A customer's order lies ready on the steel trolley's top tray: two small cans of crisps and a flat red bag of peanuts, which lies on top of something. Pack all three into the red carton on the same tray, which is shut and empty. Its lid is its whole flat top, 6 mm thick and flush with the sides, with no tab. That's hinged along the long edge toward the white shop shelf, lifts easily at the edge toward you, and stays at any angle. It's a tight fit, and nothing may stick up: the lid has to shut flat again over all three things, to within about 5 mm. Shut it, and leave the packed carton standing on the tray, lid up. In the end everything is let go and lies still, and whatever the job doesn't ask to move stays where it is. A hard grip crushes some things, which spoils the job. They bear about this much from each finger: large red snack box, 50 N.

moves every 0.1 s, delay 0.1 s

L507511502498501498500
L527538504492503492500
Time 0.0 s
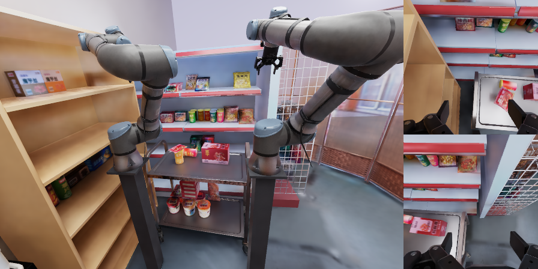C522 R599518515506589546599501486087 L393518541507588547599499487087

L555575502483505486500
L585610494474507481500
L575596492477506484500
L588607478472507485500
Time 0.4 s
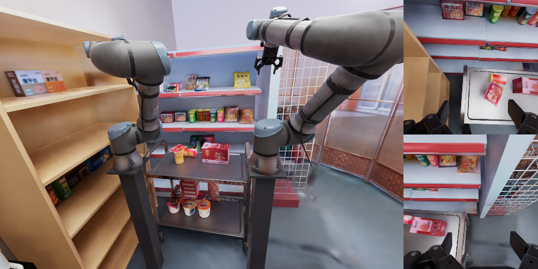C522 R599518515506589546599501486087 L403533542518592536598487485087

L565578479479505490500
L568581469477505492500
L557568469480504494500
L542550475485503496500
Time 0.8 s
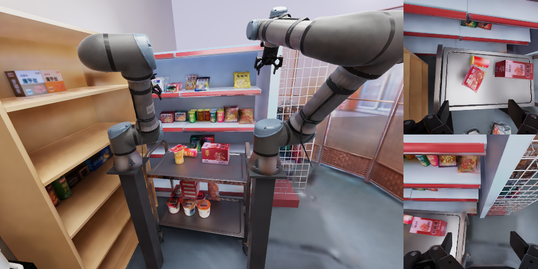C522 R599518515506589546599501486087 L421555537529594516595474484087

L527532482490502498500
L515517490495501499500
L507509495
L503504498
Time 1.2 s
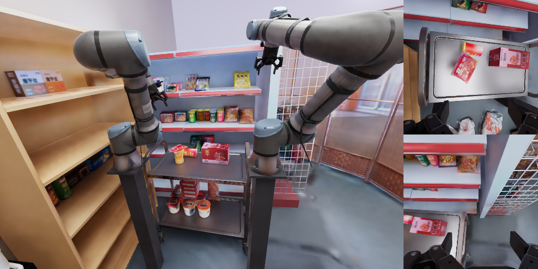C522 R599518515506589546599501486087 L430565532531595506594470485087

L501502499
hold
hold
hold
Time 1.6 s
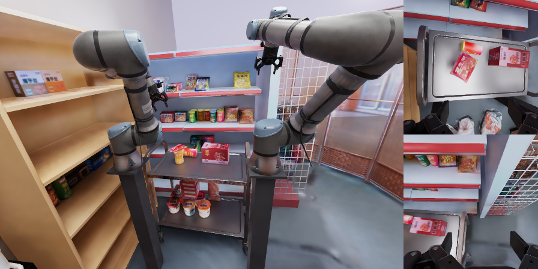C522 R599518515506588546599501486087 L430565531531595505594470485087

hold
R499501502
R495504509501497499500
R489509519502494498500
R481516531503490497500
R472524543504485495500
R463531552505481494500
R454538559506478493500
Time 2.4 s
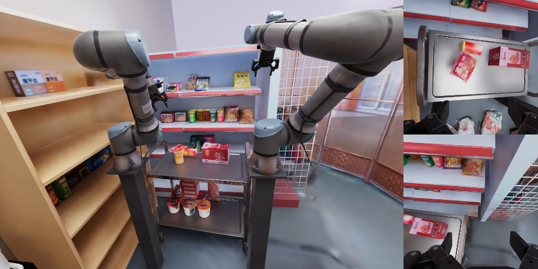C522 R595522521504587549600499494087 L430565531531595506594470485087

R445545563507475492500
R437551564509472491500
R430557562510470490500
R424561557511468489500
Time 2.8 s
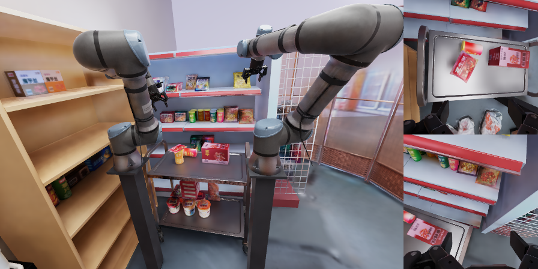C522 R582532536499584554599492514087 L430565531531595506594470485087

R420564549512467488500
R418566540512467488500
R418566530513467488500
R419565521513467488500
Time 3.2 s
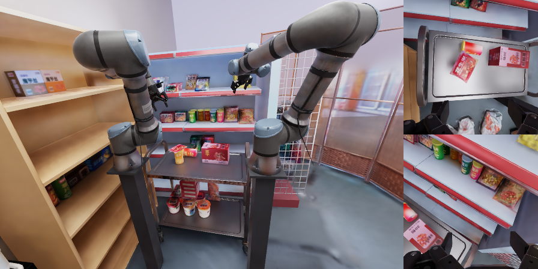C522 R564547549491579561590481538087 L430565531531595506594470485087

R423562511513468488500
R428558503513469489500
R434554496513471490500
R441548490513474491500
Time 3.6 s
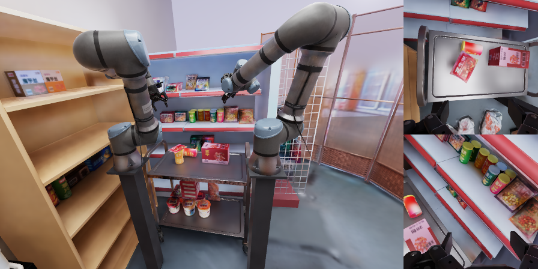C522 R545562553481573565575467558087 L430565531531595506594470485087

R449542486512476491500
R457536484511479492500
R465529484509482493500
R473523486508486495500
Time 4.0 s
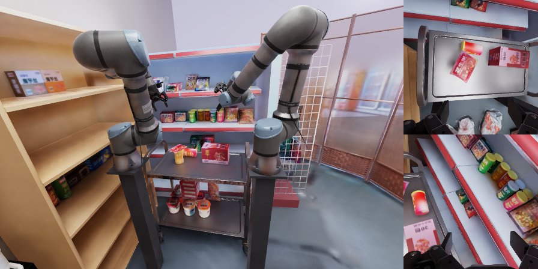C522 R532572551473568568559456568087 L430565531531595506594470485087

R481516489505490496500
R488511493504494498500
R493506496502496499500
R496504498
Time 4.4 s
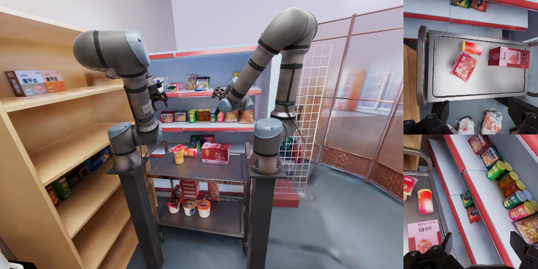C522 R526577548469566569551450571087 L430565531531595506594470485087

R498502499
R499501499
hold
hold
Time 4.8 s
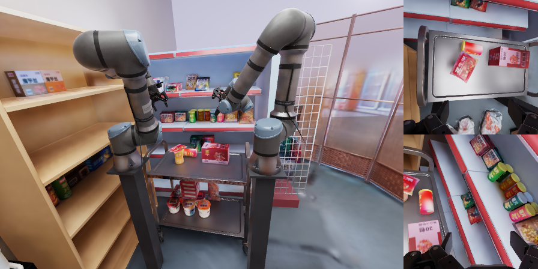C522 R526577547468565569549450571087 L430565531531595506594470485087

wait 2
R498501501
R491503504502497499500
R480506508504494497500
R467510513506490496500
R453516518509485495500
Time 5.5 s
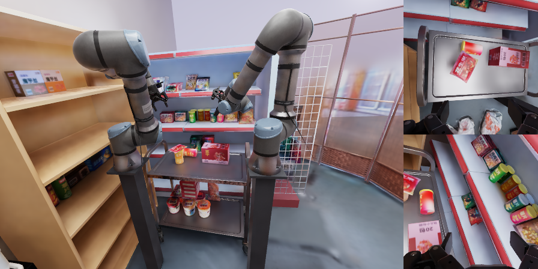C522 R524578548467565568547449572087 L430565531531595506594470485087

R440523520512481493500
R430531521514478492500
R422540519517475491500
R418549514519473490500
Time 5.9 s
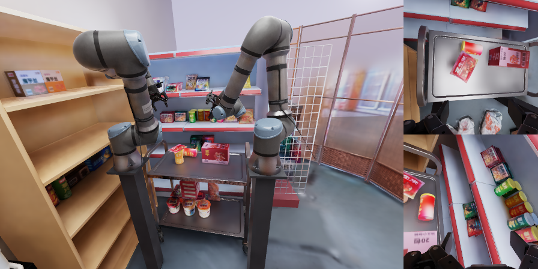C522 R511583553460561569533440573087 L430565531531595506594470485087

R416559508522471490500
R418567501523471489500
R423574492525471489500
R430579484526471489500
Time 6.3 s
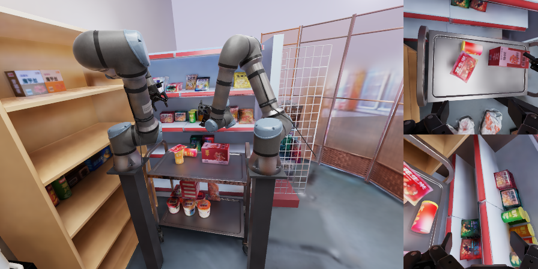C522 R491596555449553568511426566087 L430565531531595506594470485087

R439582476526472490500
R450582469526474491500
R461580464525476492500
R471575461524478493500
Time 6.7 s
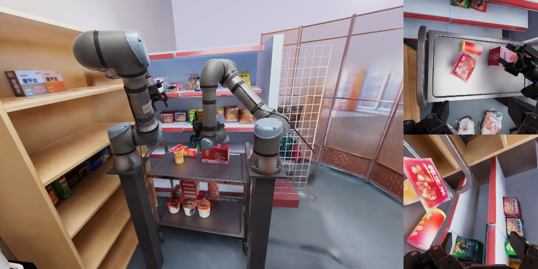C522 R475616551437544565490413549087 L430565531531595506594470485087

R480568461522481493500
R488558463519484494500
R494547468516487496500
R497534476511491497500
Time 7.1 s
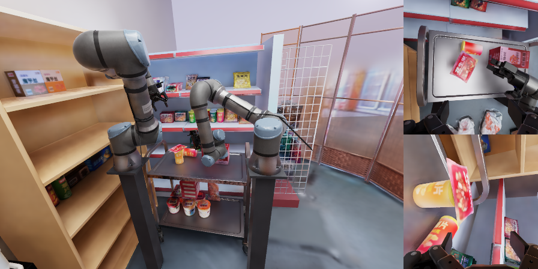C522 R469633541429536561478407529087 L430565531531595506594470485087

R499521484507494498500
R500512491504497499500
R500506496
R500503498
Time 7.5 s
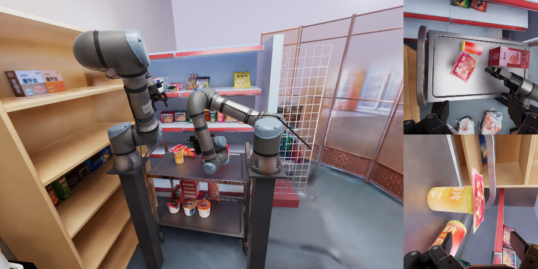C522 R469639537426533559475406521087 L430565531531595506594470485087

hold
hold
hold
hold
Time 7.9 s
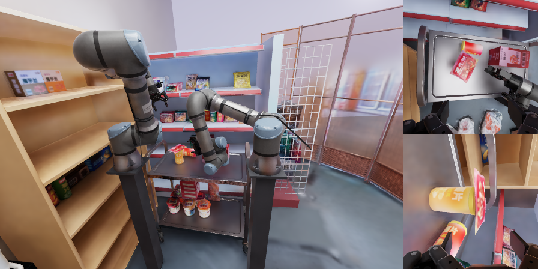C522 R469639536426533559474405520087 L430565531531595506594470485087

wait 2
R495502504
R491503507
R488505510
R486506511
R487506511
R488506511
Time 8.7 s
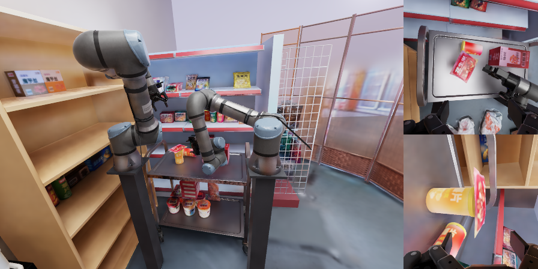C522 R466640538426532559475405520087 L430565531531595506594470485087

R491505509
R492504508
R492504508
R492504507
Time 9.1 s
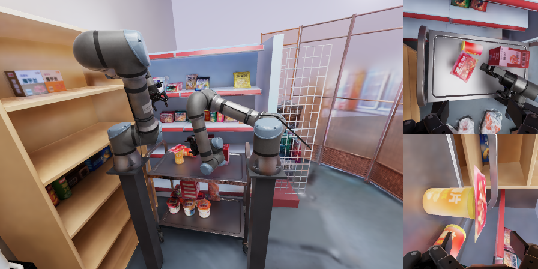C522 R463641540426532559475405520087 L430565531531595506594470485087

R493504507
R493504506
R494504506
R495503505
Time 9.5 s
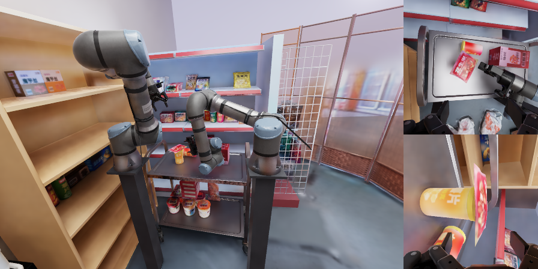C522 R461642542426532559475405520087 L430565531531595506594470485087

R496503505
R496503505
R497502504
R497502504
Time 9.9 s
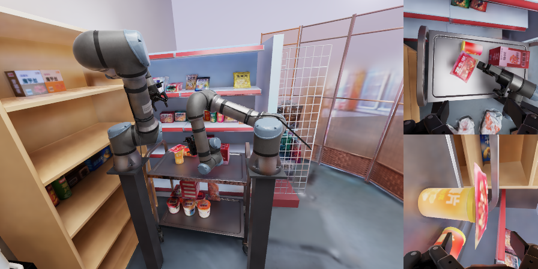C522 R460643543426532559475405520087 L430565531531595506594470485087

R497502504
R497502503
R497502503
R498502503
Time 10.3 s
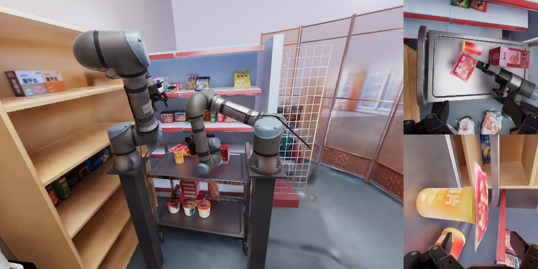C522 R459643544426532559475405520087 L430565531531595506594470485087

R498502503
R498502503
R498502503
R498502503
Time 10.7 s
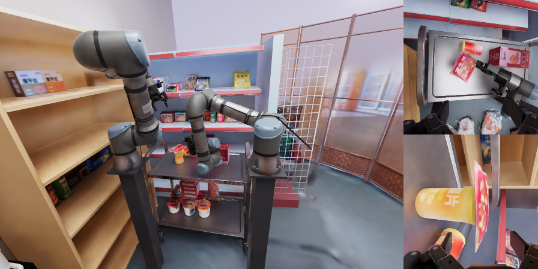C522 R458644544426532559475405520087 L430565531531595506594470485087

R498502503
R498502503
R498502503
R499502502
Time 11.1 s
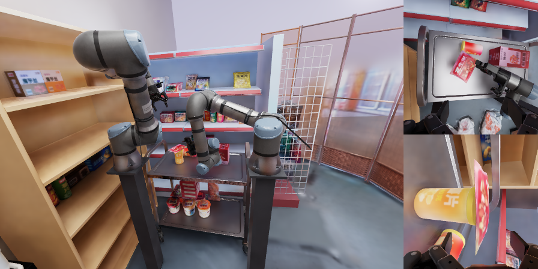C522 R457644545426532559475405520087 L430565531531595506594470485087

R500501502
hold
hold
hold
R500500501500500500460
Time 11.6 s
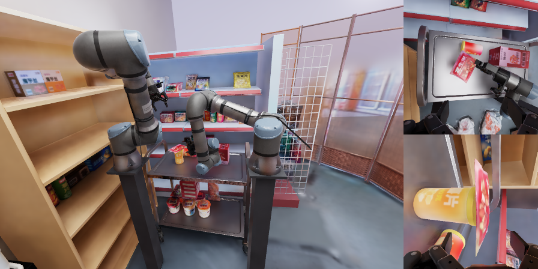C522 R457644545426533559475405520087 L430565531531595506594470485087

R500500500500500500460
R500500500500500500460
hold
R500500500500500500460
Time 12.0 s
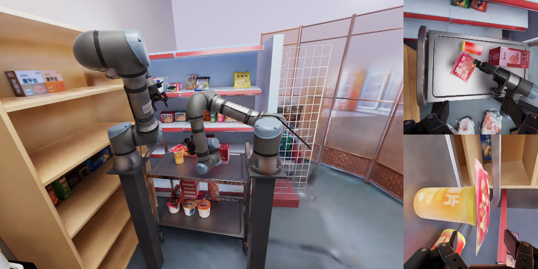C522 R457644545426533559474405520065 L430565531531595506594470485087

R500500500500500500460
R500500500500500500460
R500500500500500500460
R500500500500500500465
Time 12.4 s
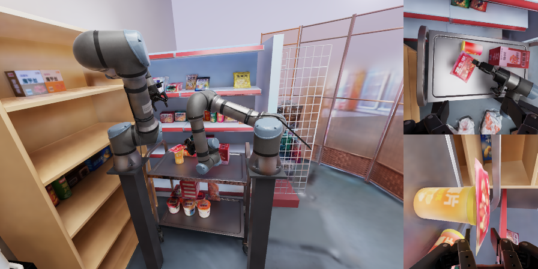C522 R457644545426533559474405520028 L430565531531595506594470485087

R500500500500500500479
R500500500500500500483
R500500500500500500483
R500500500500500500483
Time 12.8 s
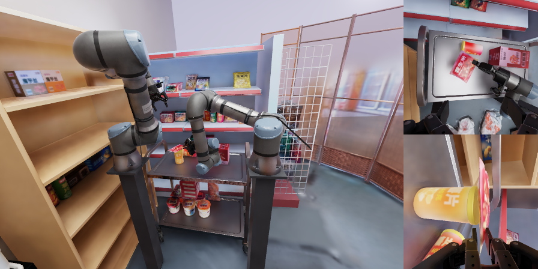C522 R457644545426533559474405520016 L430565531531595506594470485087

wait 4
R500494499
R501488499
R502482499
R502477498
R502475498
R501479499
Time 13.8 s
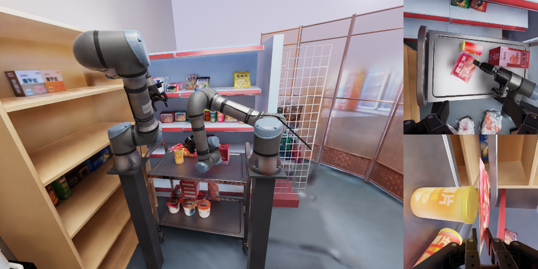C522 R458641545426533559474406520016 L430565531531595506594470485087

R501479499
R501478499
R502476498
R502475498
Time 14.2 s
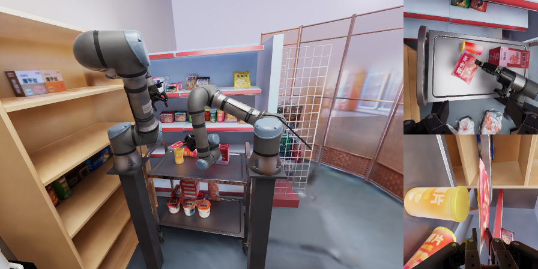C522 R458636545426533559474406520016 L430565531531595506594470485087

R502474498
R501478498
R501484499
R500490499
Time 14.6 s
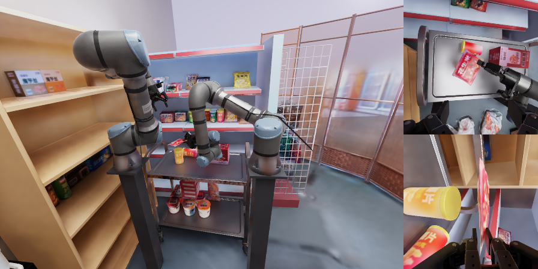C522 R459631544426533559474406520016 L430565531531595506594470485087

R500494499
R499496499
R499497499
R499498500
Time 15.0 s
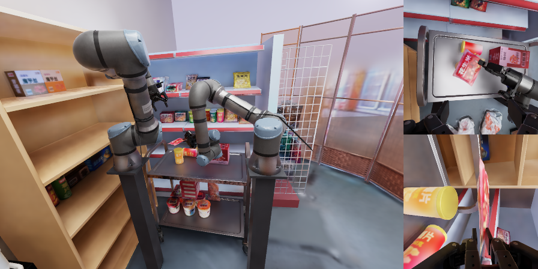C522 R459629544426533559474406520016 L430565531531595506594470485087

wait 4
R501500501
R502498504502500497490
R505494508503499493490
R509489514506499488490
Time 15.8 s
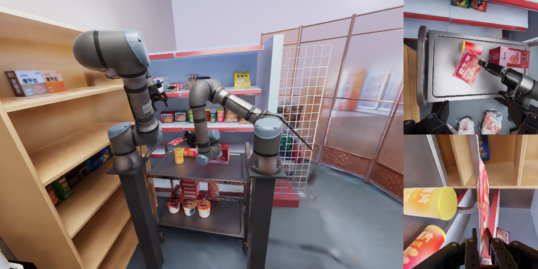C522 R459628544426533559474406520016 L430565531531595506594470485087

R514484520508499483490
R520479525510498479490
R526475528512497474490
R534471530513496470490
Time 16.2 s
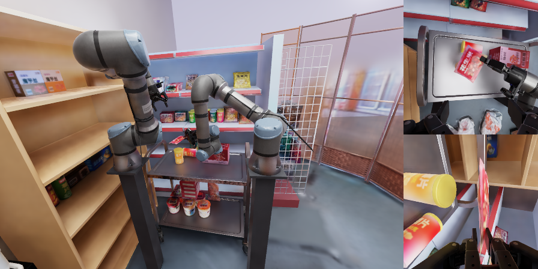C522 R461625549430538560462409514016 L430565531531595506594470485087

R542468530514494466490
R551466529514493463490
R560465526514491460490
R569464521513489457490
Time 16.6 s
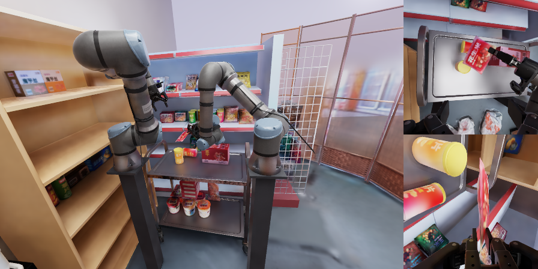C522 R470617556439549562438421502016 L430565531531595506594470485087

R578464516512487455490
R585465509510485454490
R592466501508483454490
R597468493506481454490
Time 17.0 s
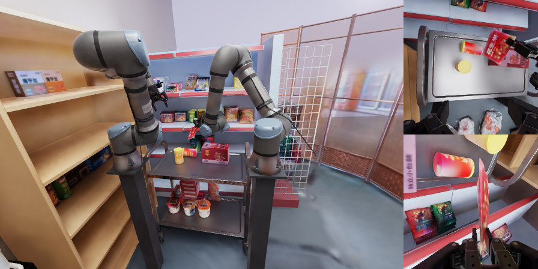C522 R487608561453562563415449487016 L430565531531595506594470485087

R601471485504479455490
R602475478501478456490
R602478471499477458490
R600482465497477460490
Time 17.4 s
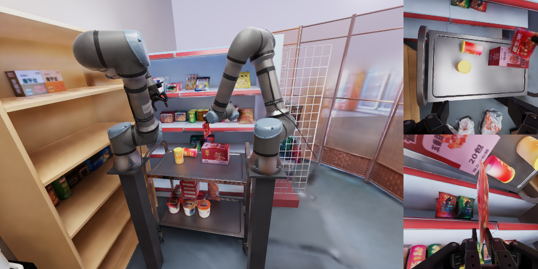C522 R511601558469575559406485471016 L430565531531595506594470485087

R597485460496477463490
R592489458495478466490
R585492456494479469490
R577494457493480473490
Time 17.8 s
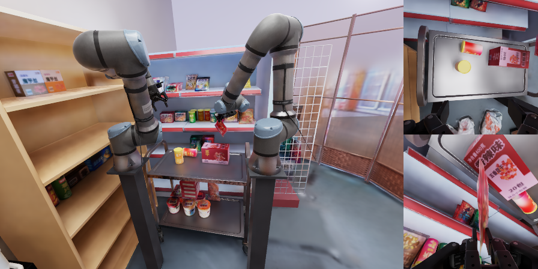C522 R534597549484584553413513453016 L430565531531595506594470485087

R567496460493482477490
R557498464494485481490
R545499470495488485490
R533500478496491489490
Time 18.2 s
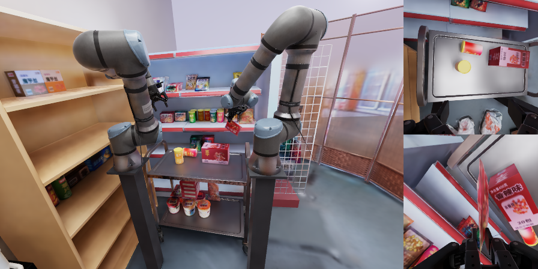C522 R550595540494588546425527439016 L430565531531595506594470485087

R521501486497494493490
R513501492498497496490
R507501496499499497490
R504501497
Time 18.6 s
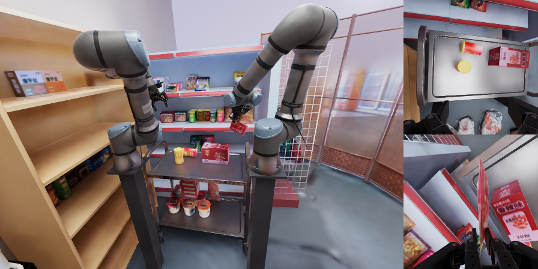C522 R556595536498590544431530434016 L430565531531595506594470485087

R503501498
R502501499
hold
hold
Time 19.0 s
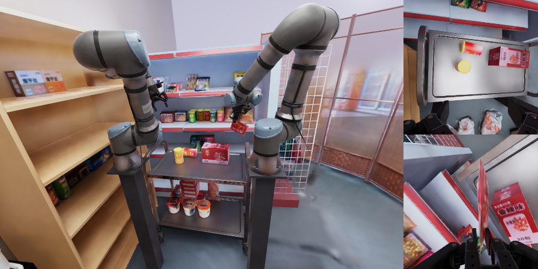C522 R557595535499590543431531434016 L430565531531595506594470485087

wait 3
L502502502
L509508507498501501500
L520519515496502503500
L535532523494503505500
L554548529492504508500
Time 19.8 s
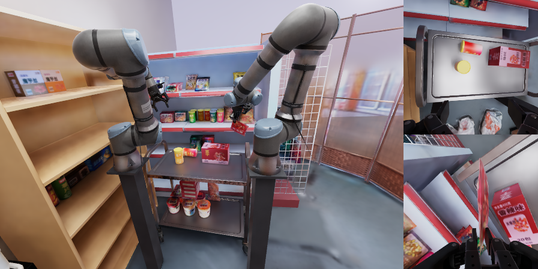C522 R557595535499590543431531434016 L432567533530595504594470485087

L574565531491505511500
L595583527492506513500
L579569518494505511500
L592581508495505512500
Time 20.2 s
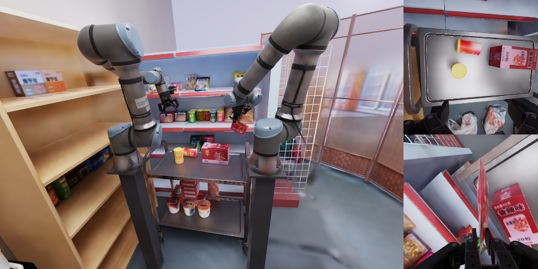C522 R557595535499590543431531434016 L448581540523597496596477483087

L603593495497505512500
L584576492498504510500
L594589479499504511500
L597596466501504511500
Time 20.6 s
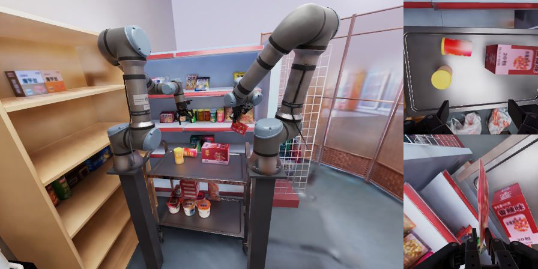C522 R557595535499590543431531434016 L470601541513599492597485479087

L577578469501503509500
L578583459502504509500
L571582453503503508500
L564578451503503508500
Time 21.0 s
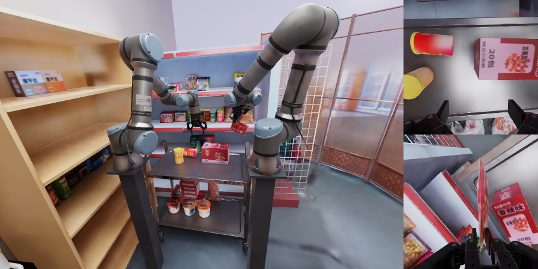C522 R557595535499590543431531434016 L490621533505600492597493476087

L551564457503503506500
L534544469502502504500
L520526481
L510514490
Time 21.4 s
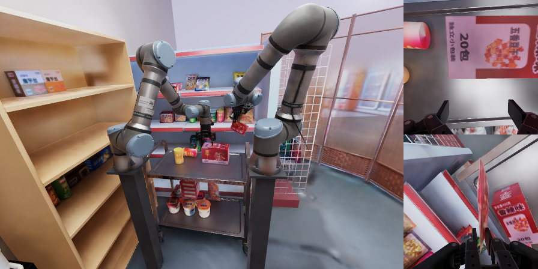C522 R557595535499590543431531434016 L503637523499600494597499474087

L505507495
L502503498
hold
hold
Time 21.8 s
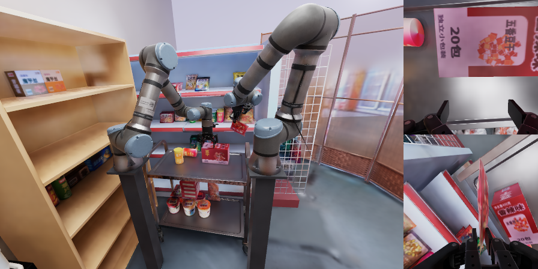C522 R557595535499590543431531434016 L505639521499600495596500474087

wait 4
L500505503
L500510504
L501516506
L501521506
L502523507
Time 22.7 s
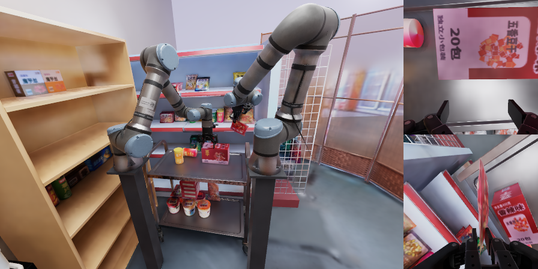C522 R557595535499590543431531434016 L505641522499600495596500474087

L502524507
L502523507
L502521506
L502520507
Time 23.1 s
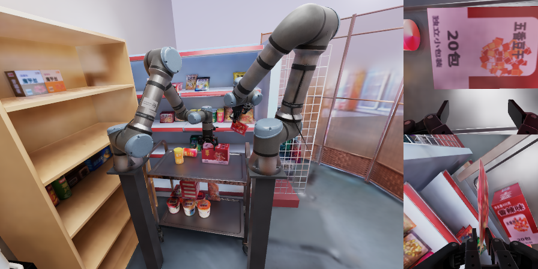C522 R557595535499590543431531434016 L505647524499600495596500474087

L502518507
L502516508
L502512508
L502509508
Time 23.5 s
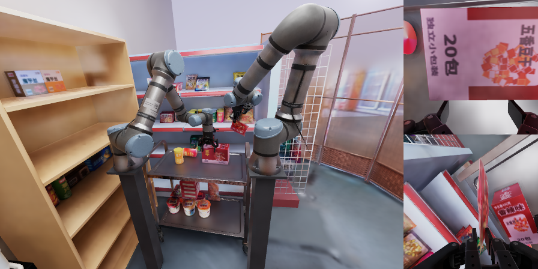C522 R557595535499590543431531434016 L506651526499600495596500474087

L502504507
L502499505
L502495504
L501493503
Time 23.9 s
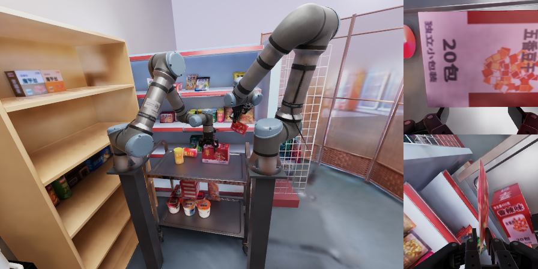C522 R557595535499590543431531434016 L506652527499600495596500474087

L501491503
L501489504
L502488504
L502488504
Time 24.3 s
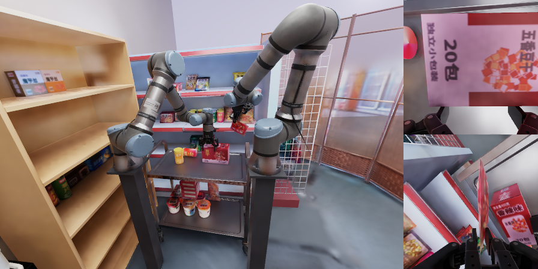C522 R557595535499590543431531434016 L506650528498600494596500474087

L502488504
L502488504
L501491503
L501494502
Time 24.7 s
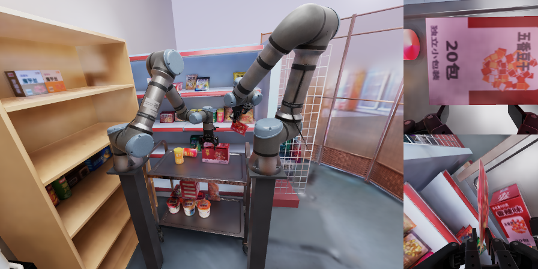C522 R557595535499590543431531434016 L507648529498600494596500474087

L501496501
L501498501
hold
hold
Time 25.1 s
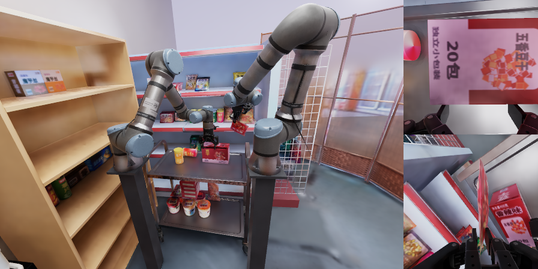C522 R557595535499590543431531434016 L507646529498600495596500474087

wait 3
L500500501508500498500
L501501503516500496500
L501501504523500494500
L501500505527500493500
L501499506530500492500
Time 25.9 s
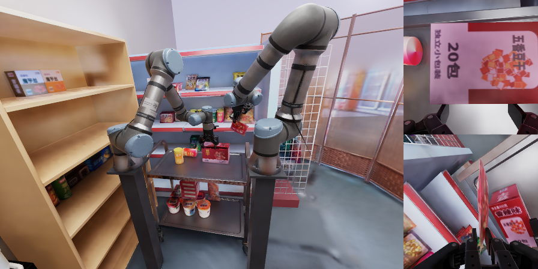C522 R557595535499590543431531434016 L507646530501600506596500473087

L501499506531500491500
L500499505531500491500
L500497505531500491500
L500494505529499492500
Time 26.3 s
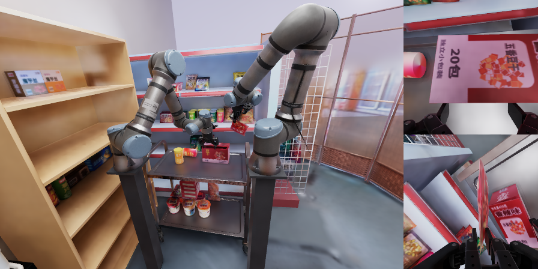C522 R557595535499590543431531434016 L508646532509595531596500473087

L500492505527499493500
L500488505520499495500
L500485506513500497500
L500482506507500498500
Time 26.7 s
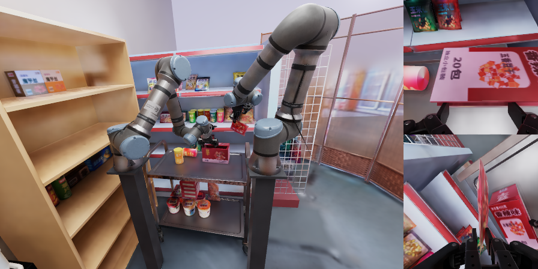C522 R557595535499590543431531434016 L509643534514584552596500474087

L500481506503500499500
L501483505
L501483507
L501484509498500501500
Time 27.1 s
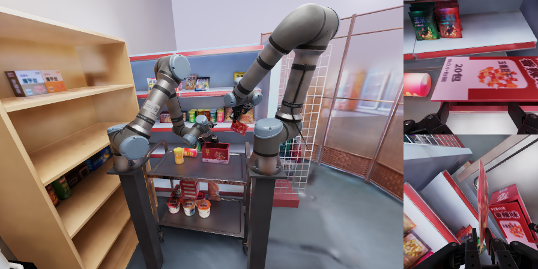C522 R557595535499590543431531434016 L509639535515582555596500474087

L502483511
L503482513497500501500
L503481514497500501500
L503485511
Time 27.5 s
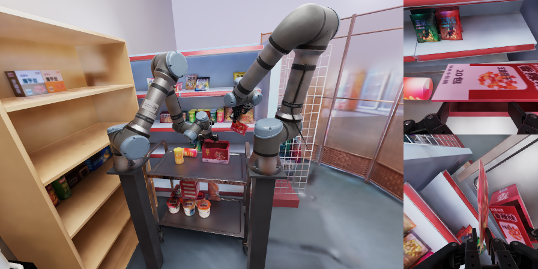C522 R557595535499590543431531434016 L509635538515583554596500474087

L503486512496500501500
L503487514495500501500
L504487516494500502500
L504487517493500502500
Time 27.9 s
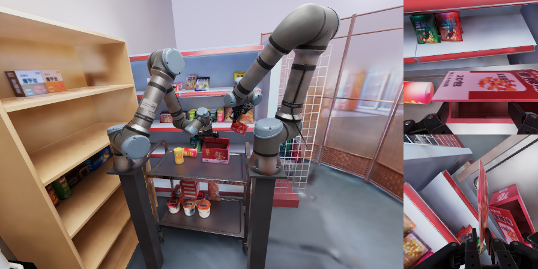C522 R557595535499590543431531434016 L510631541514584552597500474087

L504487518493500502500
L504489515494500502500
L504491517493500502500
L504492518493500502500
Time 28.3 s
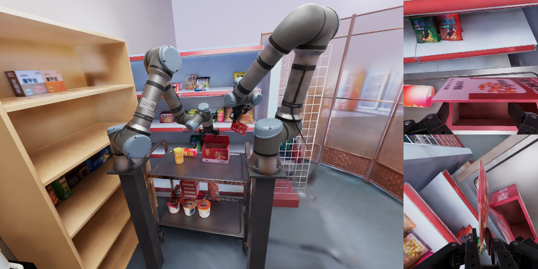C522 R557595535499590543431531434016 L511628545513587547597500474087

L505493520493500502500
L505494521493500502500
L506494521493500502500
L505495519493500501500
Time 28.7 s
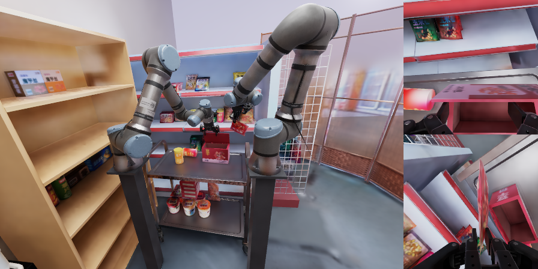C522 R557595535499590543431531434016 L513626550511590542597500474087

L505498520493500502500
L505500520493500502500
L505502521493500502500
L505504522493500502500
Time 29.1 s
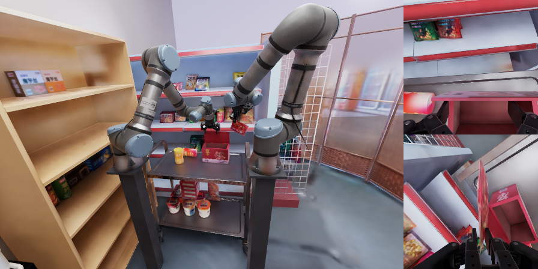C522 R557595535499590543431531434016 L514625555510592537597500474087

L505506522492500502500
L504506519493500502500
L502501509495500501500
L499497499497500501500
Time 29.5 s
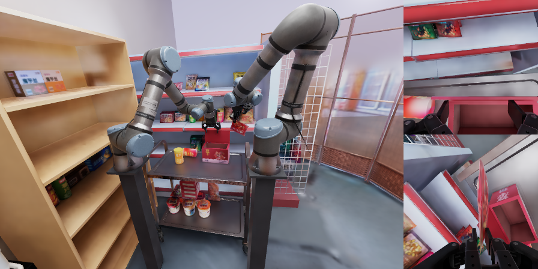C522 R557595535499590543431531434016 L516625560509594532597500474087

L497493490
L495490485
L495488482
L494487480
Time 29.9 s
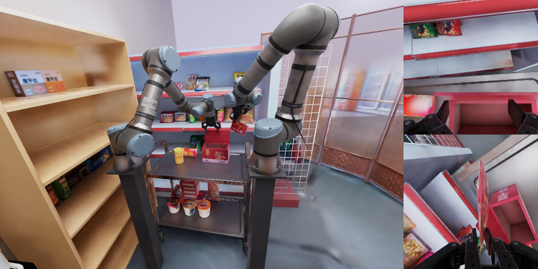C522 R557595535499590543431531434016 L515624559508595530597500474087

L495489484
L495489483
L495489483
L495488482
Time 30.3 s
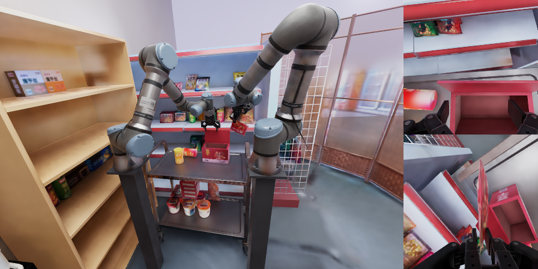C522 R557595535499590543431531434016 L514620555508595530596500474087

L494488480
L494487480
L494487479
L495489483
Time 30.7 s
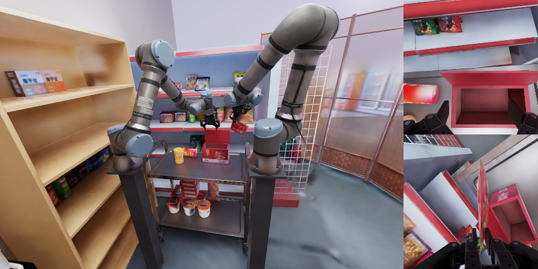C522 R557595535499590543431531434016 L513617551508595530596500474087

L496493487
L497496492
L498499495
L498500497
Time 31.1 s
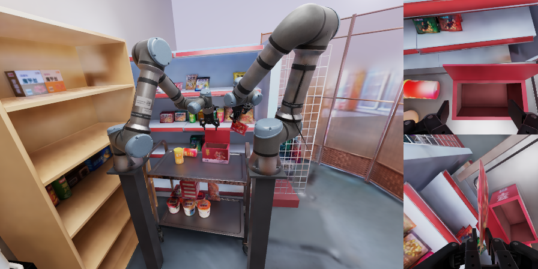C522 R557595535499590543431531434016 L512615548508595530596500474087

L499501498
L499501498
hold
hold
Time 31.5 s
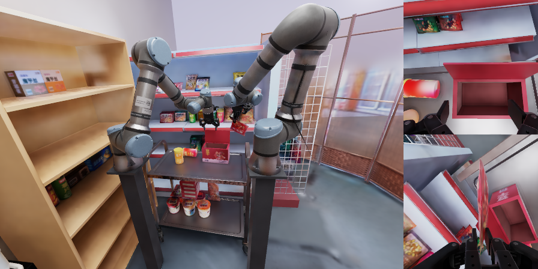C522 R557595535499590543431531434016 L512615547508595530597500474087

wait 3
L500501501
L498503502499502500500
L496505504498504501500
L493509506497506502500
L489513507496509503500
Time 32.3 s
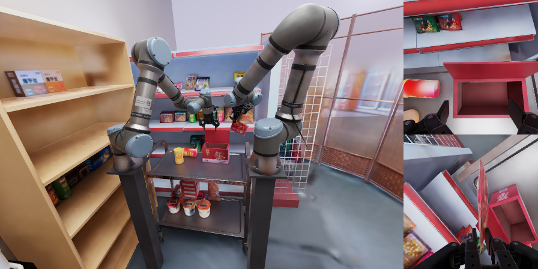C522 R557595535499590543431531434016 L511615547508595530596500473087

L486517509495511503500
L483520510494514504500
L480523512493516504500
L476525512492519503500
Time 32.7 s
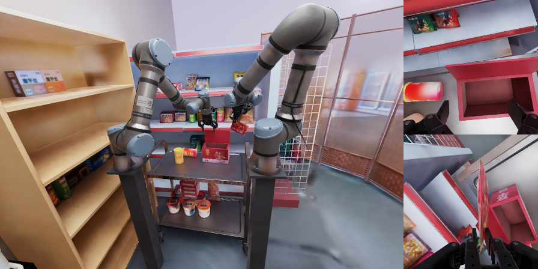C522 R557595535499590543431531434016 L508618549508596525593502464087

L474527513491521503500
L471529514490523502500
L469531513490524501500
L467532513490526500500
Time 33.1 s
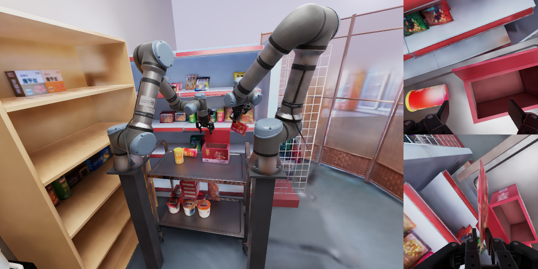C522 R557595535499590543431531434016 L502624553509598517586501449087

L465533513490527499500
L464533513490528497500
L463532512490529495500
L462532512490529493500
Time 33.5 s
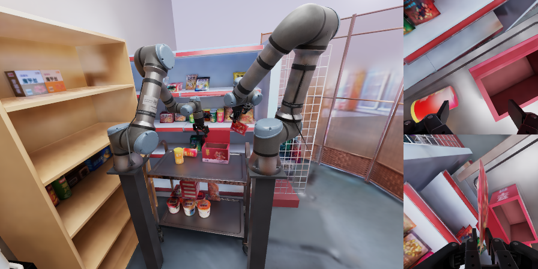C522 R557595535499590543431531434016 L494632556512599506572495431087

L462531511491530491500
L462529510492530490500
L462528510493530488500
L462526509495529486500
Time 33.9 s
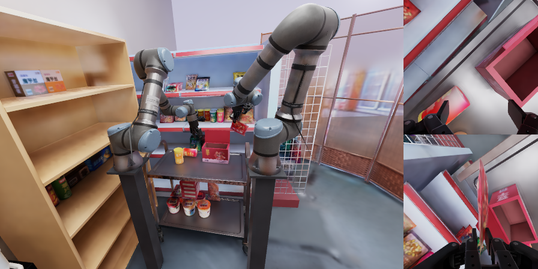C522 R557595535499590543431531434016 L485639559519598495553485416087

L463525509496528484500
L463523509498527483500
L464521508499526482500
L465519508501525481500
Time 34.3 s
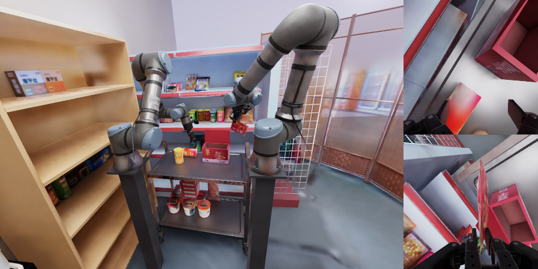C522 R557595535499590543431531434016 L476645561528595485529477407087

L467518508502524480500
L468516508504523480500
L469514508505521480500
L470512508507519480500
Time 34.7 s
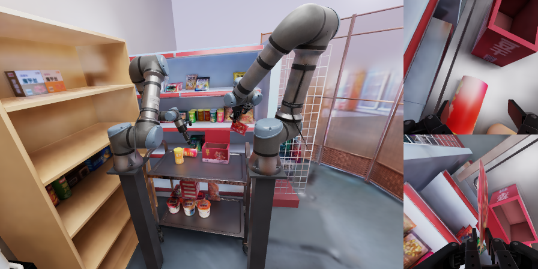C522 R557595535499590543431531434016 L468649563540589480505476403087

L472511508508517481500
L473509507508516481500
L475508507509514482500
L477507507509512484500
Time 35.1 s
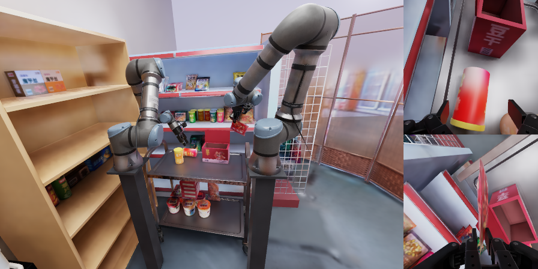C522 R557595535499590543431531434016 L461652565551583478487482402087

L479506506509511485500
L481505506508509487500
L484504505508508489500
L486504504507506490500
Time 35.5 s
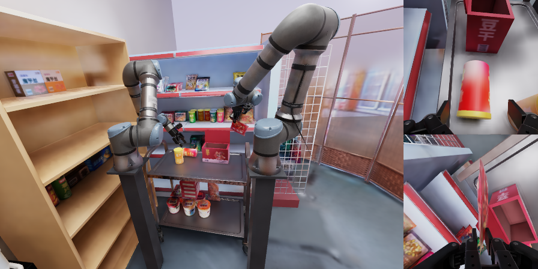C522 R557595535499590543431531434016 L456653567559578479476492403087

L489503504505505492500
L492503502504503494500
L495502501502502496500
L497501501
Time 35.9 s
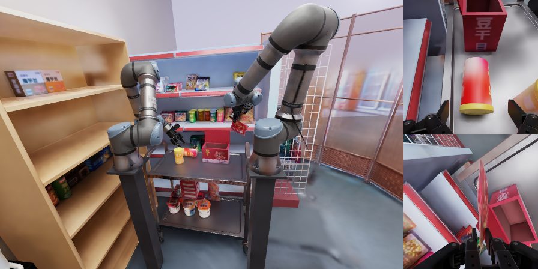C522 R557595535499590543431531434016 L453653568563575480471499404087

hold
hold
hold
hold
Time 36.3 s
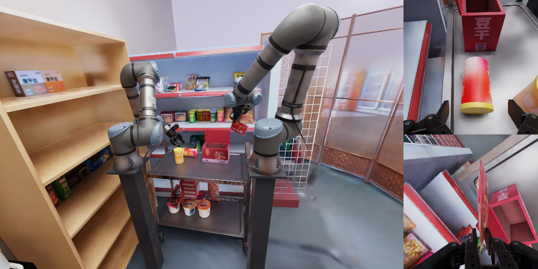C522 R557595535499590543431531434016 L453653568564574480470500404087

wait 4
L502506499
L504511499
L505515498500501501500
L506517498
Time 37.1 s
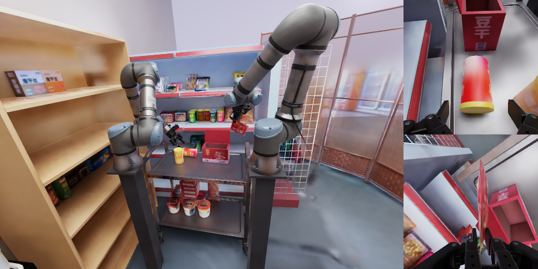C522 R557595535499590543431531434016 L453655568564574480470500404087

L506517497
L506517497
L505514498
L504513498
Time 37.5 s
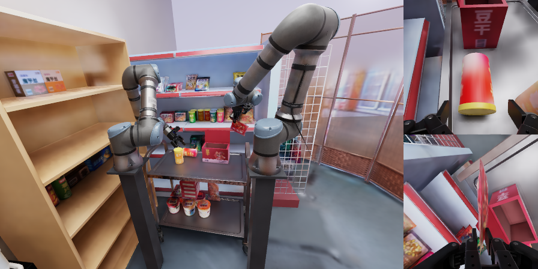C522 R557595535499590543431531434016 L454659567564574479470499405087

L503512499
L503511499
L502511499
L502510499
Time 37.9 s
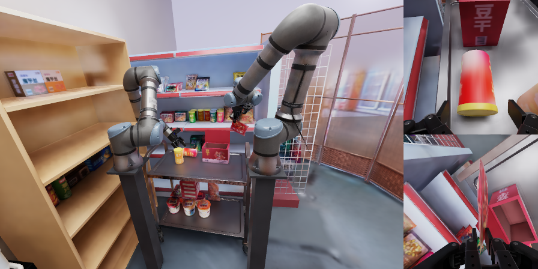C522 R557595535499590543431531434016 L455662567564574479470499405087

L502509499
L502508500
L502507500
L502506500
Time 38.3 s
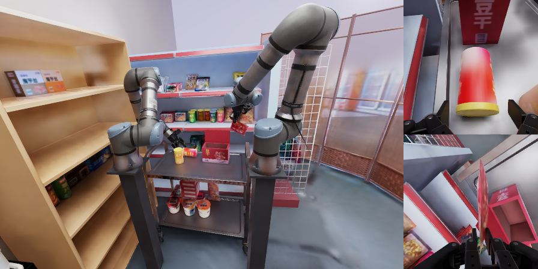C522 R557595535499590543431531434016 L455664567564574479470499405087

L502506500
L502505499
L501505499
L501504499
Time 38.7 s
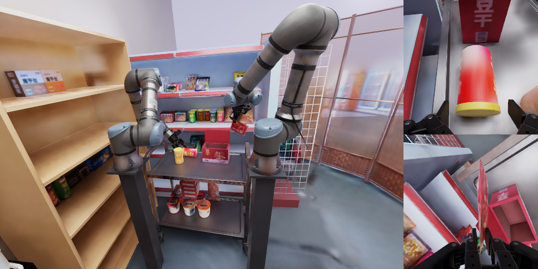C522 R557595535499590543431531434016 L456666567564574479470499405087

L501504500
L501504500
L501504500
L501504500
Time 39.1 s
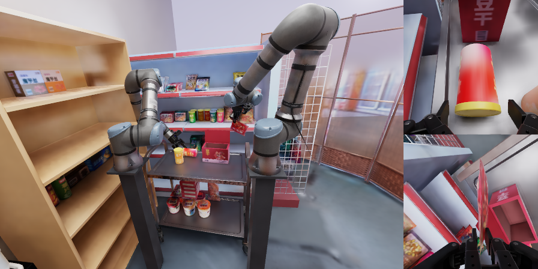C522 R557595535499590543431531434016 L456667567564574479470499405087

L502504500
L502504500
L502504500
L501503500
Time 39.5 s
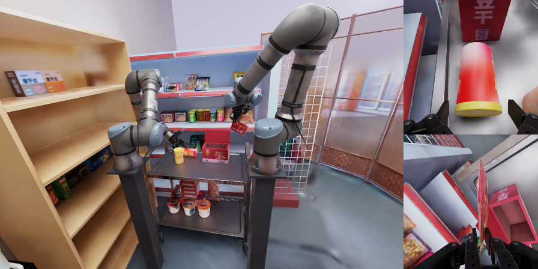C522 R557595535499590543431531434016 L456668567564574479470499405087

L501502500
hold
hold
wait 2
L500500499500501500460
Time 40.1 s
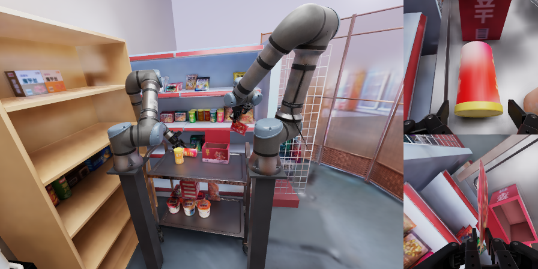C522 R557595535499590543431531434016 L456668567564574479470499405087

L500500499500501500460
L500500499500501500460
hold
L500500500500500500460
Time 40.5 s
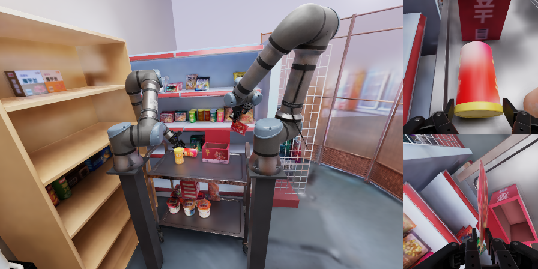C522 R557595535499590543431531434016 L456668567563574479469499405069

L500500500500500500460
L500500500500500500460
L500500500500500500460
hold
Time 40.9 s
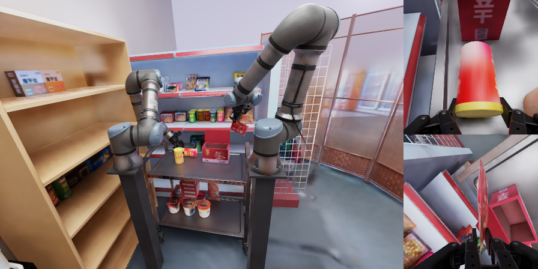C522 R557595535499590543431531434016 L456668567563574479469499405065

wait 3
L500494500
L500488500
L500482500
L500478501
L500476501
L500476501
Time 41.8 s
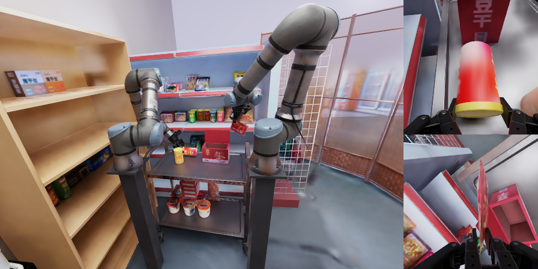C522 R557595535499590543431531434016 L456665567563574479469499405065

L500481501
L500487500
L500492500
L500495500
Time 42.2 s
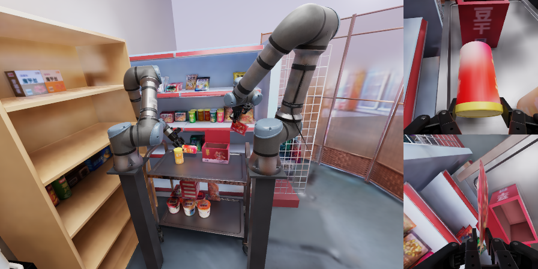C522 R557595535499590543431531434016 L456661567563574479469499405065

L500497500
L500498500
hold
hold
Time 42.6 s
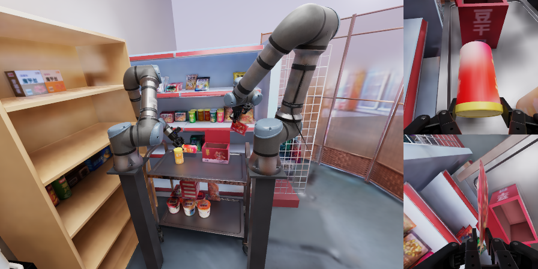C522 R557595535499590543431531434016 L456660567563574479469499405065

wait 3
L503494502502503501490
L513476505508511506490
L528448507516522512490
L545412508526534519490
L562376504534543525490
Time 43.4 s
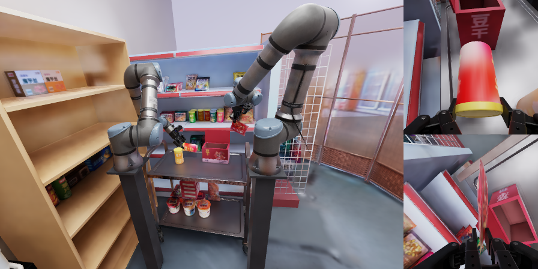C522 R557595535499590543431531434016 L459654567558578478461503408065

L552394501529536520490
L560371492533539522490
L544403491525528515490
L550381481529531517490
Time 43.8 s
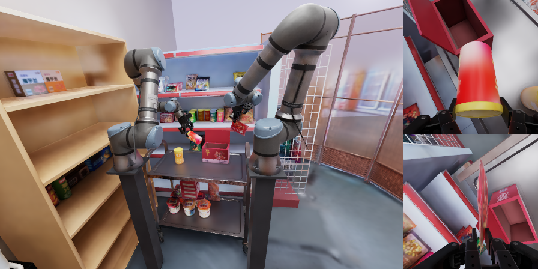C522 R557595535499590543431531434016 L472627568536592485432515428065

L537410483522523512490
L541392474526526513490
L539390469526525512490
L533401470523522510490
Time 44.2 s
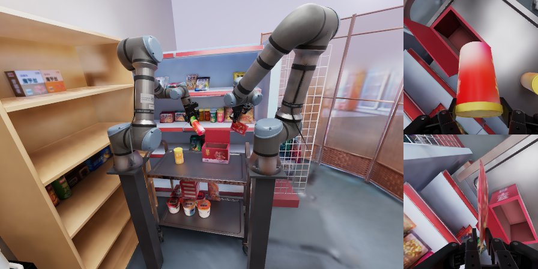C522 R557595535499590543431531434016 L483603564523597499416519449065

L523427476517516507490
L514454484510510504490
L507475491506505502490
L504488496503502501490
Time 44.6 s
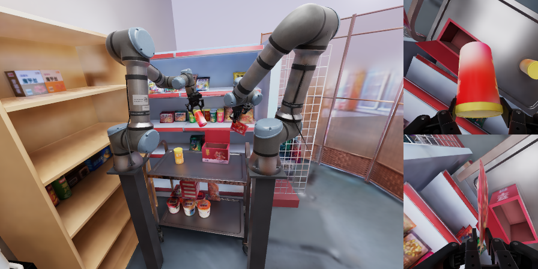C522 R557595535499590543431531434016 L489583558517598511408520465065

L502494499
L501498500
hold
hold
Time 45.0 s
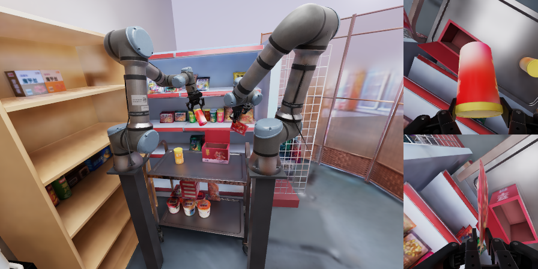C522 R557595535499590543431531434016 L490581557517598513408520467065

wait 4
L501502500500501501490
L506507501502502501490
L513514502505505503490
L521523502509508504490
L530532501513512505490
L538539498517514506490
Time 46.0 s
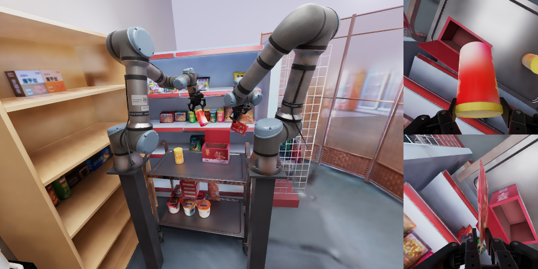C522 R557595535499590543431531434016 L493583558515597516406520471065

L545543495521517506490
L550546489523518507490
L554546483525519507490
L555545475527519506490
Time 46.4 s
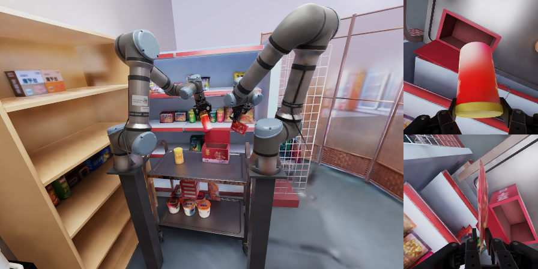C522 R557595535499590543431531434016 L503593557514594530403518486065

L553542468528519505490
L550538461528518504490
L545533455527517503490
L539528451526515502490
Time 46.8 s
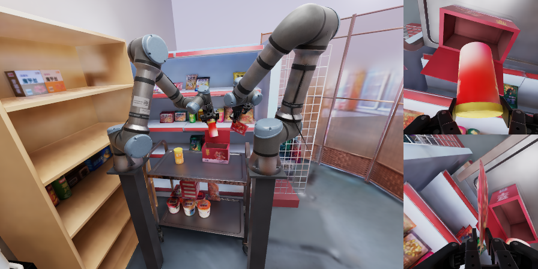C522 R557595535499590543431531434016 L516603551516586549401515506065

L532523450524513501490
L525518451521511501490
L518514455518510500490
L512510462515508500490
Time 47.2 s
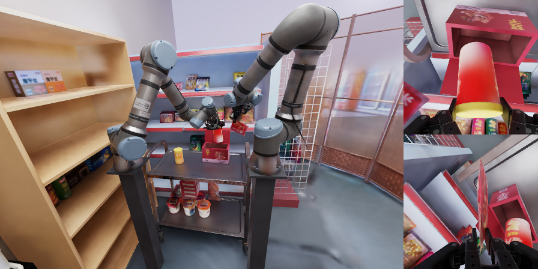C522 R557595535499590543431531434016 L525609540522574563403511520065

L507507471511506500490
L504505481507503500490
L502503488504502500490
L500502494
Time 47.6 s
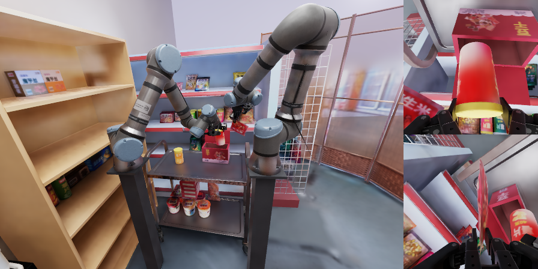C522 R557595535499590543431531434016 L527611532525567569404509526065

L500502497
L499501498
L499501499
L499501499
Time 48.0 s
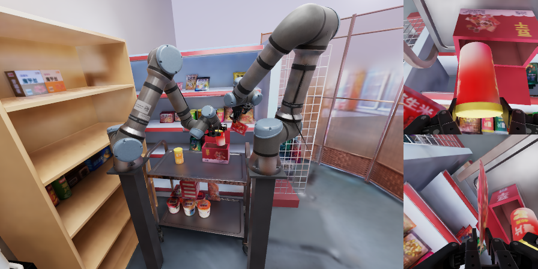C522 R557595535499590543431531434016 L528611531526566570404509527065

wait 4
L501503505
L503506510
L504508515
L505509519
L506510521
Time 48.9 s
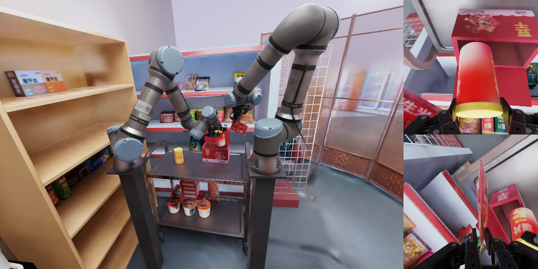C522 R557595535499590543431531434016 L528613533526567570404508527065

L506511522
L505509518
L504510517
L504512516
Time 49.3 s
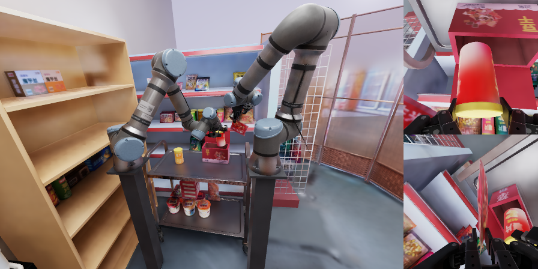C522 R557595535499590543431531434016 L529615537526567570404508527065

L504510513
L503513510
L502516507
L502519505
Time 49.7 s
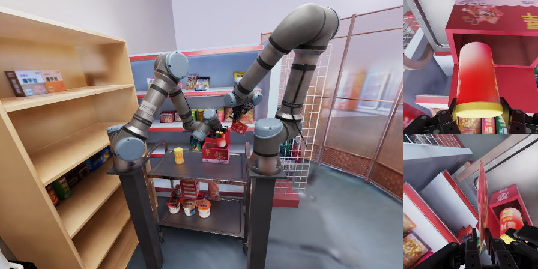C522 R557595535499590543431531434016 L530618540526567570404508527065

L501522504
L501523503
L501518502
L501518502
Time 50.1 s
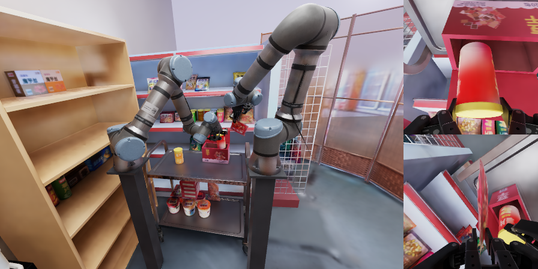C522 R557595535499590543431531434016 L530623541526567570404508527065

L501518503499499499490
L501520503
L501522503499499498490
L501523503
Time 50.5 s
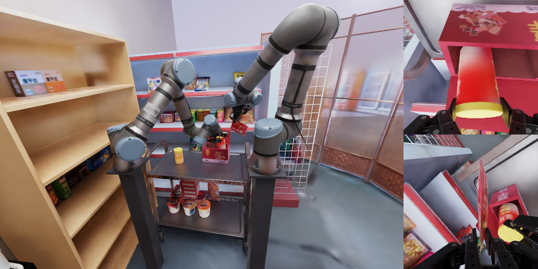C522 R557595535499590543431531434016 L530628541526567570404509527065

L501523503500500497490
L501523503
L501523504500500497490
L501521504
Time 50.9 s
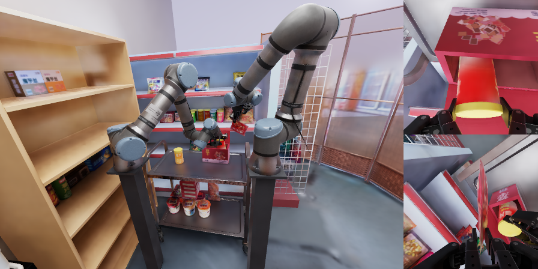C522 R557595535499590543431531434016 L530633542527567570404510526065

L501520504499500497490
L502518504
L502516503
L502515503
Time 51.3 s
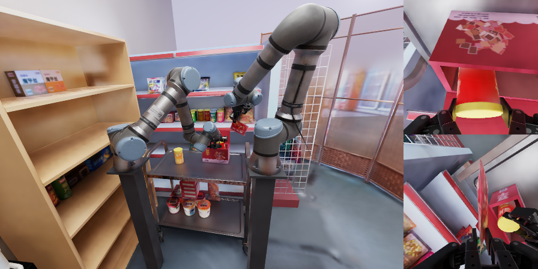C522 R557595535499590543431531434016 L530639543528567569404512527065

L501513503500500498490
L501512503
L501510503
L501509503499500498490
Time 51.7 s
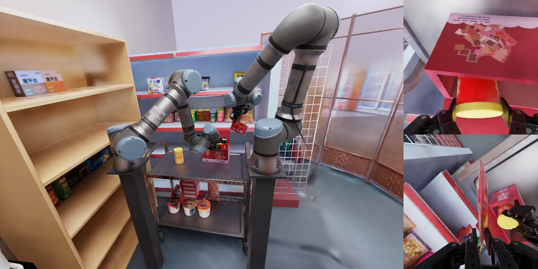C522 R557595535499590543431531434016 L530642543529566569405514527065

L501508503
L501507503
L501507503
L501506502
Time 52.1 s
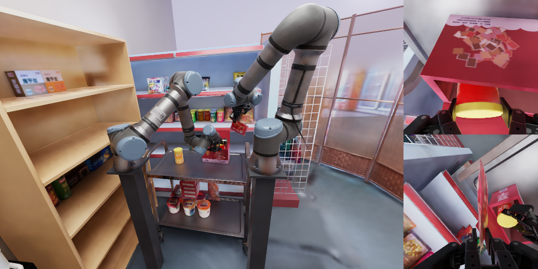C522 R557595535499590543431531434016 L531644544529567569405515527065

L501506502
L501505502500499498490
L501504502
L501504502
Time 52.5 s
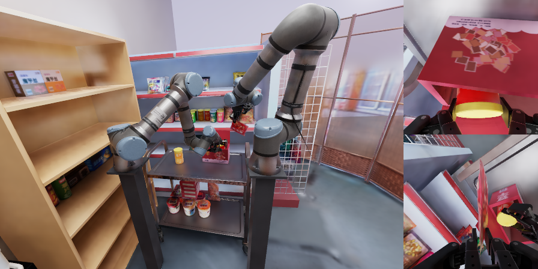C522 R557595535499590543431531434016 L531646544530567568405515527065

L501504502
L501503502
L501503502
L501502502
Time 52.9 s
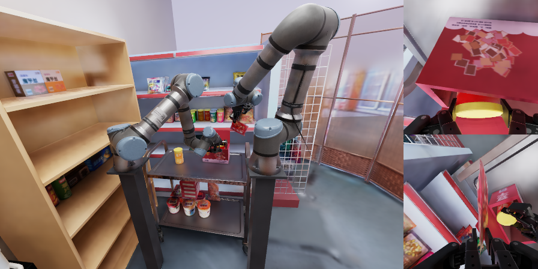C522 R557595535499590543431531434016 L531647544530566569405516526065

L501503502
L501503502
L501503502
L501503502
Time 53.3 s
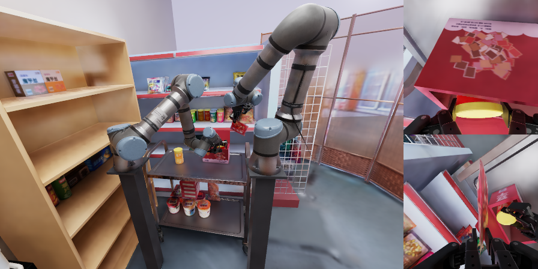C522 R557595535499590543431531434016 L531647544530566569405516526065

L501503502
L501502501
L501501501
hold
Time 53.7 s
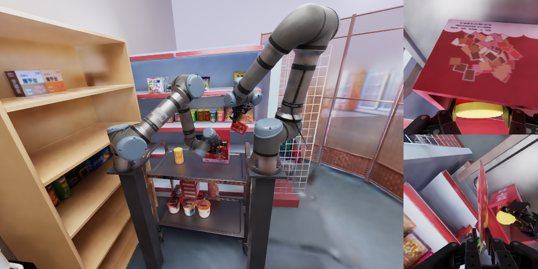C522 R557595535499590543431531434016 L531648544530566569405516526065

hold
hold
L501500501500500500514
L501500501500500500507
L500500501500500500507
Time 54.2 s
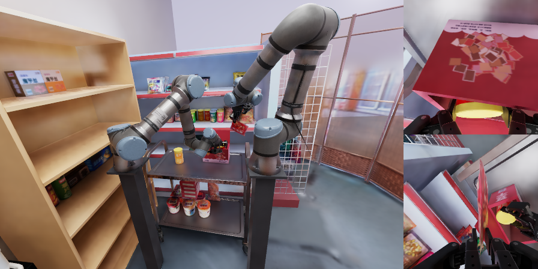C522 R557595535499590543431531434016 L531648544530566569405516526065

L500500500500500500507
L499500500500500500506
hold
hold
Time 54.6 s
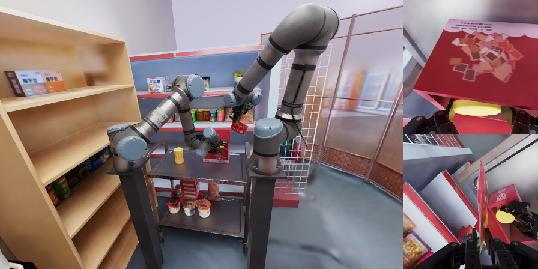C522 R557595535499590543431531434016 L531648545530566569405516526071

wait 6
L501494500
L501488500
L501482500
L501479500
L500477499
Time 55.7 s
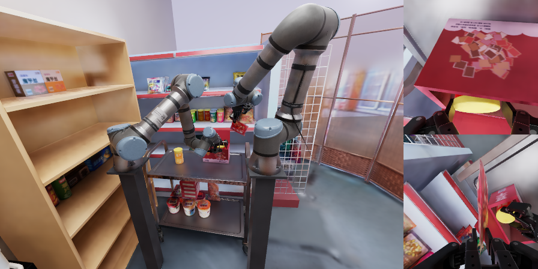C522 R557595535499590543431531434016 L531647544530566569405516526072

L500477497
L499476495
L499475493
L499480494
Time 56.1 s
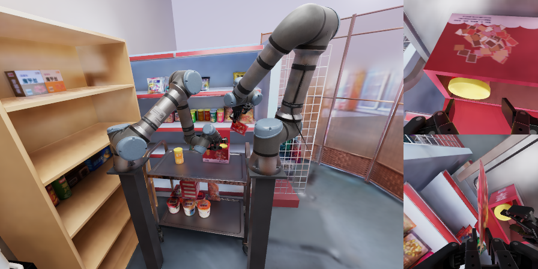C522 R557595535499590543431531434016 L531641544530566569405516526072

L500486496
L500491498
L501495499
L501496499
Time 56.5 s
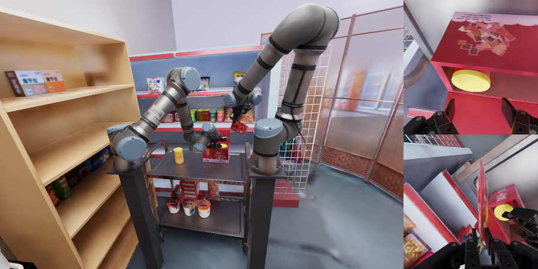C522 R557595535499590543431531434016 L530638543530566569405516526072

L501497500
L501498500
hold
hold
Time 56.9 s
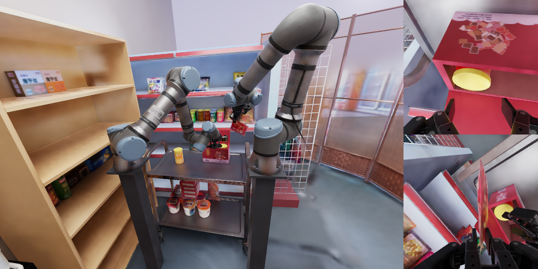C522 R557595535499590543431531434016 L531637543530566569405516526072

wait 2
L488499505499499501500
L455497516495494504500
L408495526490488508500
L357494529484481511500
L374495522486483510500
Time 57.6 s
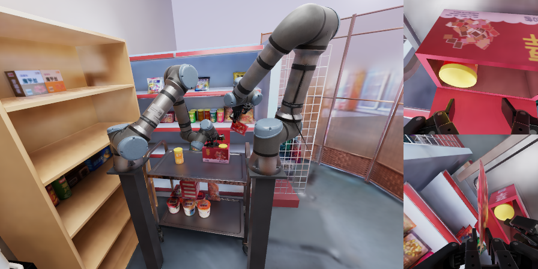C522 R557595535499590543431531434016 L521636546525569568403514521072

L347495509482479511500
L385497500487485508500
L365498484483481508500
L399499483487486505500
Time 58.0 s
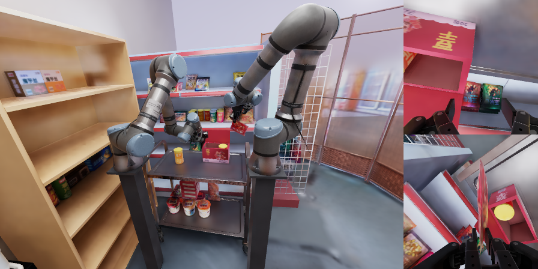C522 R557595535499590543431531434016 L488635550508579560400508504072

L385499468484483505500
L389500458483482504500
L404501458485484503500
L431501466489488502500
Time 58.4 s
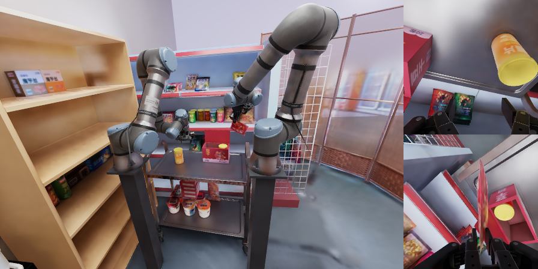C522 R557595535499590543431531434016 L460634544497586550401503489072

L458501477493493501500
L478501487496496501500
L490501493
L495501497
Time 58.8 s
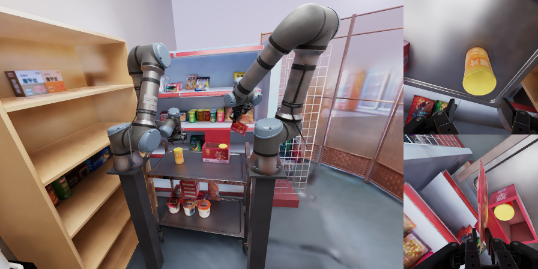C522 R557595535499590543431531434016 L447635538492590544402500481072

L498501498
hold
hold
hold
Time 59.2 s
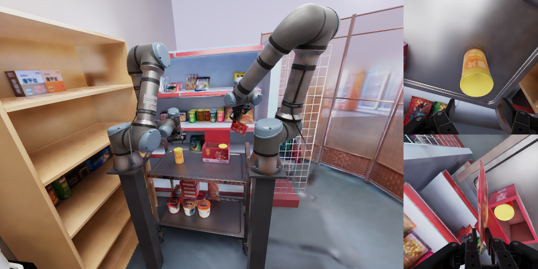C522 R557595535499590543431531434016 L447635537491590543402500481072

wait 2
L500506501500500500515
L500512502500500500515
L500517502500500500515
L499520503500500500515
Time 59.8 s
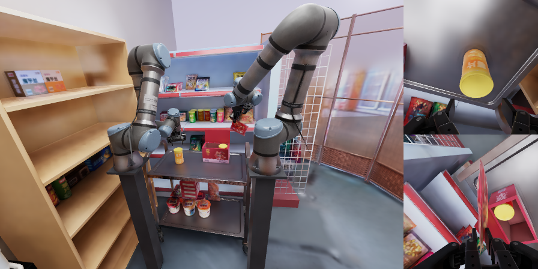C522 R557595535499590543431531434016 L447636537491590543402500481078

L499521502
L499520502
L499519502
L499517502
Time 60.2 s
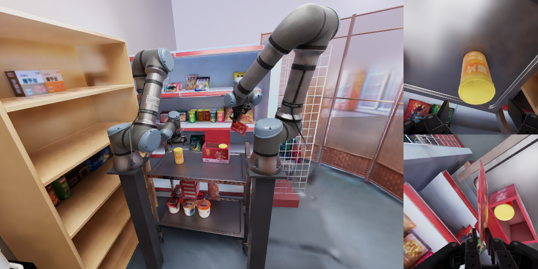C522 R557595535499590543431531434016 L446641538491590543402500480087

L499515502
L499514503
L500512503
L500511503
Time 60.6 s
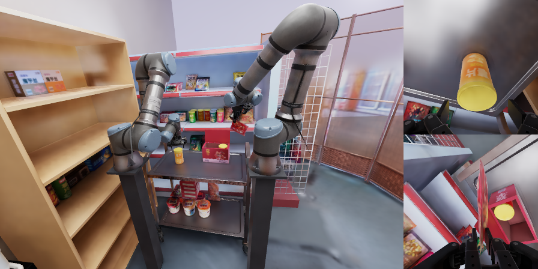C522 R557595535499590543431531434016 L446644538491590543402500480087

L500510503
L500509503
L499509503
L499508503
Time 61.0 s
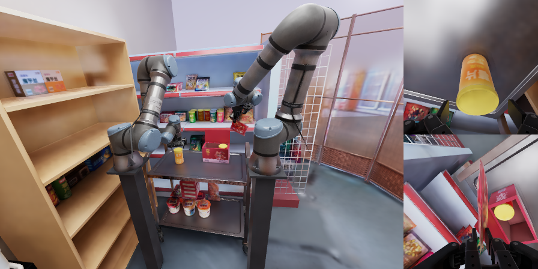C522 R557595535499590543431531434016 L446647539491590543402500480087

L499507503
L500506502
L500506502
L500505502
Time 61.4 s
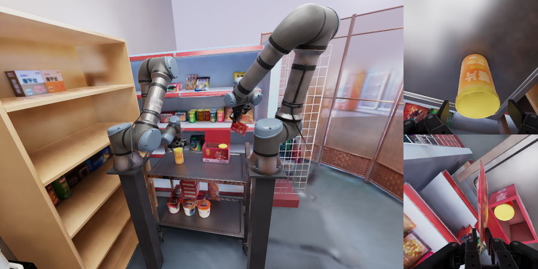C522 R557595535499590543431531434016 L446648540491590543402500480087

L500505502
L500505502
L500505502
L500504502
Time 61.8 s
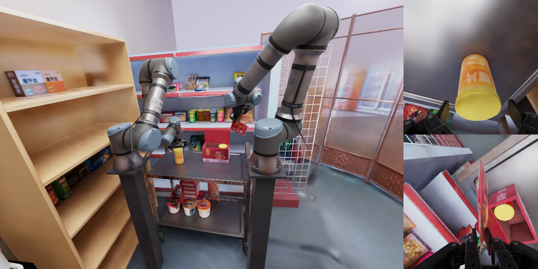C522 R557595535499590543431531434016 L446649540491590543402500480087

L500504501
L500504501
L500504501
L500505502
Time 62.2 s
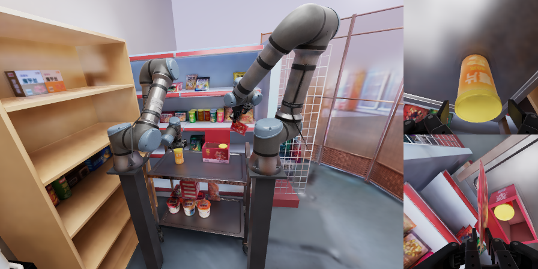C522 R557595535499590543431531434016 L446650540491590543402500480087

L500504502
L500503501
L500502501
hold
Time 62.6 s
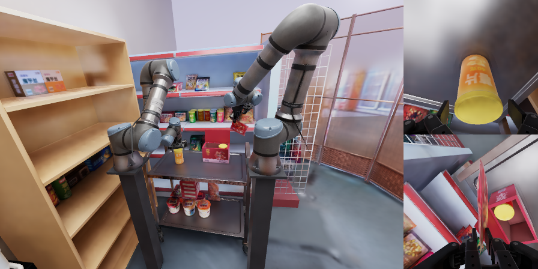C522 R557595535499590543431531434016 L446651541491590543402500480087

hold
hold
L500501500500501500460
L500501500500501500460
L500501500500501500460
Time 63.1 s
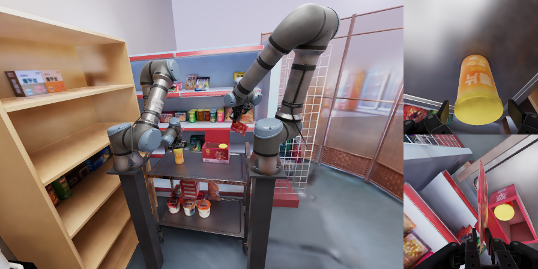C522 R557595535499590543431531434016 L446651541491590543402500481087

hold
L500500500500500500460
L500500499500500500460
L500500499500499500460
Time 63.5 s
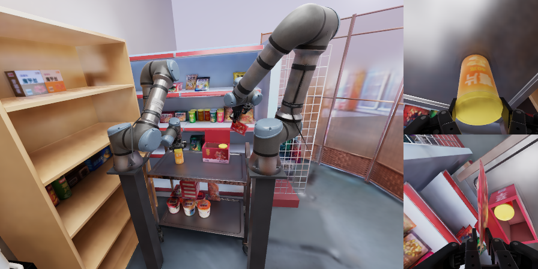C522 R557595535499590543431531434016 L446651541492590543402500481065

L500500499500499500460
hold
hold
hold
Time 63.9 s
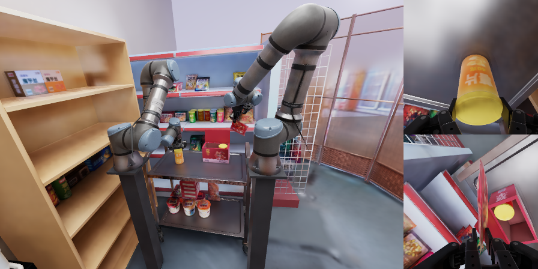C522 R557595535499590543431531434016 L446651541491590543402500481065

hold
L500494500
L500488500
L500482500
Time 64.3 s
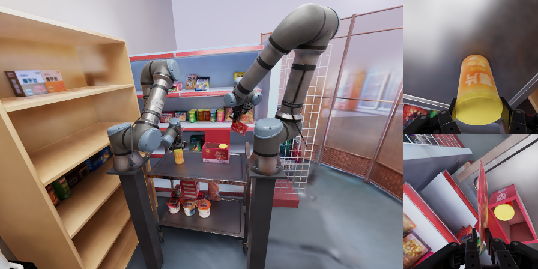C522 R557595535499590543431531434016 L446651540491590543402500480065

L500477502
L500475502
L500474502
L500479502
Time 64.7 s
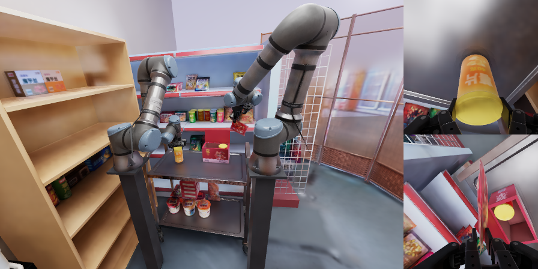C522 R557595535499590543431531434016 L446647540491590542402499480065

L500479501
L500479501
L500477501
L500475502
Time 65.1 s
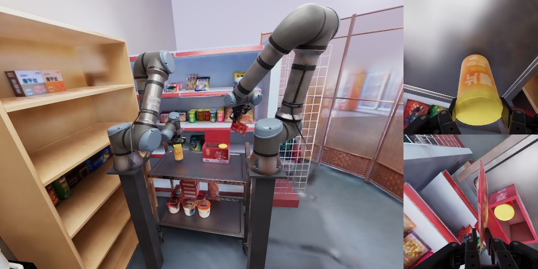C522 R557595535499590543431531434016 L446642540491590542402499480065

L500474502
L500474502
L500479501
L500479501
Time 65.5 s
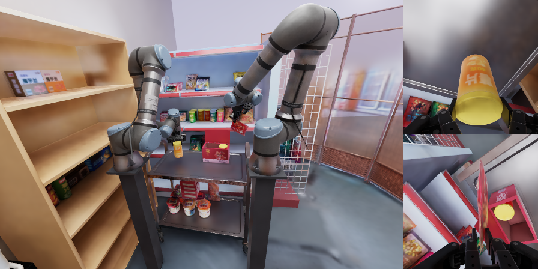C522 R557595535499590543431531434016 L446636540491590542402499480065

L500479501
L500477501
L501476502
L501475502
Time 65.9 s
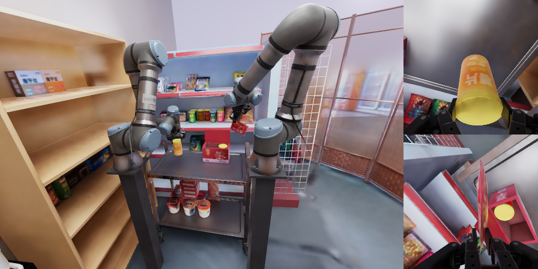C522 R557595535499590543431531434016 L445631540491590542402499480065

L501474502
L501479502
L501485502
L500490502
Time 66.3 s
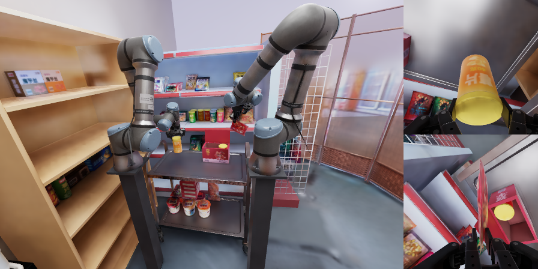C522 R557595535499590543431531434016 L446626540491590542402499480065

L500494502
L500496502
L500497502
L500498502
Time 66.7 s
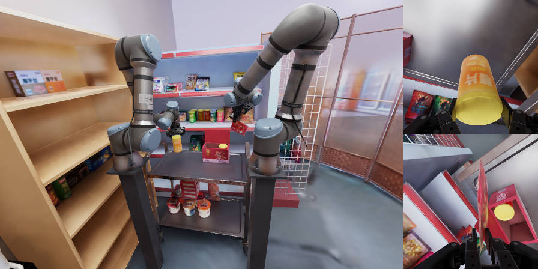C522 R557595535499590543431531434016 L446624540491590542402499480065

L500499502
hold
hold
hold
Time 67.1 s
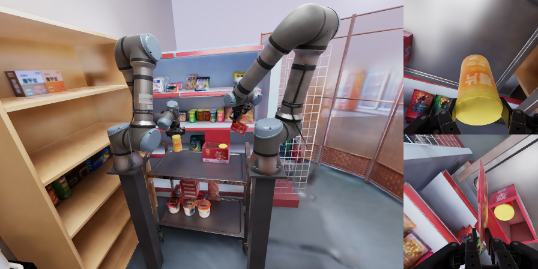C522 R557595535499590543431531434016 L446624541491590543402500481065

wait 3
L508500502500502500490
L529496509500507501490
L561489517499513502490
L598480520499520504490
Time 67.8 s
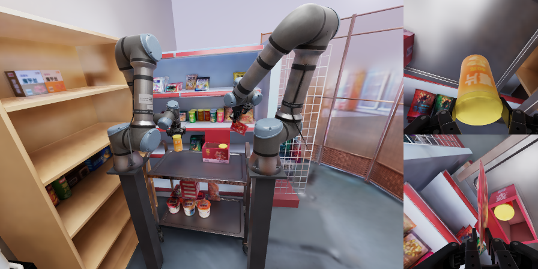C522 R557595535499590543431531434016 L448624542492590543402500483065

L631469516499526505490
L610472510500522505490
L624465499500524505490
L627460487501524505490
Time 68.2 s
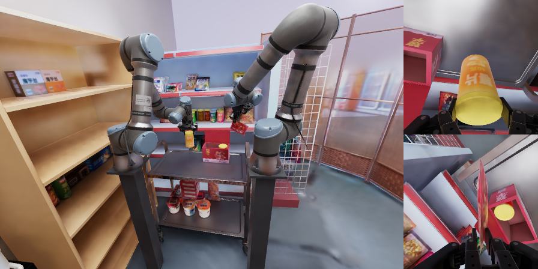C522 R557595535499590543431531434016 L473618546497590544400496501065

L601468486501518504490
L597467479501518504490
L576473479500514503490
L553480483500510502490
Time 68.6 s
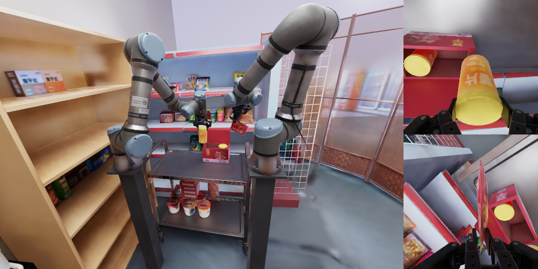C522 R557595535499590543431531434016 L500610544501590544402493518065

L533487488500506501490
L518493493500503501490
L509496496
L504498498
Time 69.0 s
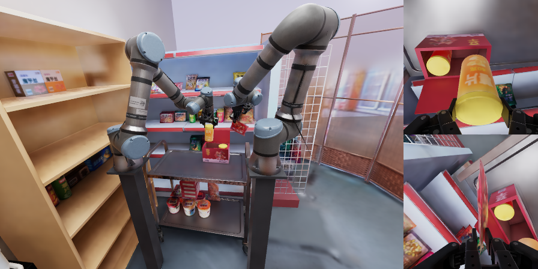C522 R557595535499590543431531434016 L510606541503590544403491524065

L502499499
hold
hold
hold
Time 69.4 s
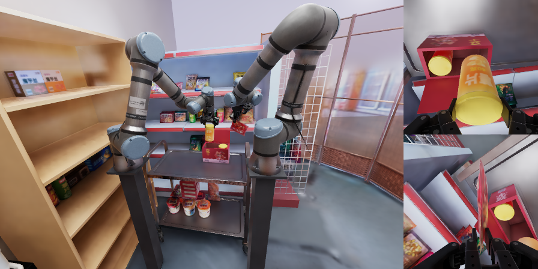C522 R557595535499590543431531434016 L511606540503590544403491524065

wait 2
L500506502
L500512504
L501517506
L501521507
L501522507
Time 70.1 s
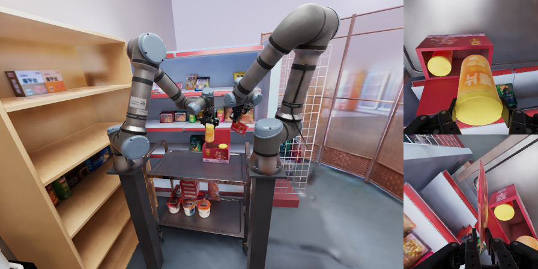C522 R557595535499590543431531434016 L511608541503590544403491524065

L501523507
L501523508
L501519506
L502518509
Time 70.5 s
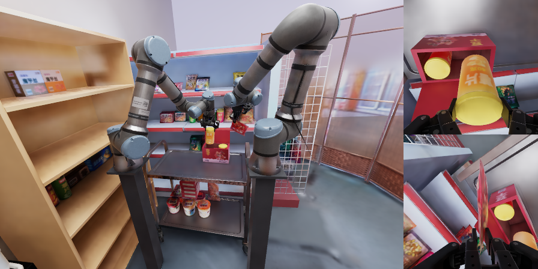C522 R557595535499590543431531434016 L511613543502590544403491524065

L503517511
L503513510
L502515509
L502517506
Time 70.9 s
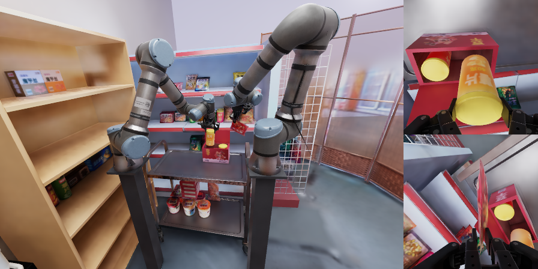C522 R557595535499590543431531434016 L512617545502590544403491524065

L501520504
L501522503
L501523503
L500518502
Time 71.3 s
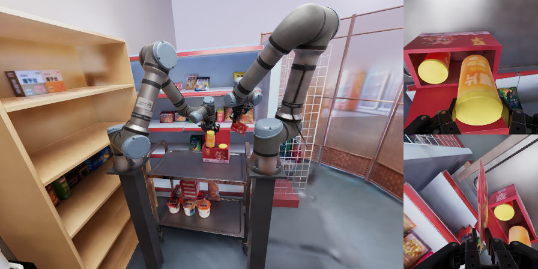C522 R557595535499590543431531434016 L512622546503590544403491524065

L500519502
L501519502
L501522502500500501490
L501523502
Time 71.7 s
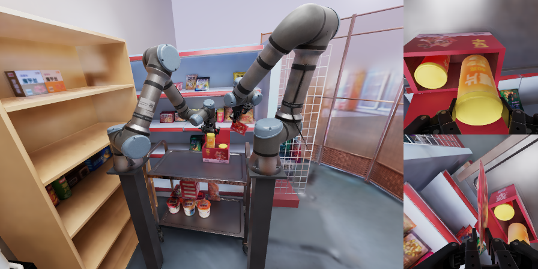C522 R557595535499590543431531434016 L512627546502590544403491524065

L501524502501500502490
L501523502
L501523502501501502490
L501523502501500502490
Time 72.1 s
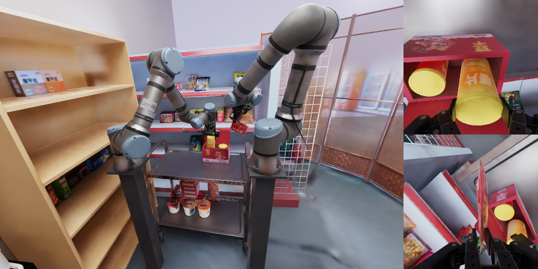C522 R557595535499590543431531434016 L512632547501590545404489524065

L501521503
L501520503501500502490
L501518503
L501517503500500502490
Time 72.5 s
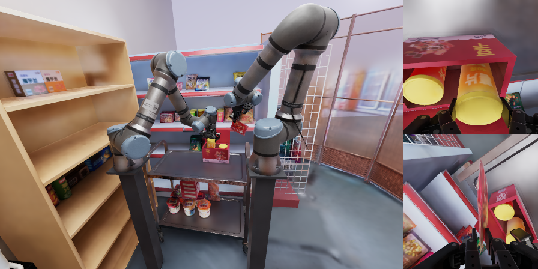C522 R557595535499590543431531434016 L512638547500589545404488524065

L500515502
L500514502500501502490
L500512502
L501511502
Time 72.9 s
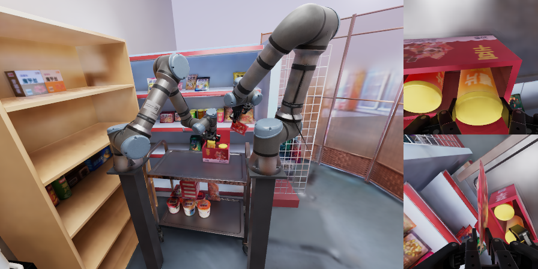C522 R557595535499590543431531434016 L512642548498589545404486524065

L501509502501500501490
L501509502
L501508502
L501507502500500501490
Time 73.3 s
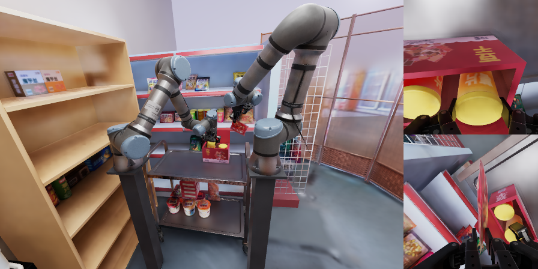C522 R557595535499590543431531434016 L512644548498589546404485524065

L501506502
L500505502
L500505501
L500505501500500501490
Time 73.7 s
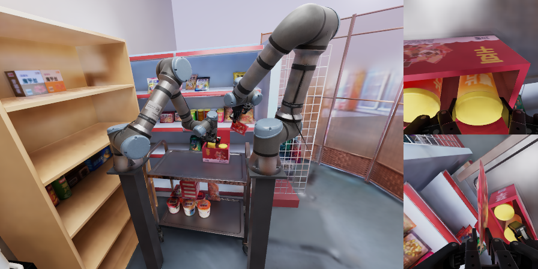C522 R557595535499590543431531434016 L513645549497589546404485524065

L500505501
L500504501
L500503501
L500503501
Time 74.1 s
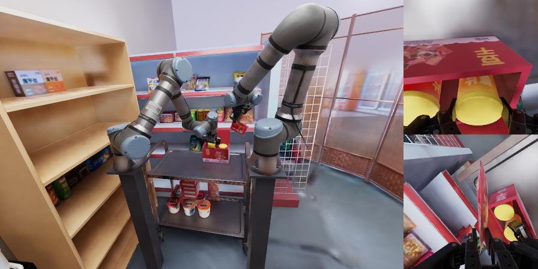C522 R557595535499590543431531434016 L512647549497589546404484524065

L500503501
L500503501
L500503501
L500504501
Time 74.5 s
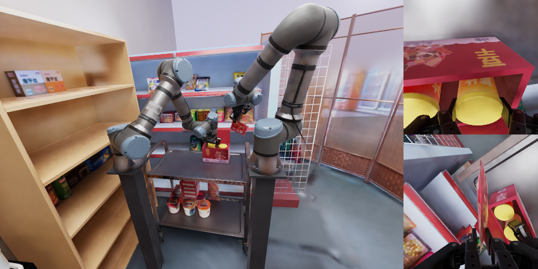C522 R557595535499590543431531434016 L513647549496589546404484524065

L500504501
L500503501
L500502501
hold
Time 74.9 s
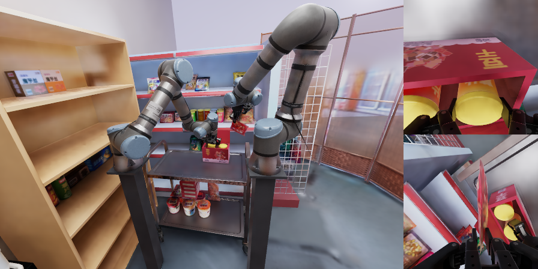C522 R557595535499590543431531434016 L513648549496589546404484524065

hold
hold
hold
L500500500501500500514
L500500500500500500507
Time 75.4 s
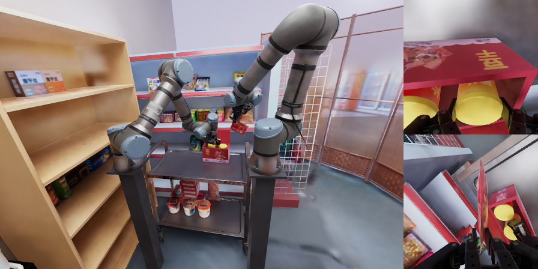C522 R557595535499590543431531434016 L513649549496589546404484524065

L500500500500500500507
L500500499500500501507
L500500499500500501505
hold
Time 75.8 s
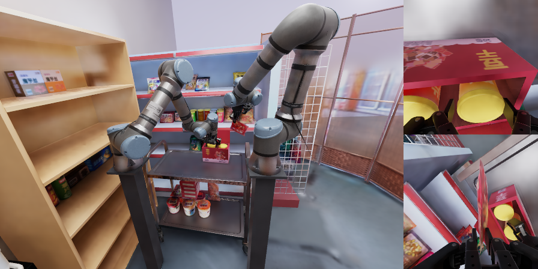C522 R557595535499590543431531434016 L512649550496589546404484524073

hold
hold
hold
hold
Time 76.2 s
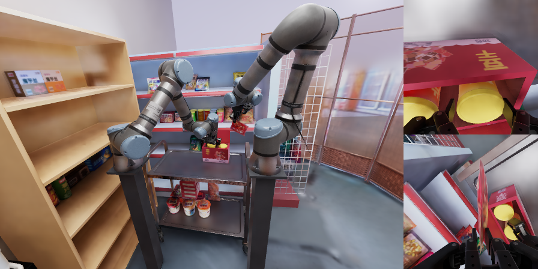C522 R557595535499590543431531434016 L512649549496589546404483524072

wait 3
L500494501
L500488501
L500482500
L500479500
L499478498
L499477496
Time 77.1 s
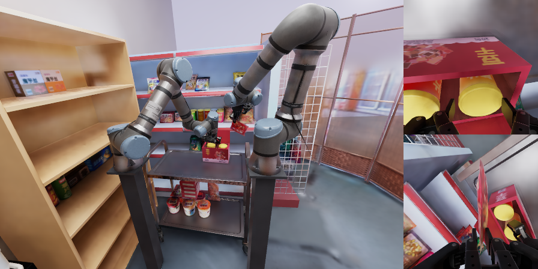C522 R557595535499590543431531434016 L513645549496589546404483524072

L498477494
L498476493
L498481494
L499486496
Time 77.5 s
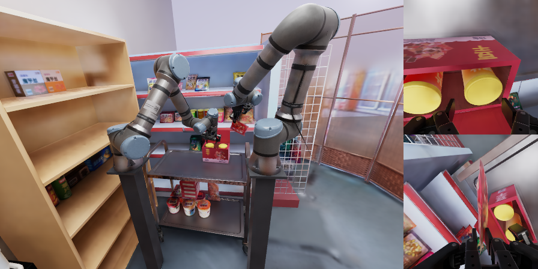C522 R557595535499590543431531434016 L512640548496589546404483524072

L499492498
L500495499
L500497499
hold
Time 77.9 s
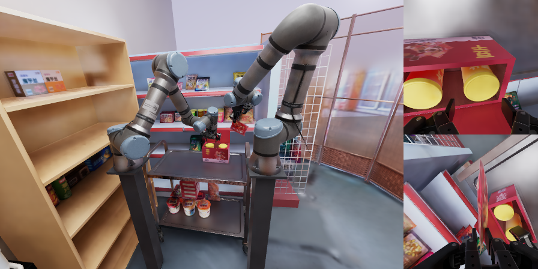C522 R557595535499590543431531434016 L512638548496589546404483524072

hold
hold
hold
hold
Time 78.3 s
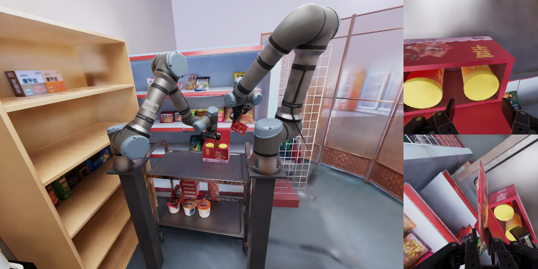C522 R557595535499590543431531434016 L512637547496589546404483524072

hold
L496499502499501500500
L487493505496502500500
L473483508492503499500
L456472510488505498500
L439461510483507497500
L424450505480509494500
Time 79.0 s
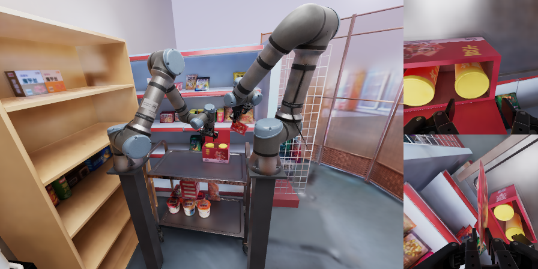C522 R557595535499590543431531434016 L506634549497591541405485527072

L412442497477511490500
L406436485477512486500
L406432473479513480500
L411430461482513475500
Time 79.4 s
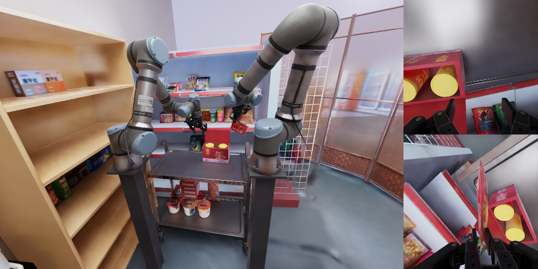C522 R557595535499590543431531434016 L486620549506597523407497537072

L421430452487512471500
L435433447492511468500
L449437447498509466500
L463443451504506466500
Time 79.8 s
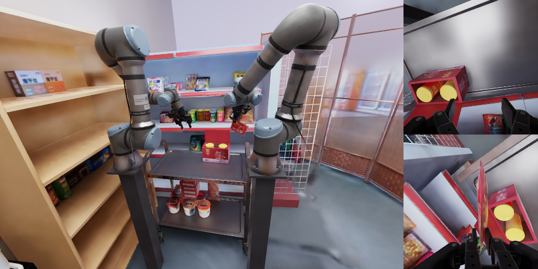C522 R557595535499590543431531434016 L466603539530595508414523545072

L475450458509504467500
L484457466512502470500
L490465475513500474500
L494473483513499479500
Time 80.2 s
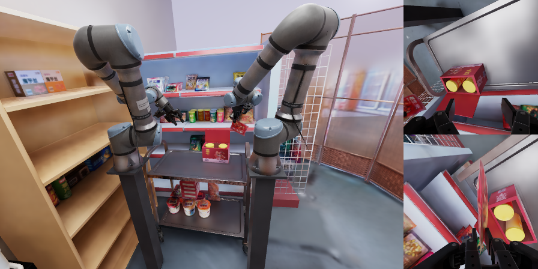C522 R557595535499590543431531434016 L458591528555583511425543550072

L497481490510499485500
L499488495507499490500
L499493498504499495500
L500497499502499497500
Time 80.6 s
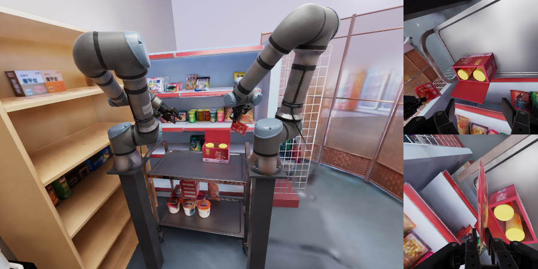C522 R557595535499590543431531434016 L457585525566573518431549554072

hold
hold
hold
hold
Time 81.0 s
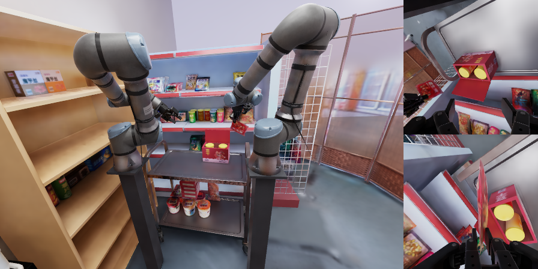C522 R557595535499590543431531434016 L457585524567572519432549554072

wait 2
R489503503499497501490
R462511509497489502490
R425524515494478504490
R389537518492468506490
R404533515493473505490
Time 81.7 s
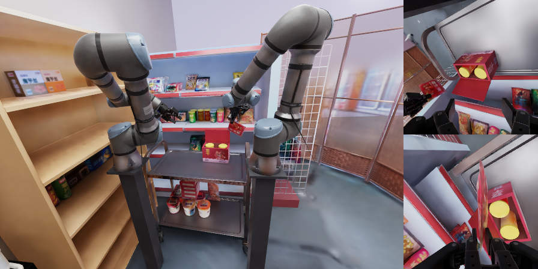C522 R550598537494591541436528428016 L457585524567572519432549554072

R391541511492469506490
R394544505493470506490
R406541502494473506490
R431531500495480505490
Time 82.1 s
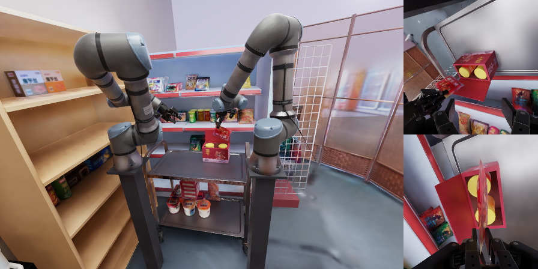C522 R524607540481593532455520413016 L457585524567572519432549554072

R457520499497488503490
R477511499498493502490
R488505500499497501490
R494502500
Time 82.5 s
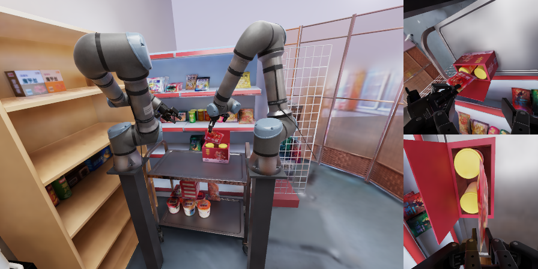C522 R511613540474593526466516407016 L457585524567572519432549554072

R497501500
hold
hold
hold
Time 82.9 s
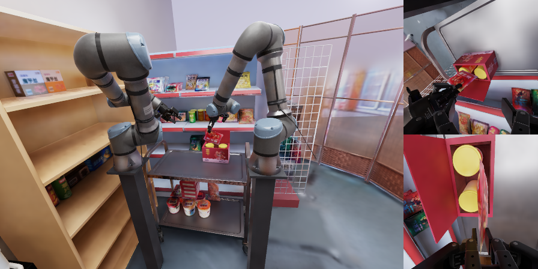C522 R510614540473593525467516407016 L457585524567572519432549554072

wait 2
R499504501502500499490
R497509502
R498515501
R499520501
R500520500
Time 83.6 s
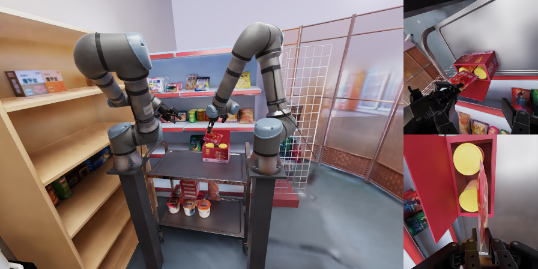C522 R509615541474593526467517407016 L457585524567572519432549554072

R501518496
R503516493
R506516491
R510517491
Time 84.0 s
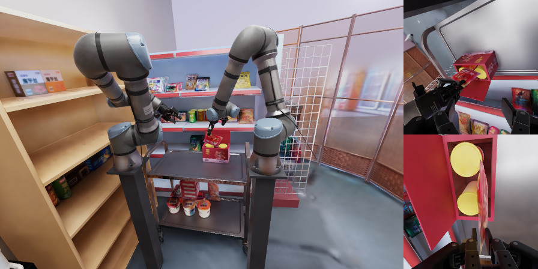C522 R509620540474593527467518407016 L457585524567572519432549554072

R513518492
R512515494
R511517496
R509519497
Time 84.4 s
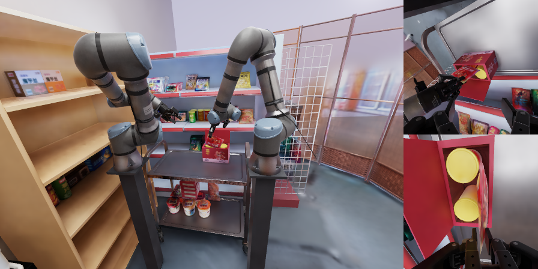C522 R511623538474593527467518407016 L457585524567572519432549554072

R507521498
R506522498
R506521498
R505520499
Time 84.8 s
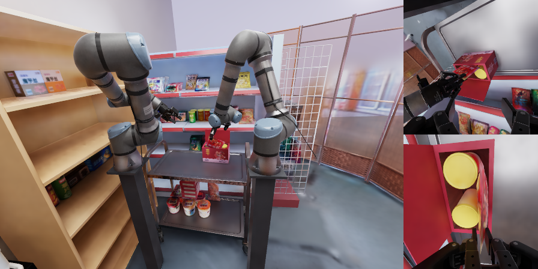C522 R513628538474593527467518407016 L457585524567572519432549554072

R504518499
R503517500
R502515500
R502514500
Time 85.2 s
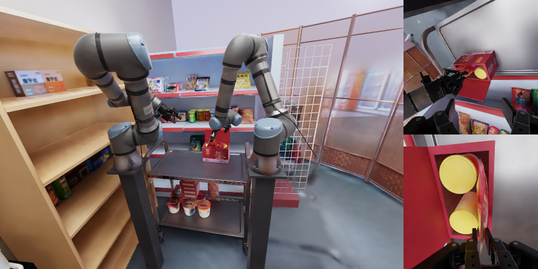C522 R514632538474593527467518407016 L457585524567572519432549554072

R502513500
R501512500
R501511500
R501510500
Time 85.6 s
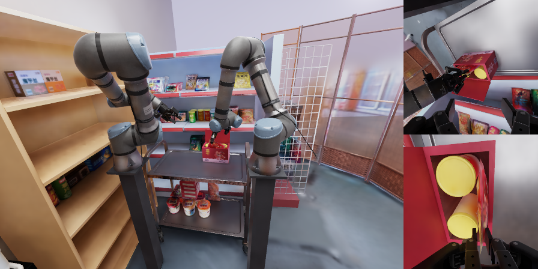C522 R514635538474593527467518407016 L457585524567572519432549554072

R501509500
R501508500
R501507501
R501506501
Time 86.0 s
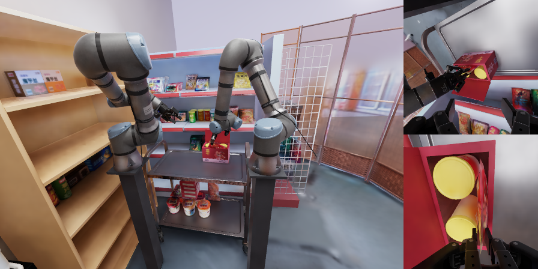C522 R514638538474593527468518407016 L457585524567572519432549554072

R501505501
R501505500
R501505500
R501504500
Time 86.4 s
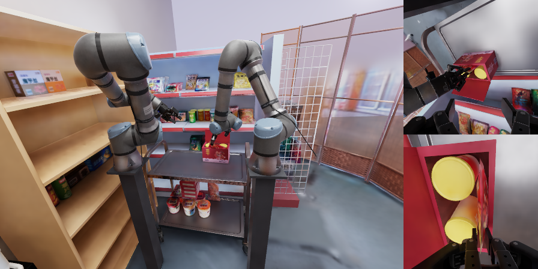C522 R514639538474593527467518407016 L457585524567572519432549554072

R501504500
R501504500
R501505500
R501505500
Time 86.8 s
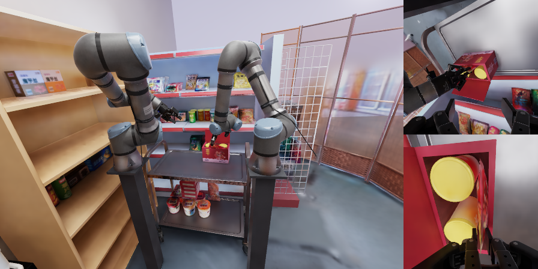C522 R514640538474593527467518407016 L457585524567572519432549554072

R501505500
R501505501
R501504501
R500503501
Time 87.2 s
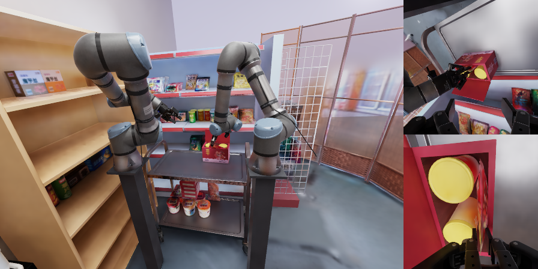C522 R514641538474593527468518407016 L457585524567572519432549554072

R501502501
hold
hold
hold
R501500500501501500540
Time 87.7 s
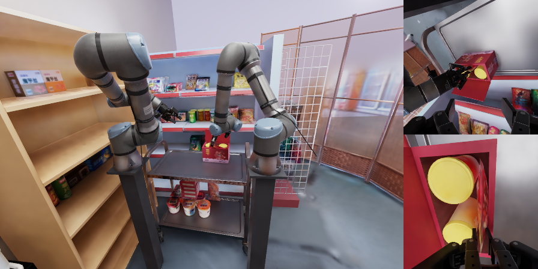C522 R514641538474593527467518407016 L457585524567572519432549554072

R500500500501501500540
R500499500500501500540
R500500499500500500540
R500494499500500500540
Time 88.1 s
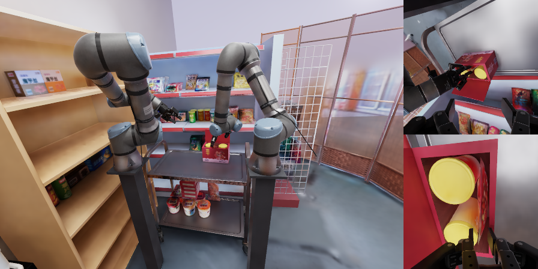C522 R514641538474593527467518407033 L457585524567572519432549554072

R500488499500500500540
R500481499500500500532
R499477500500500500531
R499481500500500500522
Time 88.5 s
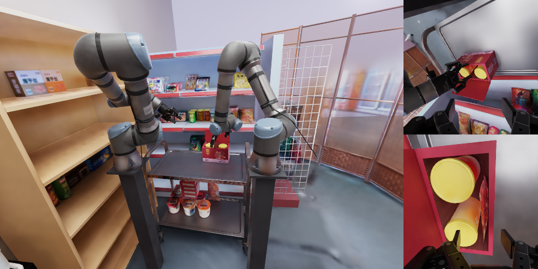C522 R514639538474593527467518407071 L457585524567572519432549554072

R502481501498499498509
R504481502495499495500
R506480503493499493500
R507478505491499492500
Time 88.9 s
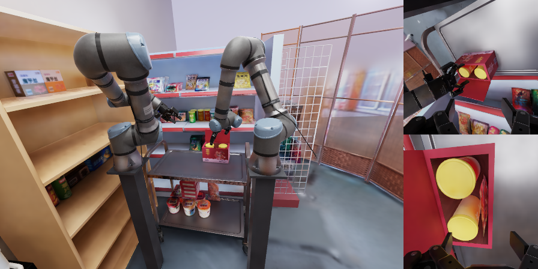C522 R515635538476594526467517407087 L457585524567572519432549554072

R507480504492499493500
R507479504492499492500
R507479504492499492500
R508477505491499491500
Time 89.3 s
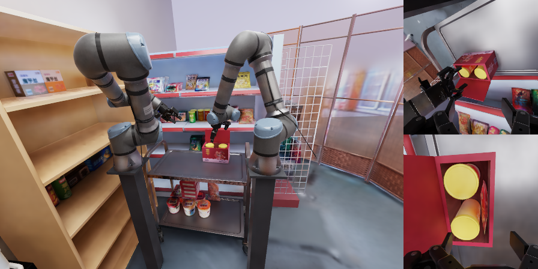C522 R516630538482597519469512406087 L457585524567572519432549554072

R509476505491499491500
R508479505492499492500
R508479504492499492500
R508478504492499492500
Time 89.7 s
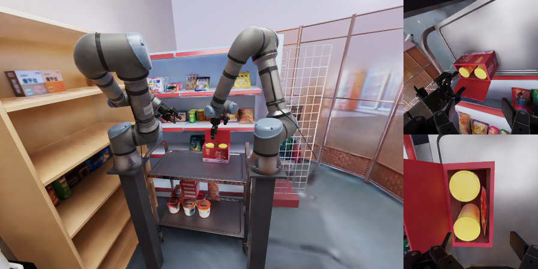C522 R518626539489599511470508405087 L457585524567572519432549554072

R508477505491498492500
R509476505491498491500
R507479505492499493500
R505484504494499495500
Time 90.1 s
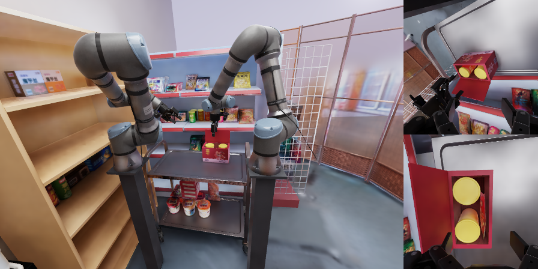C522 R520621540496600504472503404087 L457585524567572519432549554072

R503489503497500497500
R502493502
R501496501
R501497501
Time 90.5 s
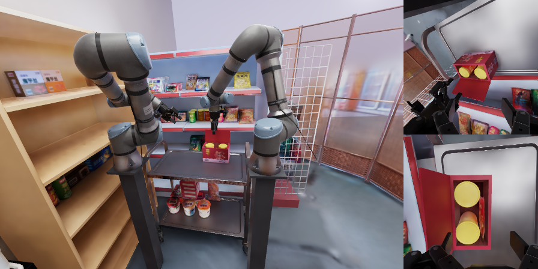C522 R521618541500600500472500404087 L457585524567572519432549554072

R500497501
R500498501
hold
hold
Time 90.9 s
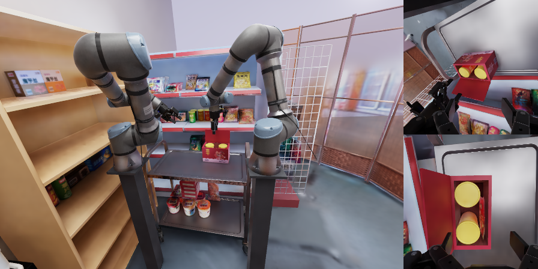C522 R521618541500600500472500404087 L457585524567572519432549554072

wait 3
R502500506
R504500511
R505501517
R507502519
R508502521
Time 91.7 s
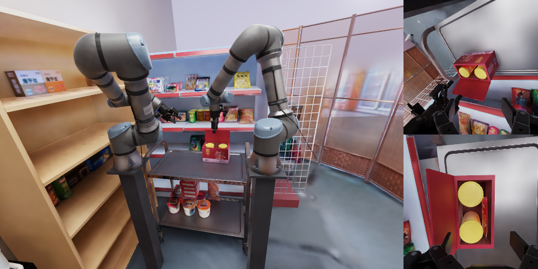C522 R522617543500600501472501404087 L457585524567572519432549554072

R508502522
R507502518
R507504518
R506505519
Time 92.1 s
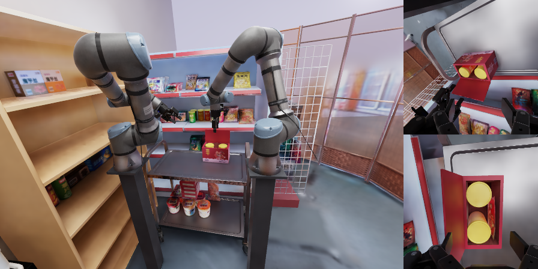C522 R524617548500600501472501404087 L457585524567572519432549554072

R506507520
R506507518
R504512512
R503516507
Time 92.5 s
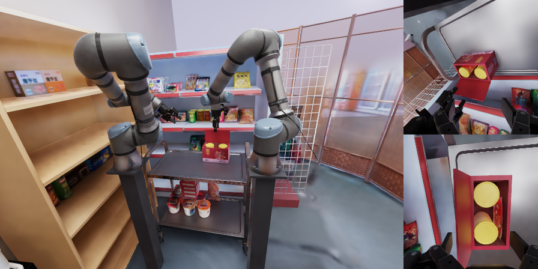C522 R525618553500600501472501404087 L457585524567572519432549554072

R501521502
R500519500
R498516493
R497513487
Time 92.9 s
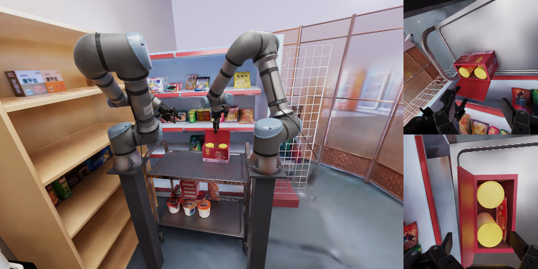C522 R525622554500600501472501404087 L457585524567572519432549554072

R496511482
R494509479
R494506477
R493504476
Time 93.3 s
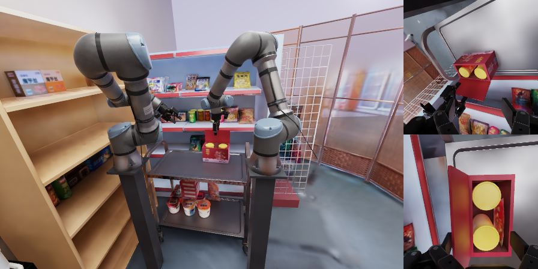C522 R525625551500600500472500404087 L457585524567572519432549554072

R493502476
R492502475
R494501479
R494503479
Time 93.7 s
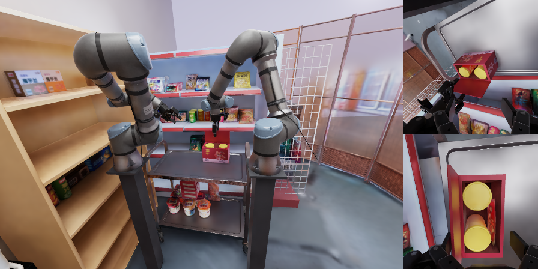C522 R523625546500600500472500404087 L457585524567572519432549554072

R494505479
R494506478
R493507477
R494507479
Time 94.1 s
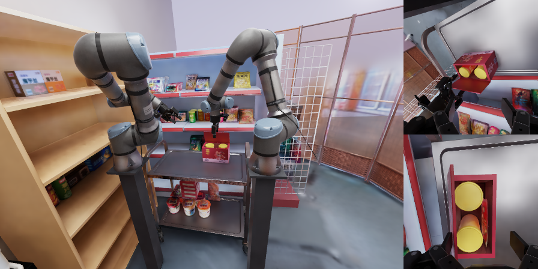C522 R522626541500600500472500404087 L457585524567572519432549554072

R494509479
R494511479
R494512479
R494513479
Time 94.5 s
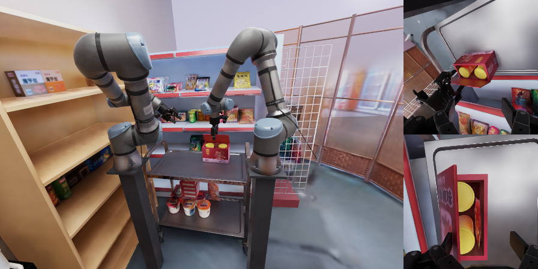C522 R520628536500600500472500404087 L457585524567572519432549554072

R494513481
R495515482
R495517483
R496518483
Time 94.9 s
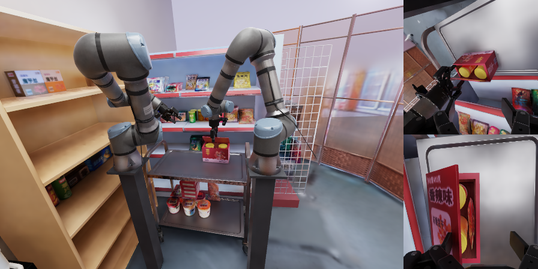C522 R519631532499600501472501404087 L457585524567572519432549554072

R496518484
R497517486
R498516488
R498516489
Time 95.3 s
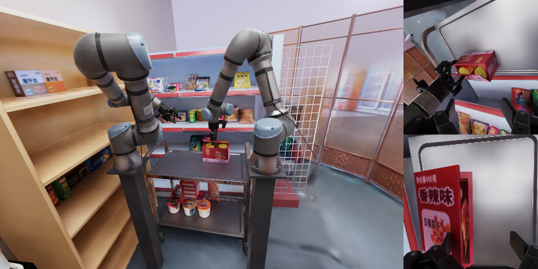C522 R518634528499600501472500404087 L457585524567572519432549554072

R498515490
R498514491
R499513492
R499513493
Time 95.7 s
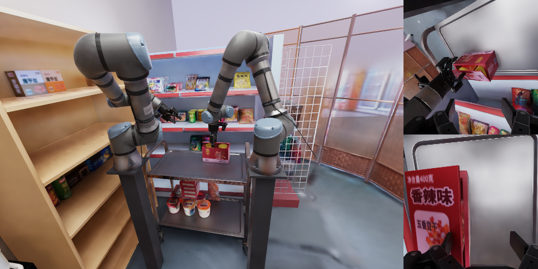C522 R517638526499600501472500404087 L457585524567572519432549554072

R499510494
R499509495
R500509495
R500509495
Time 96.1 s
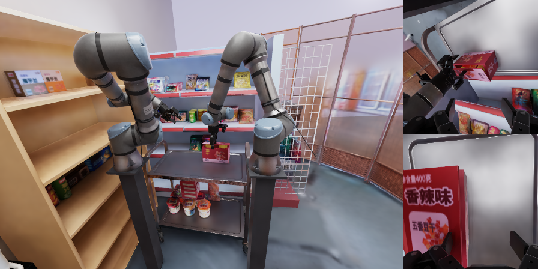C522 R517640525499600501472500404087 L457585524567572519432549554072

R500509496
R500508496
R500508496
R500507496
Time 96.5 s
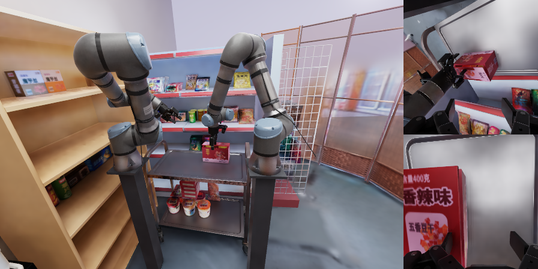C522 R517642525499600501472500404087 L457585524567572519432549554072

R500506497
R500506497
R500505498
R500506498
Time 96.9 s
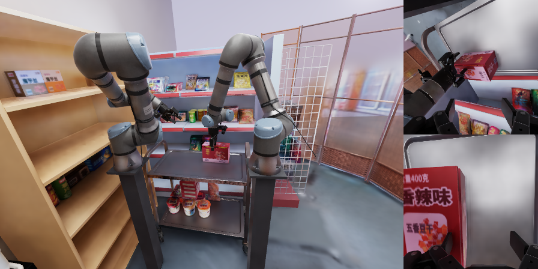C522 R517643524499600501472500404087 L457585524567572519432549554072

R501506498
R501506498
R501506498
R501505498
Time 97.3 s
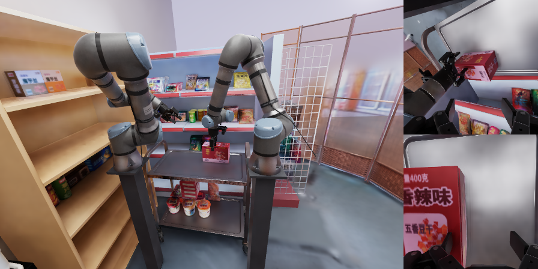C522 R517644524499600501472500404087 L457585524567572519432549554072

R501505498
R500505498
R500506498
R500505498
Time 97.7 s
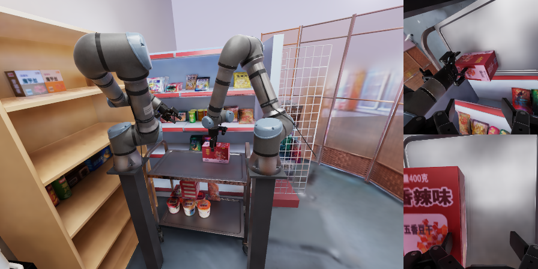C522 R517644524499600501472500404087 L457585524567572519432549554072

R500505499
R501503499
R501503499
R501502499
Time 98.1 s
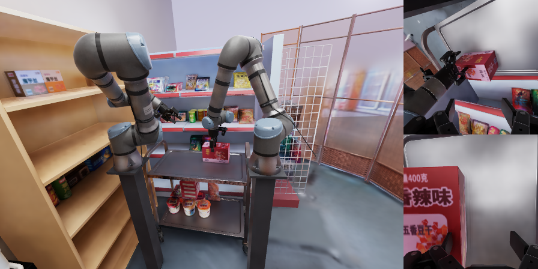C522 R517645524500600501472500404087 L457585524567572519432549554072

R501502499
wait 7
R499493500
R499487500
R499481500
R499477500
R499480501
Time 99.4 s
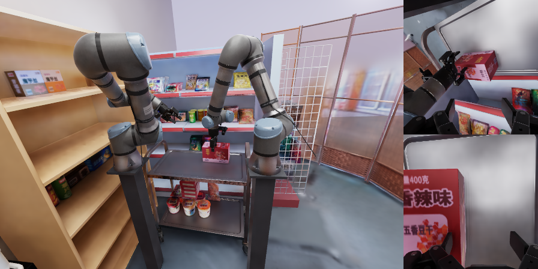C522 R517644523500600500472500404087 L457585524567572519432549554072

R498480500
R498479499
R498477498
R498476497
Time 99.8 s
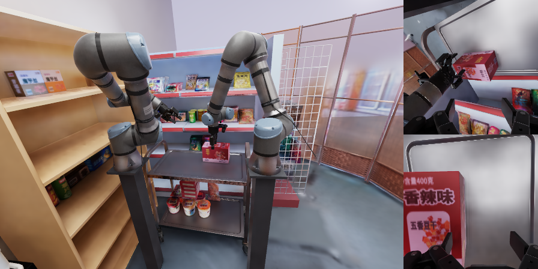C522 R517639523500600500472500404087 L457585524567572519432549554072

R498475496
R498480497
R498480497
R498479497
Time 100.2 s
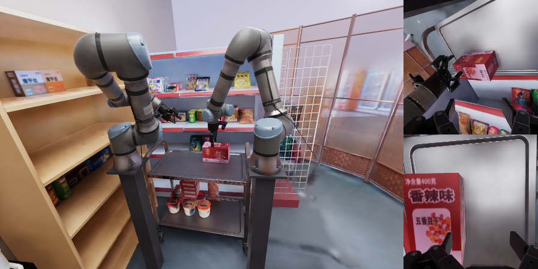C522 R517634522500600500472500404087 L457585524567572519432549554072

R498477497
R498476496
R497475496
R498480497
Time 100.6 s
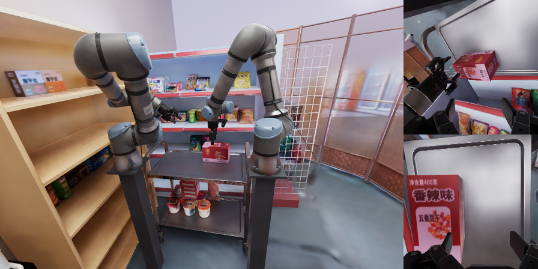C522 R517629521500600500472500404087 L457585524567572519432549554072

R498485498
R498490500
R498494500
R499496501
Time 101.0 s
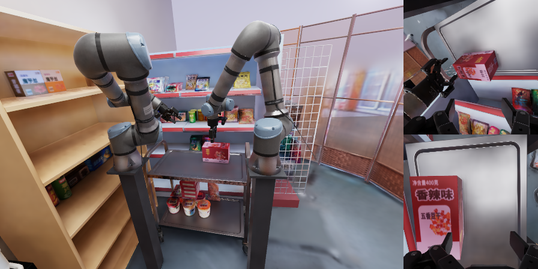C522 R516625521500600500472500404087 L457585524567572519432549554072

R499497501
R499498501
hold
hold
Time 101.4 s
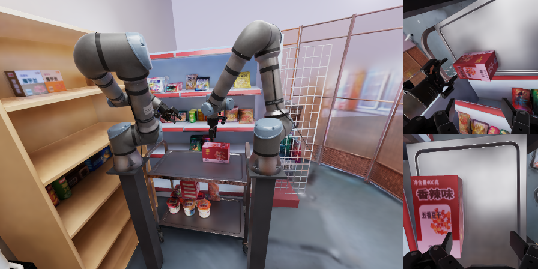C522 R516624521500600500472500404087 L457585524567572519432549554072

hold
hold
hold
hold
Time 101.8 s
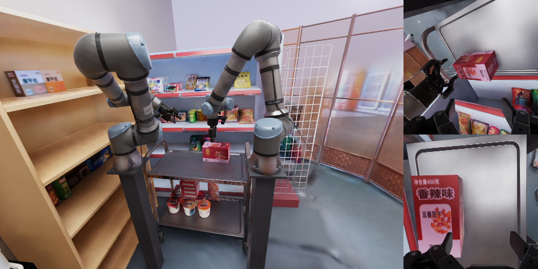C522 R516624521500600500472500404087 L457585524567572519432549554072

hold
hold
hold
hold
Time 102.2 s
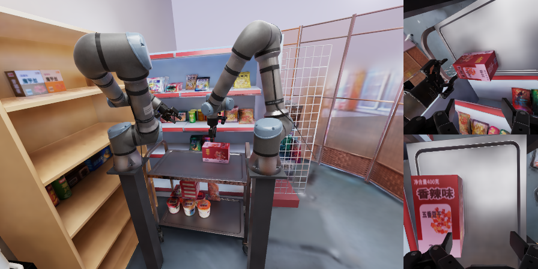C522 R516624521500600500472500404087 L457585524567572519432549554072

hold
hold
hold
hold
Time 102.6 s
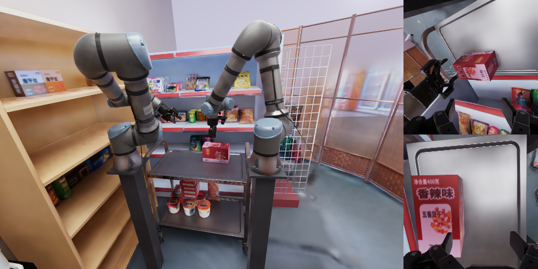C522 R516624521500600500472500404087 L457585524567572519432549554072

done
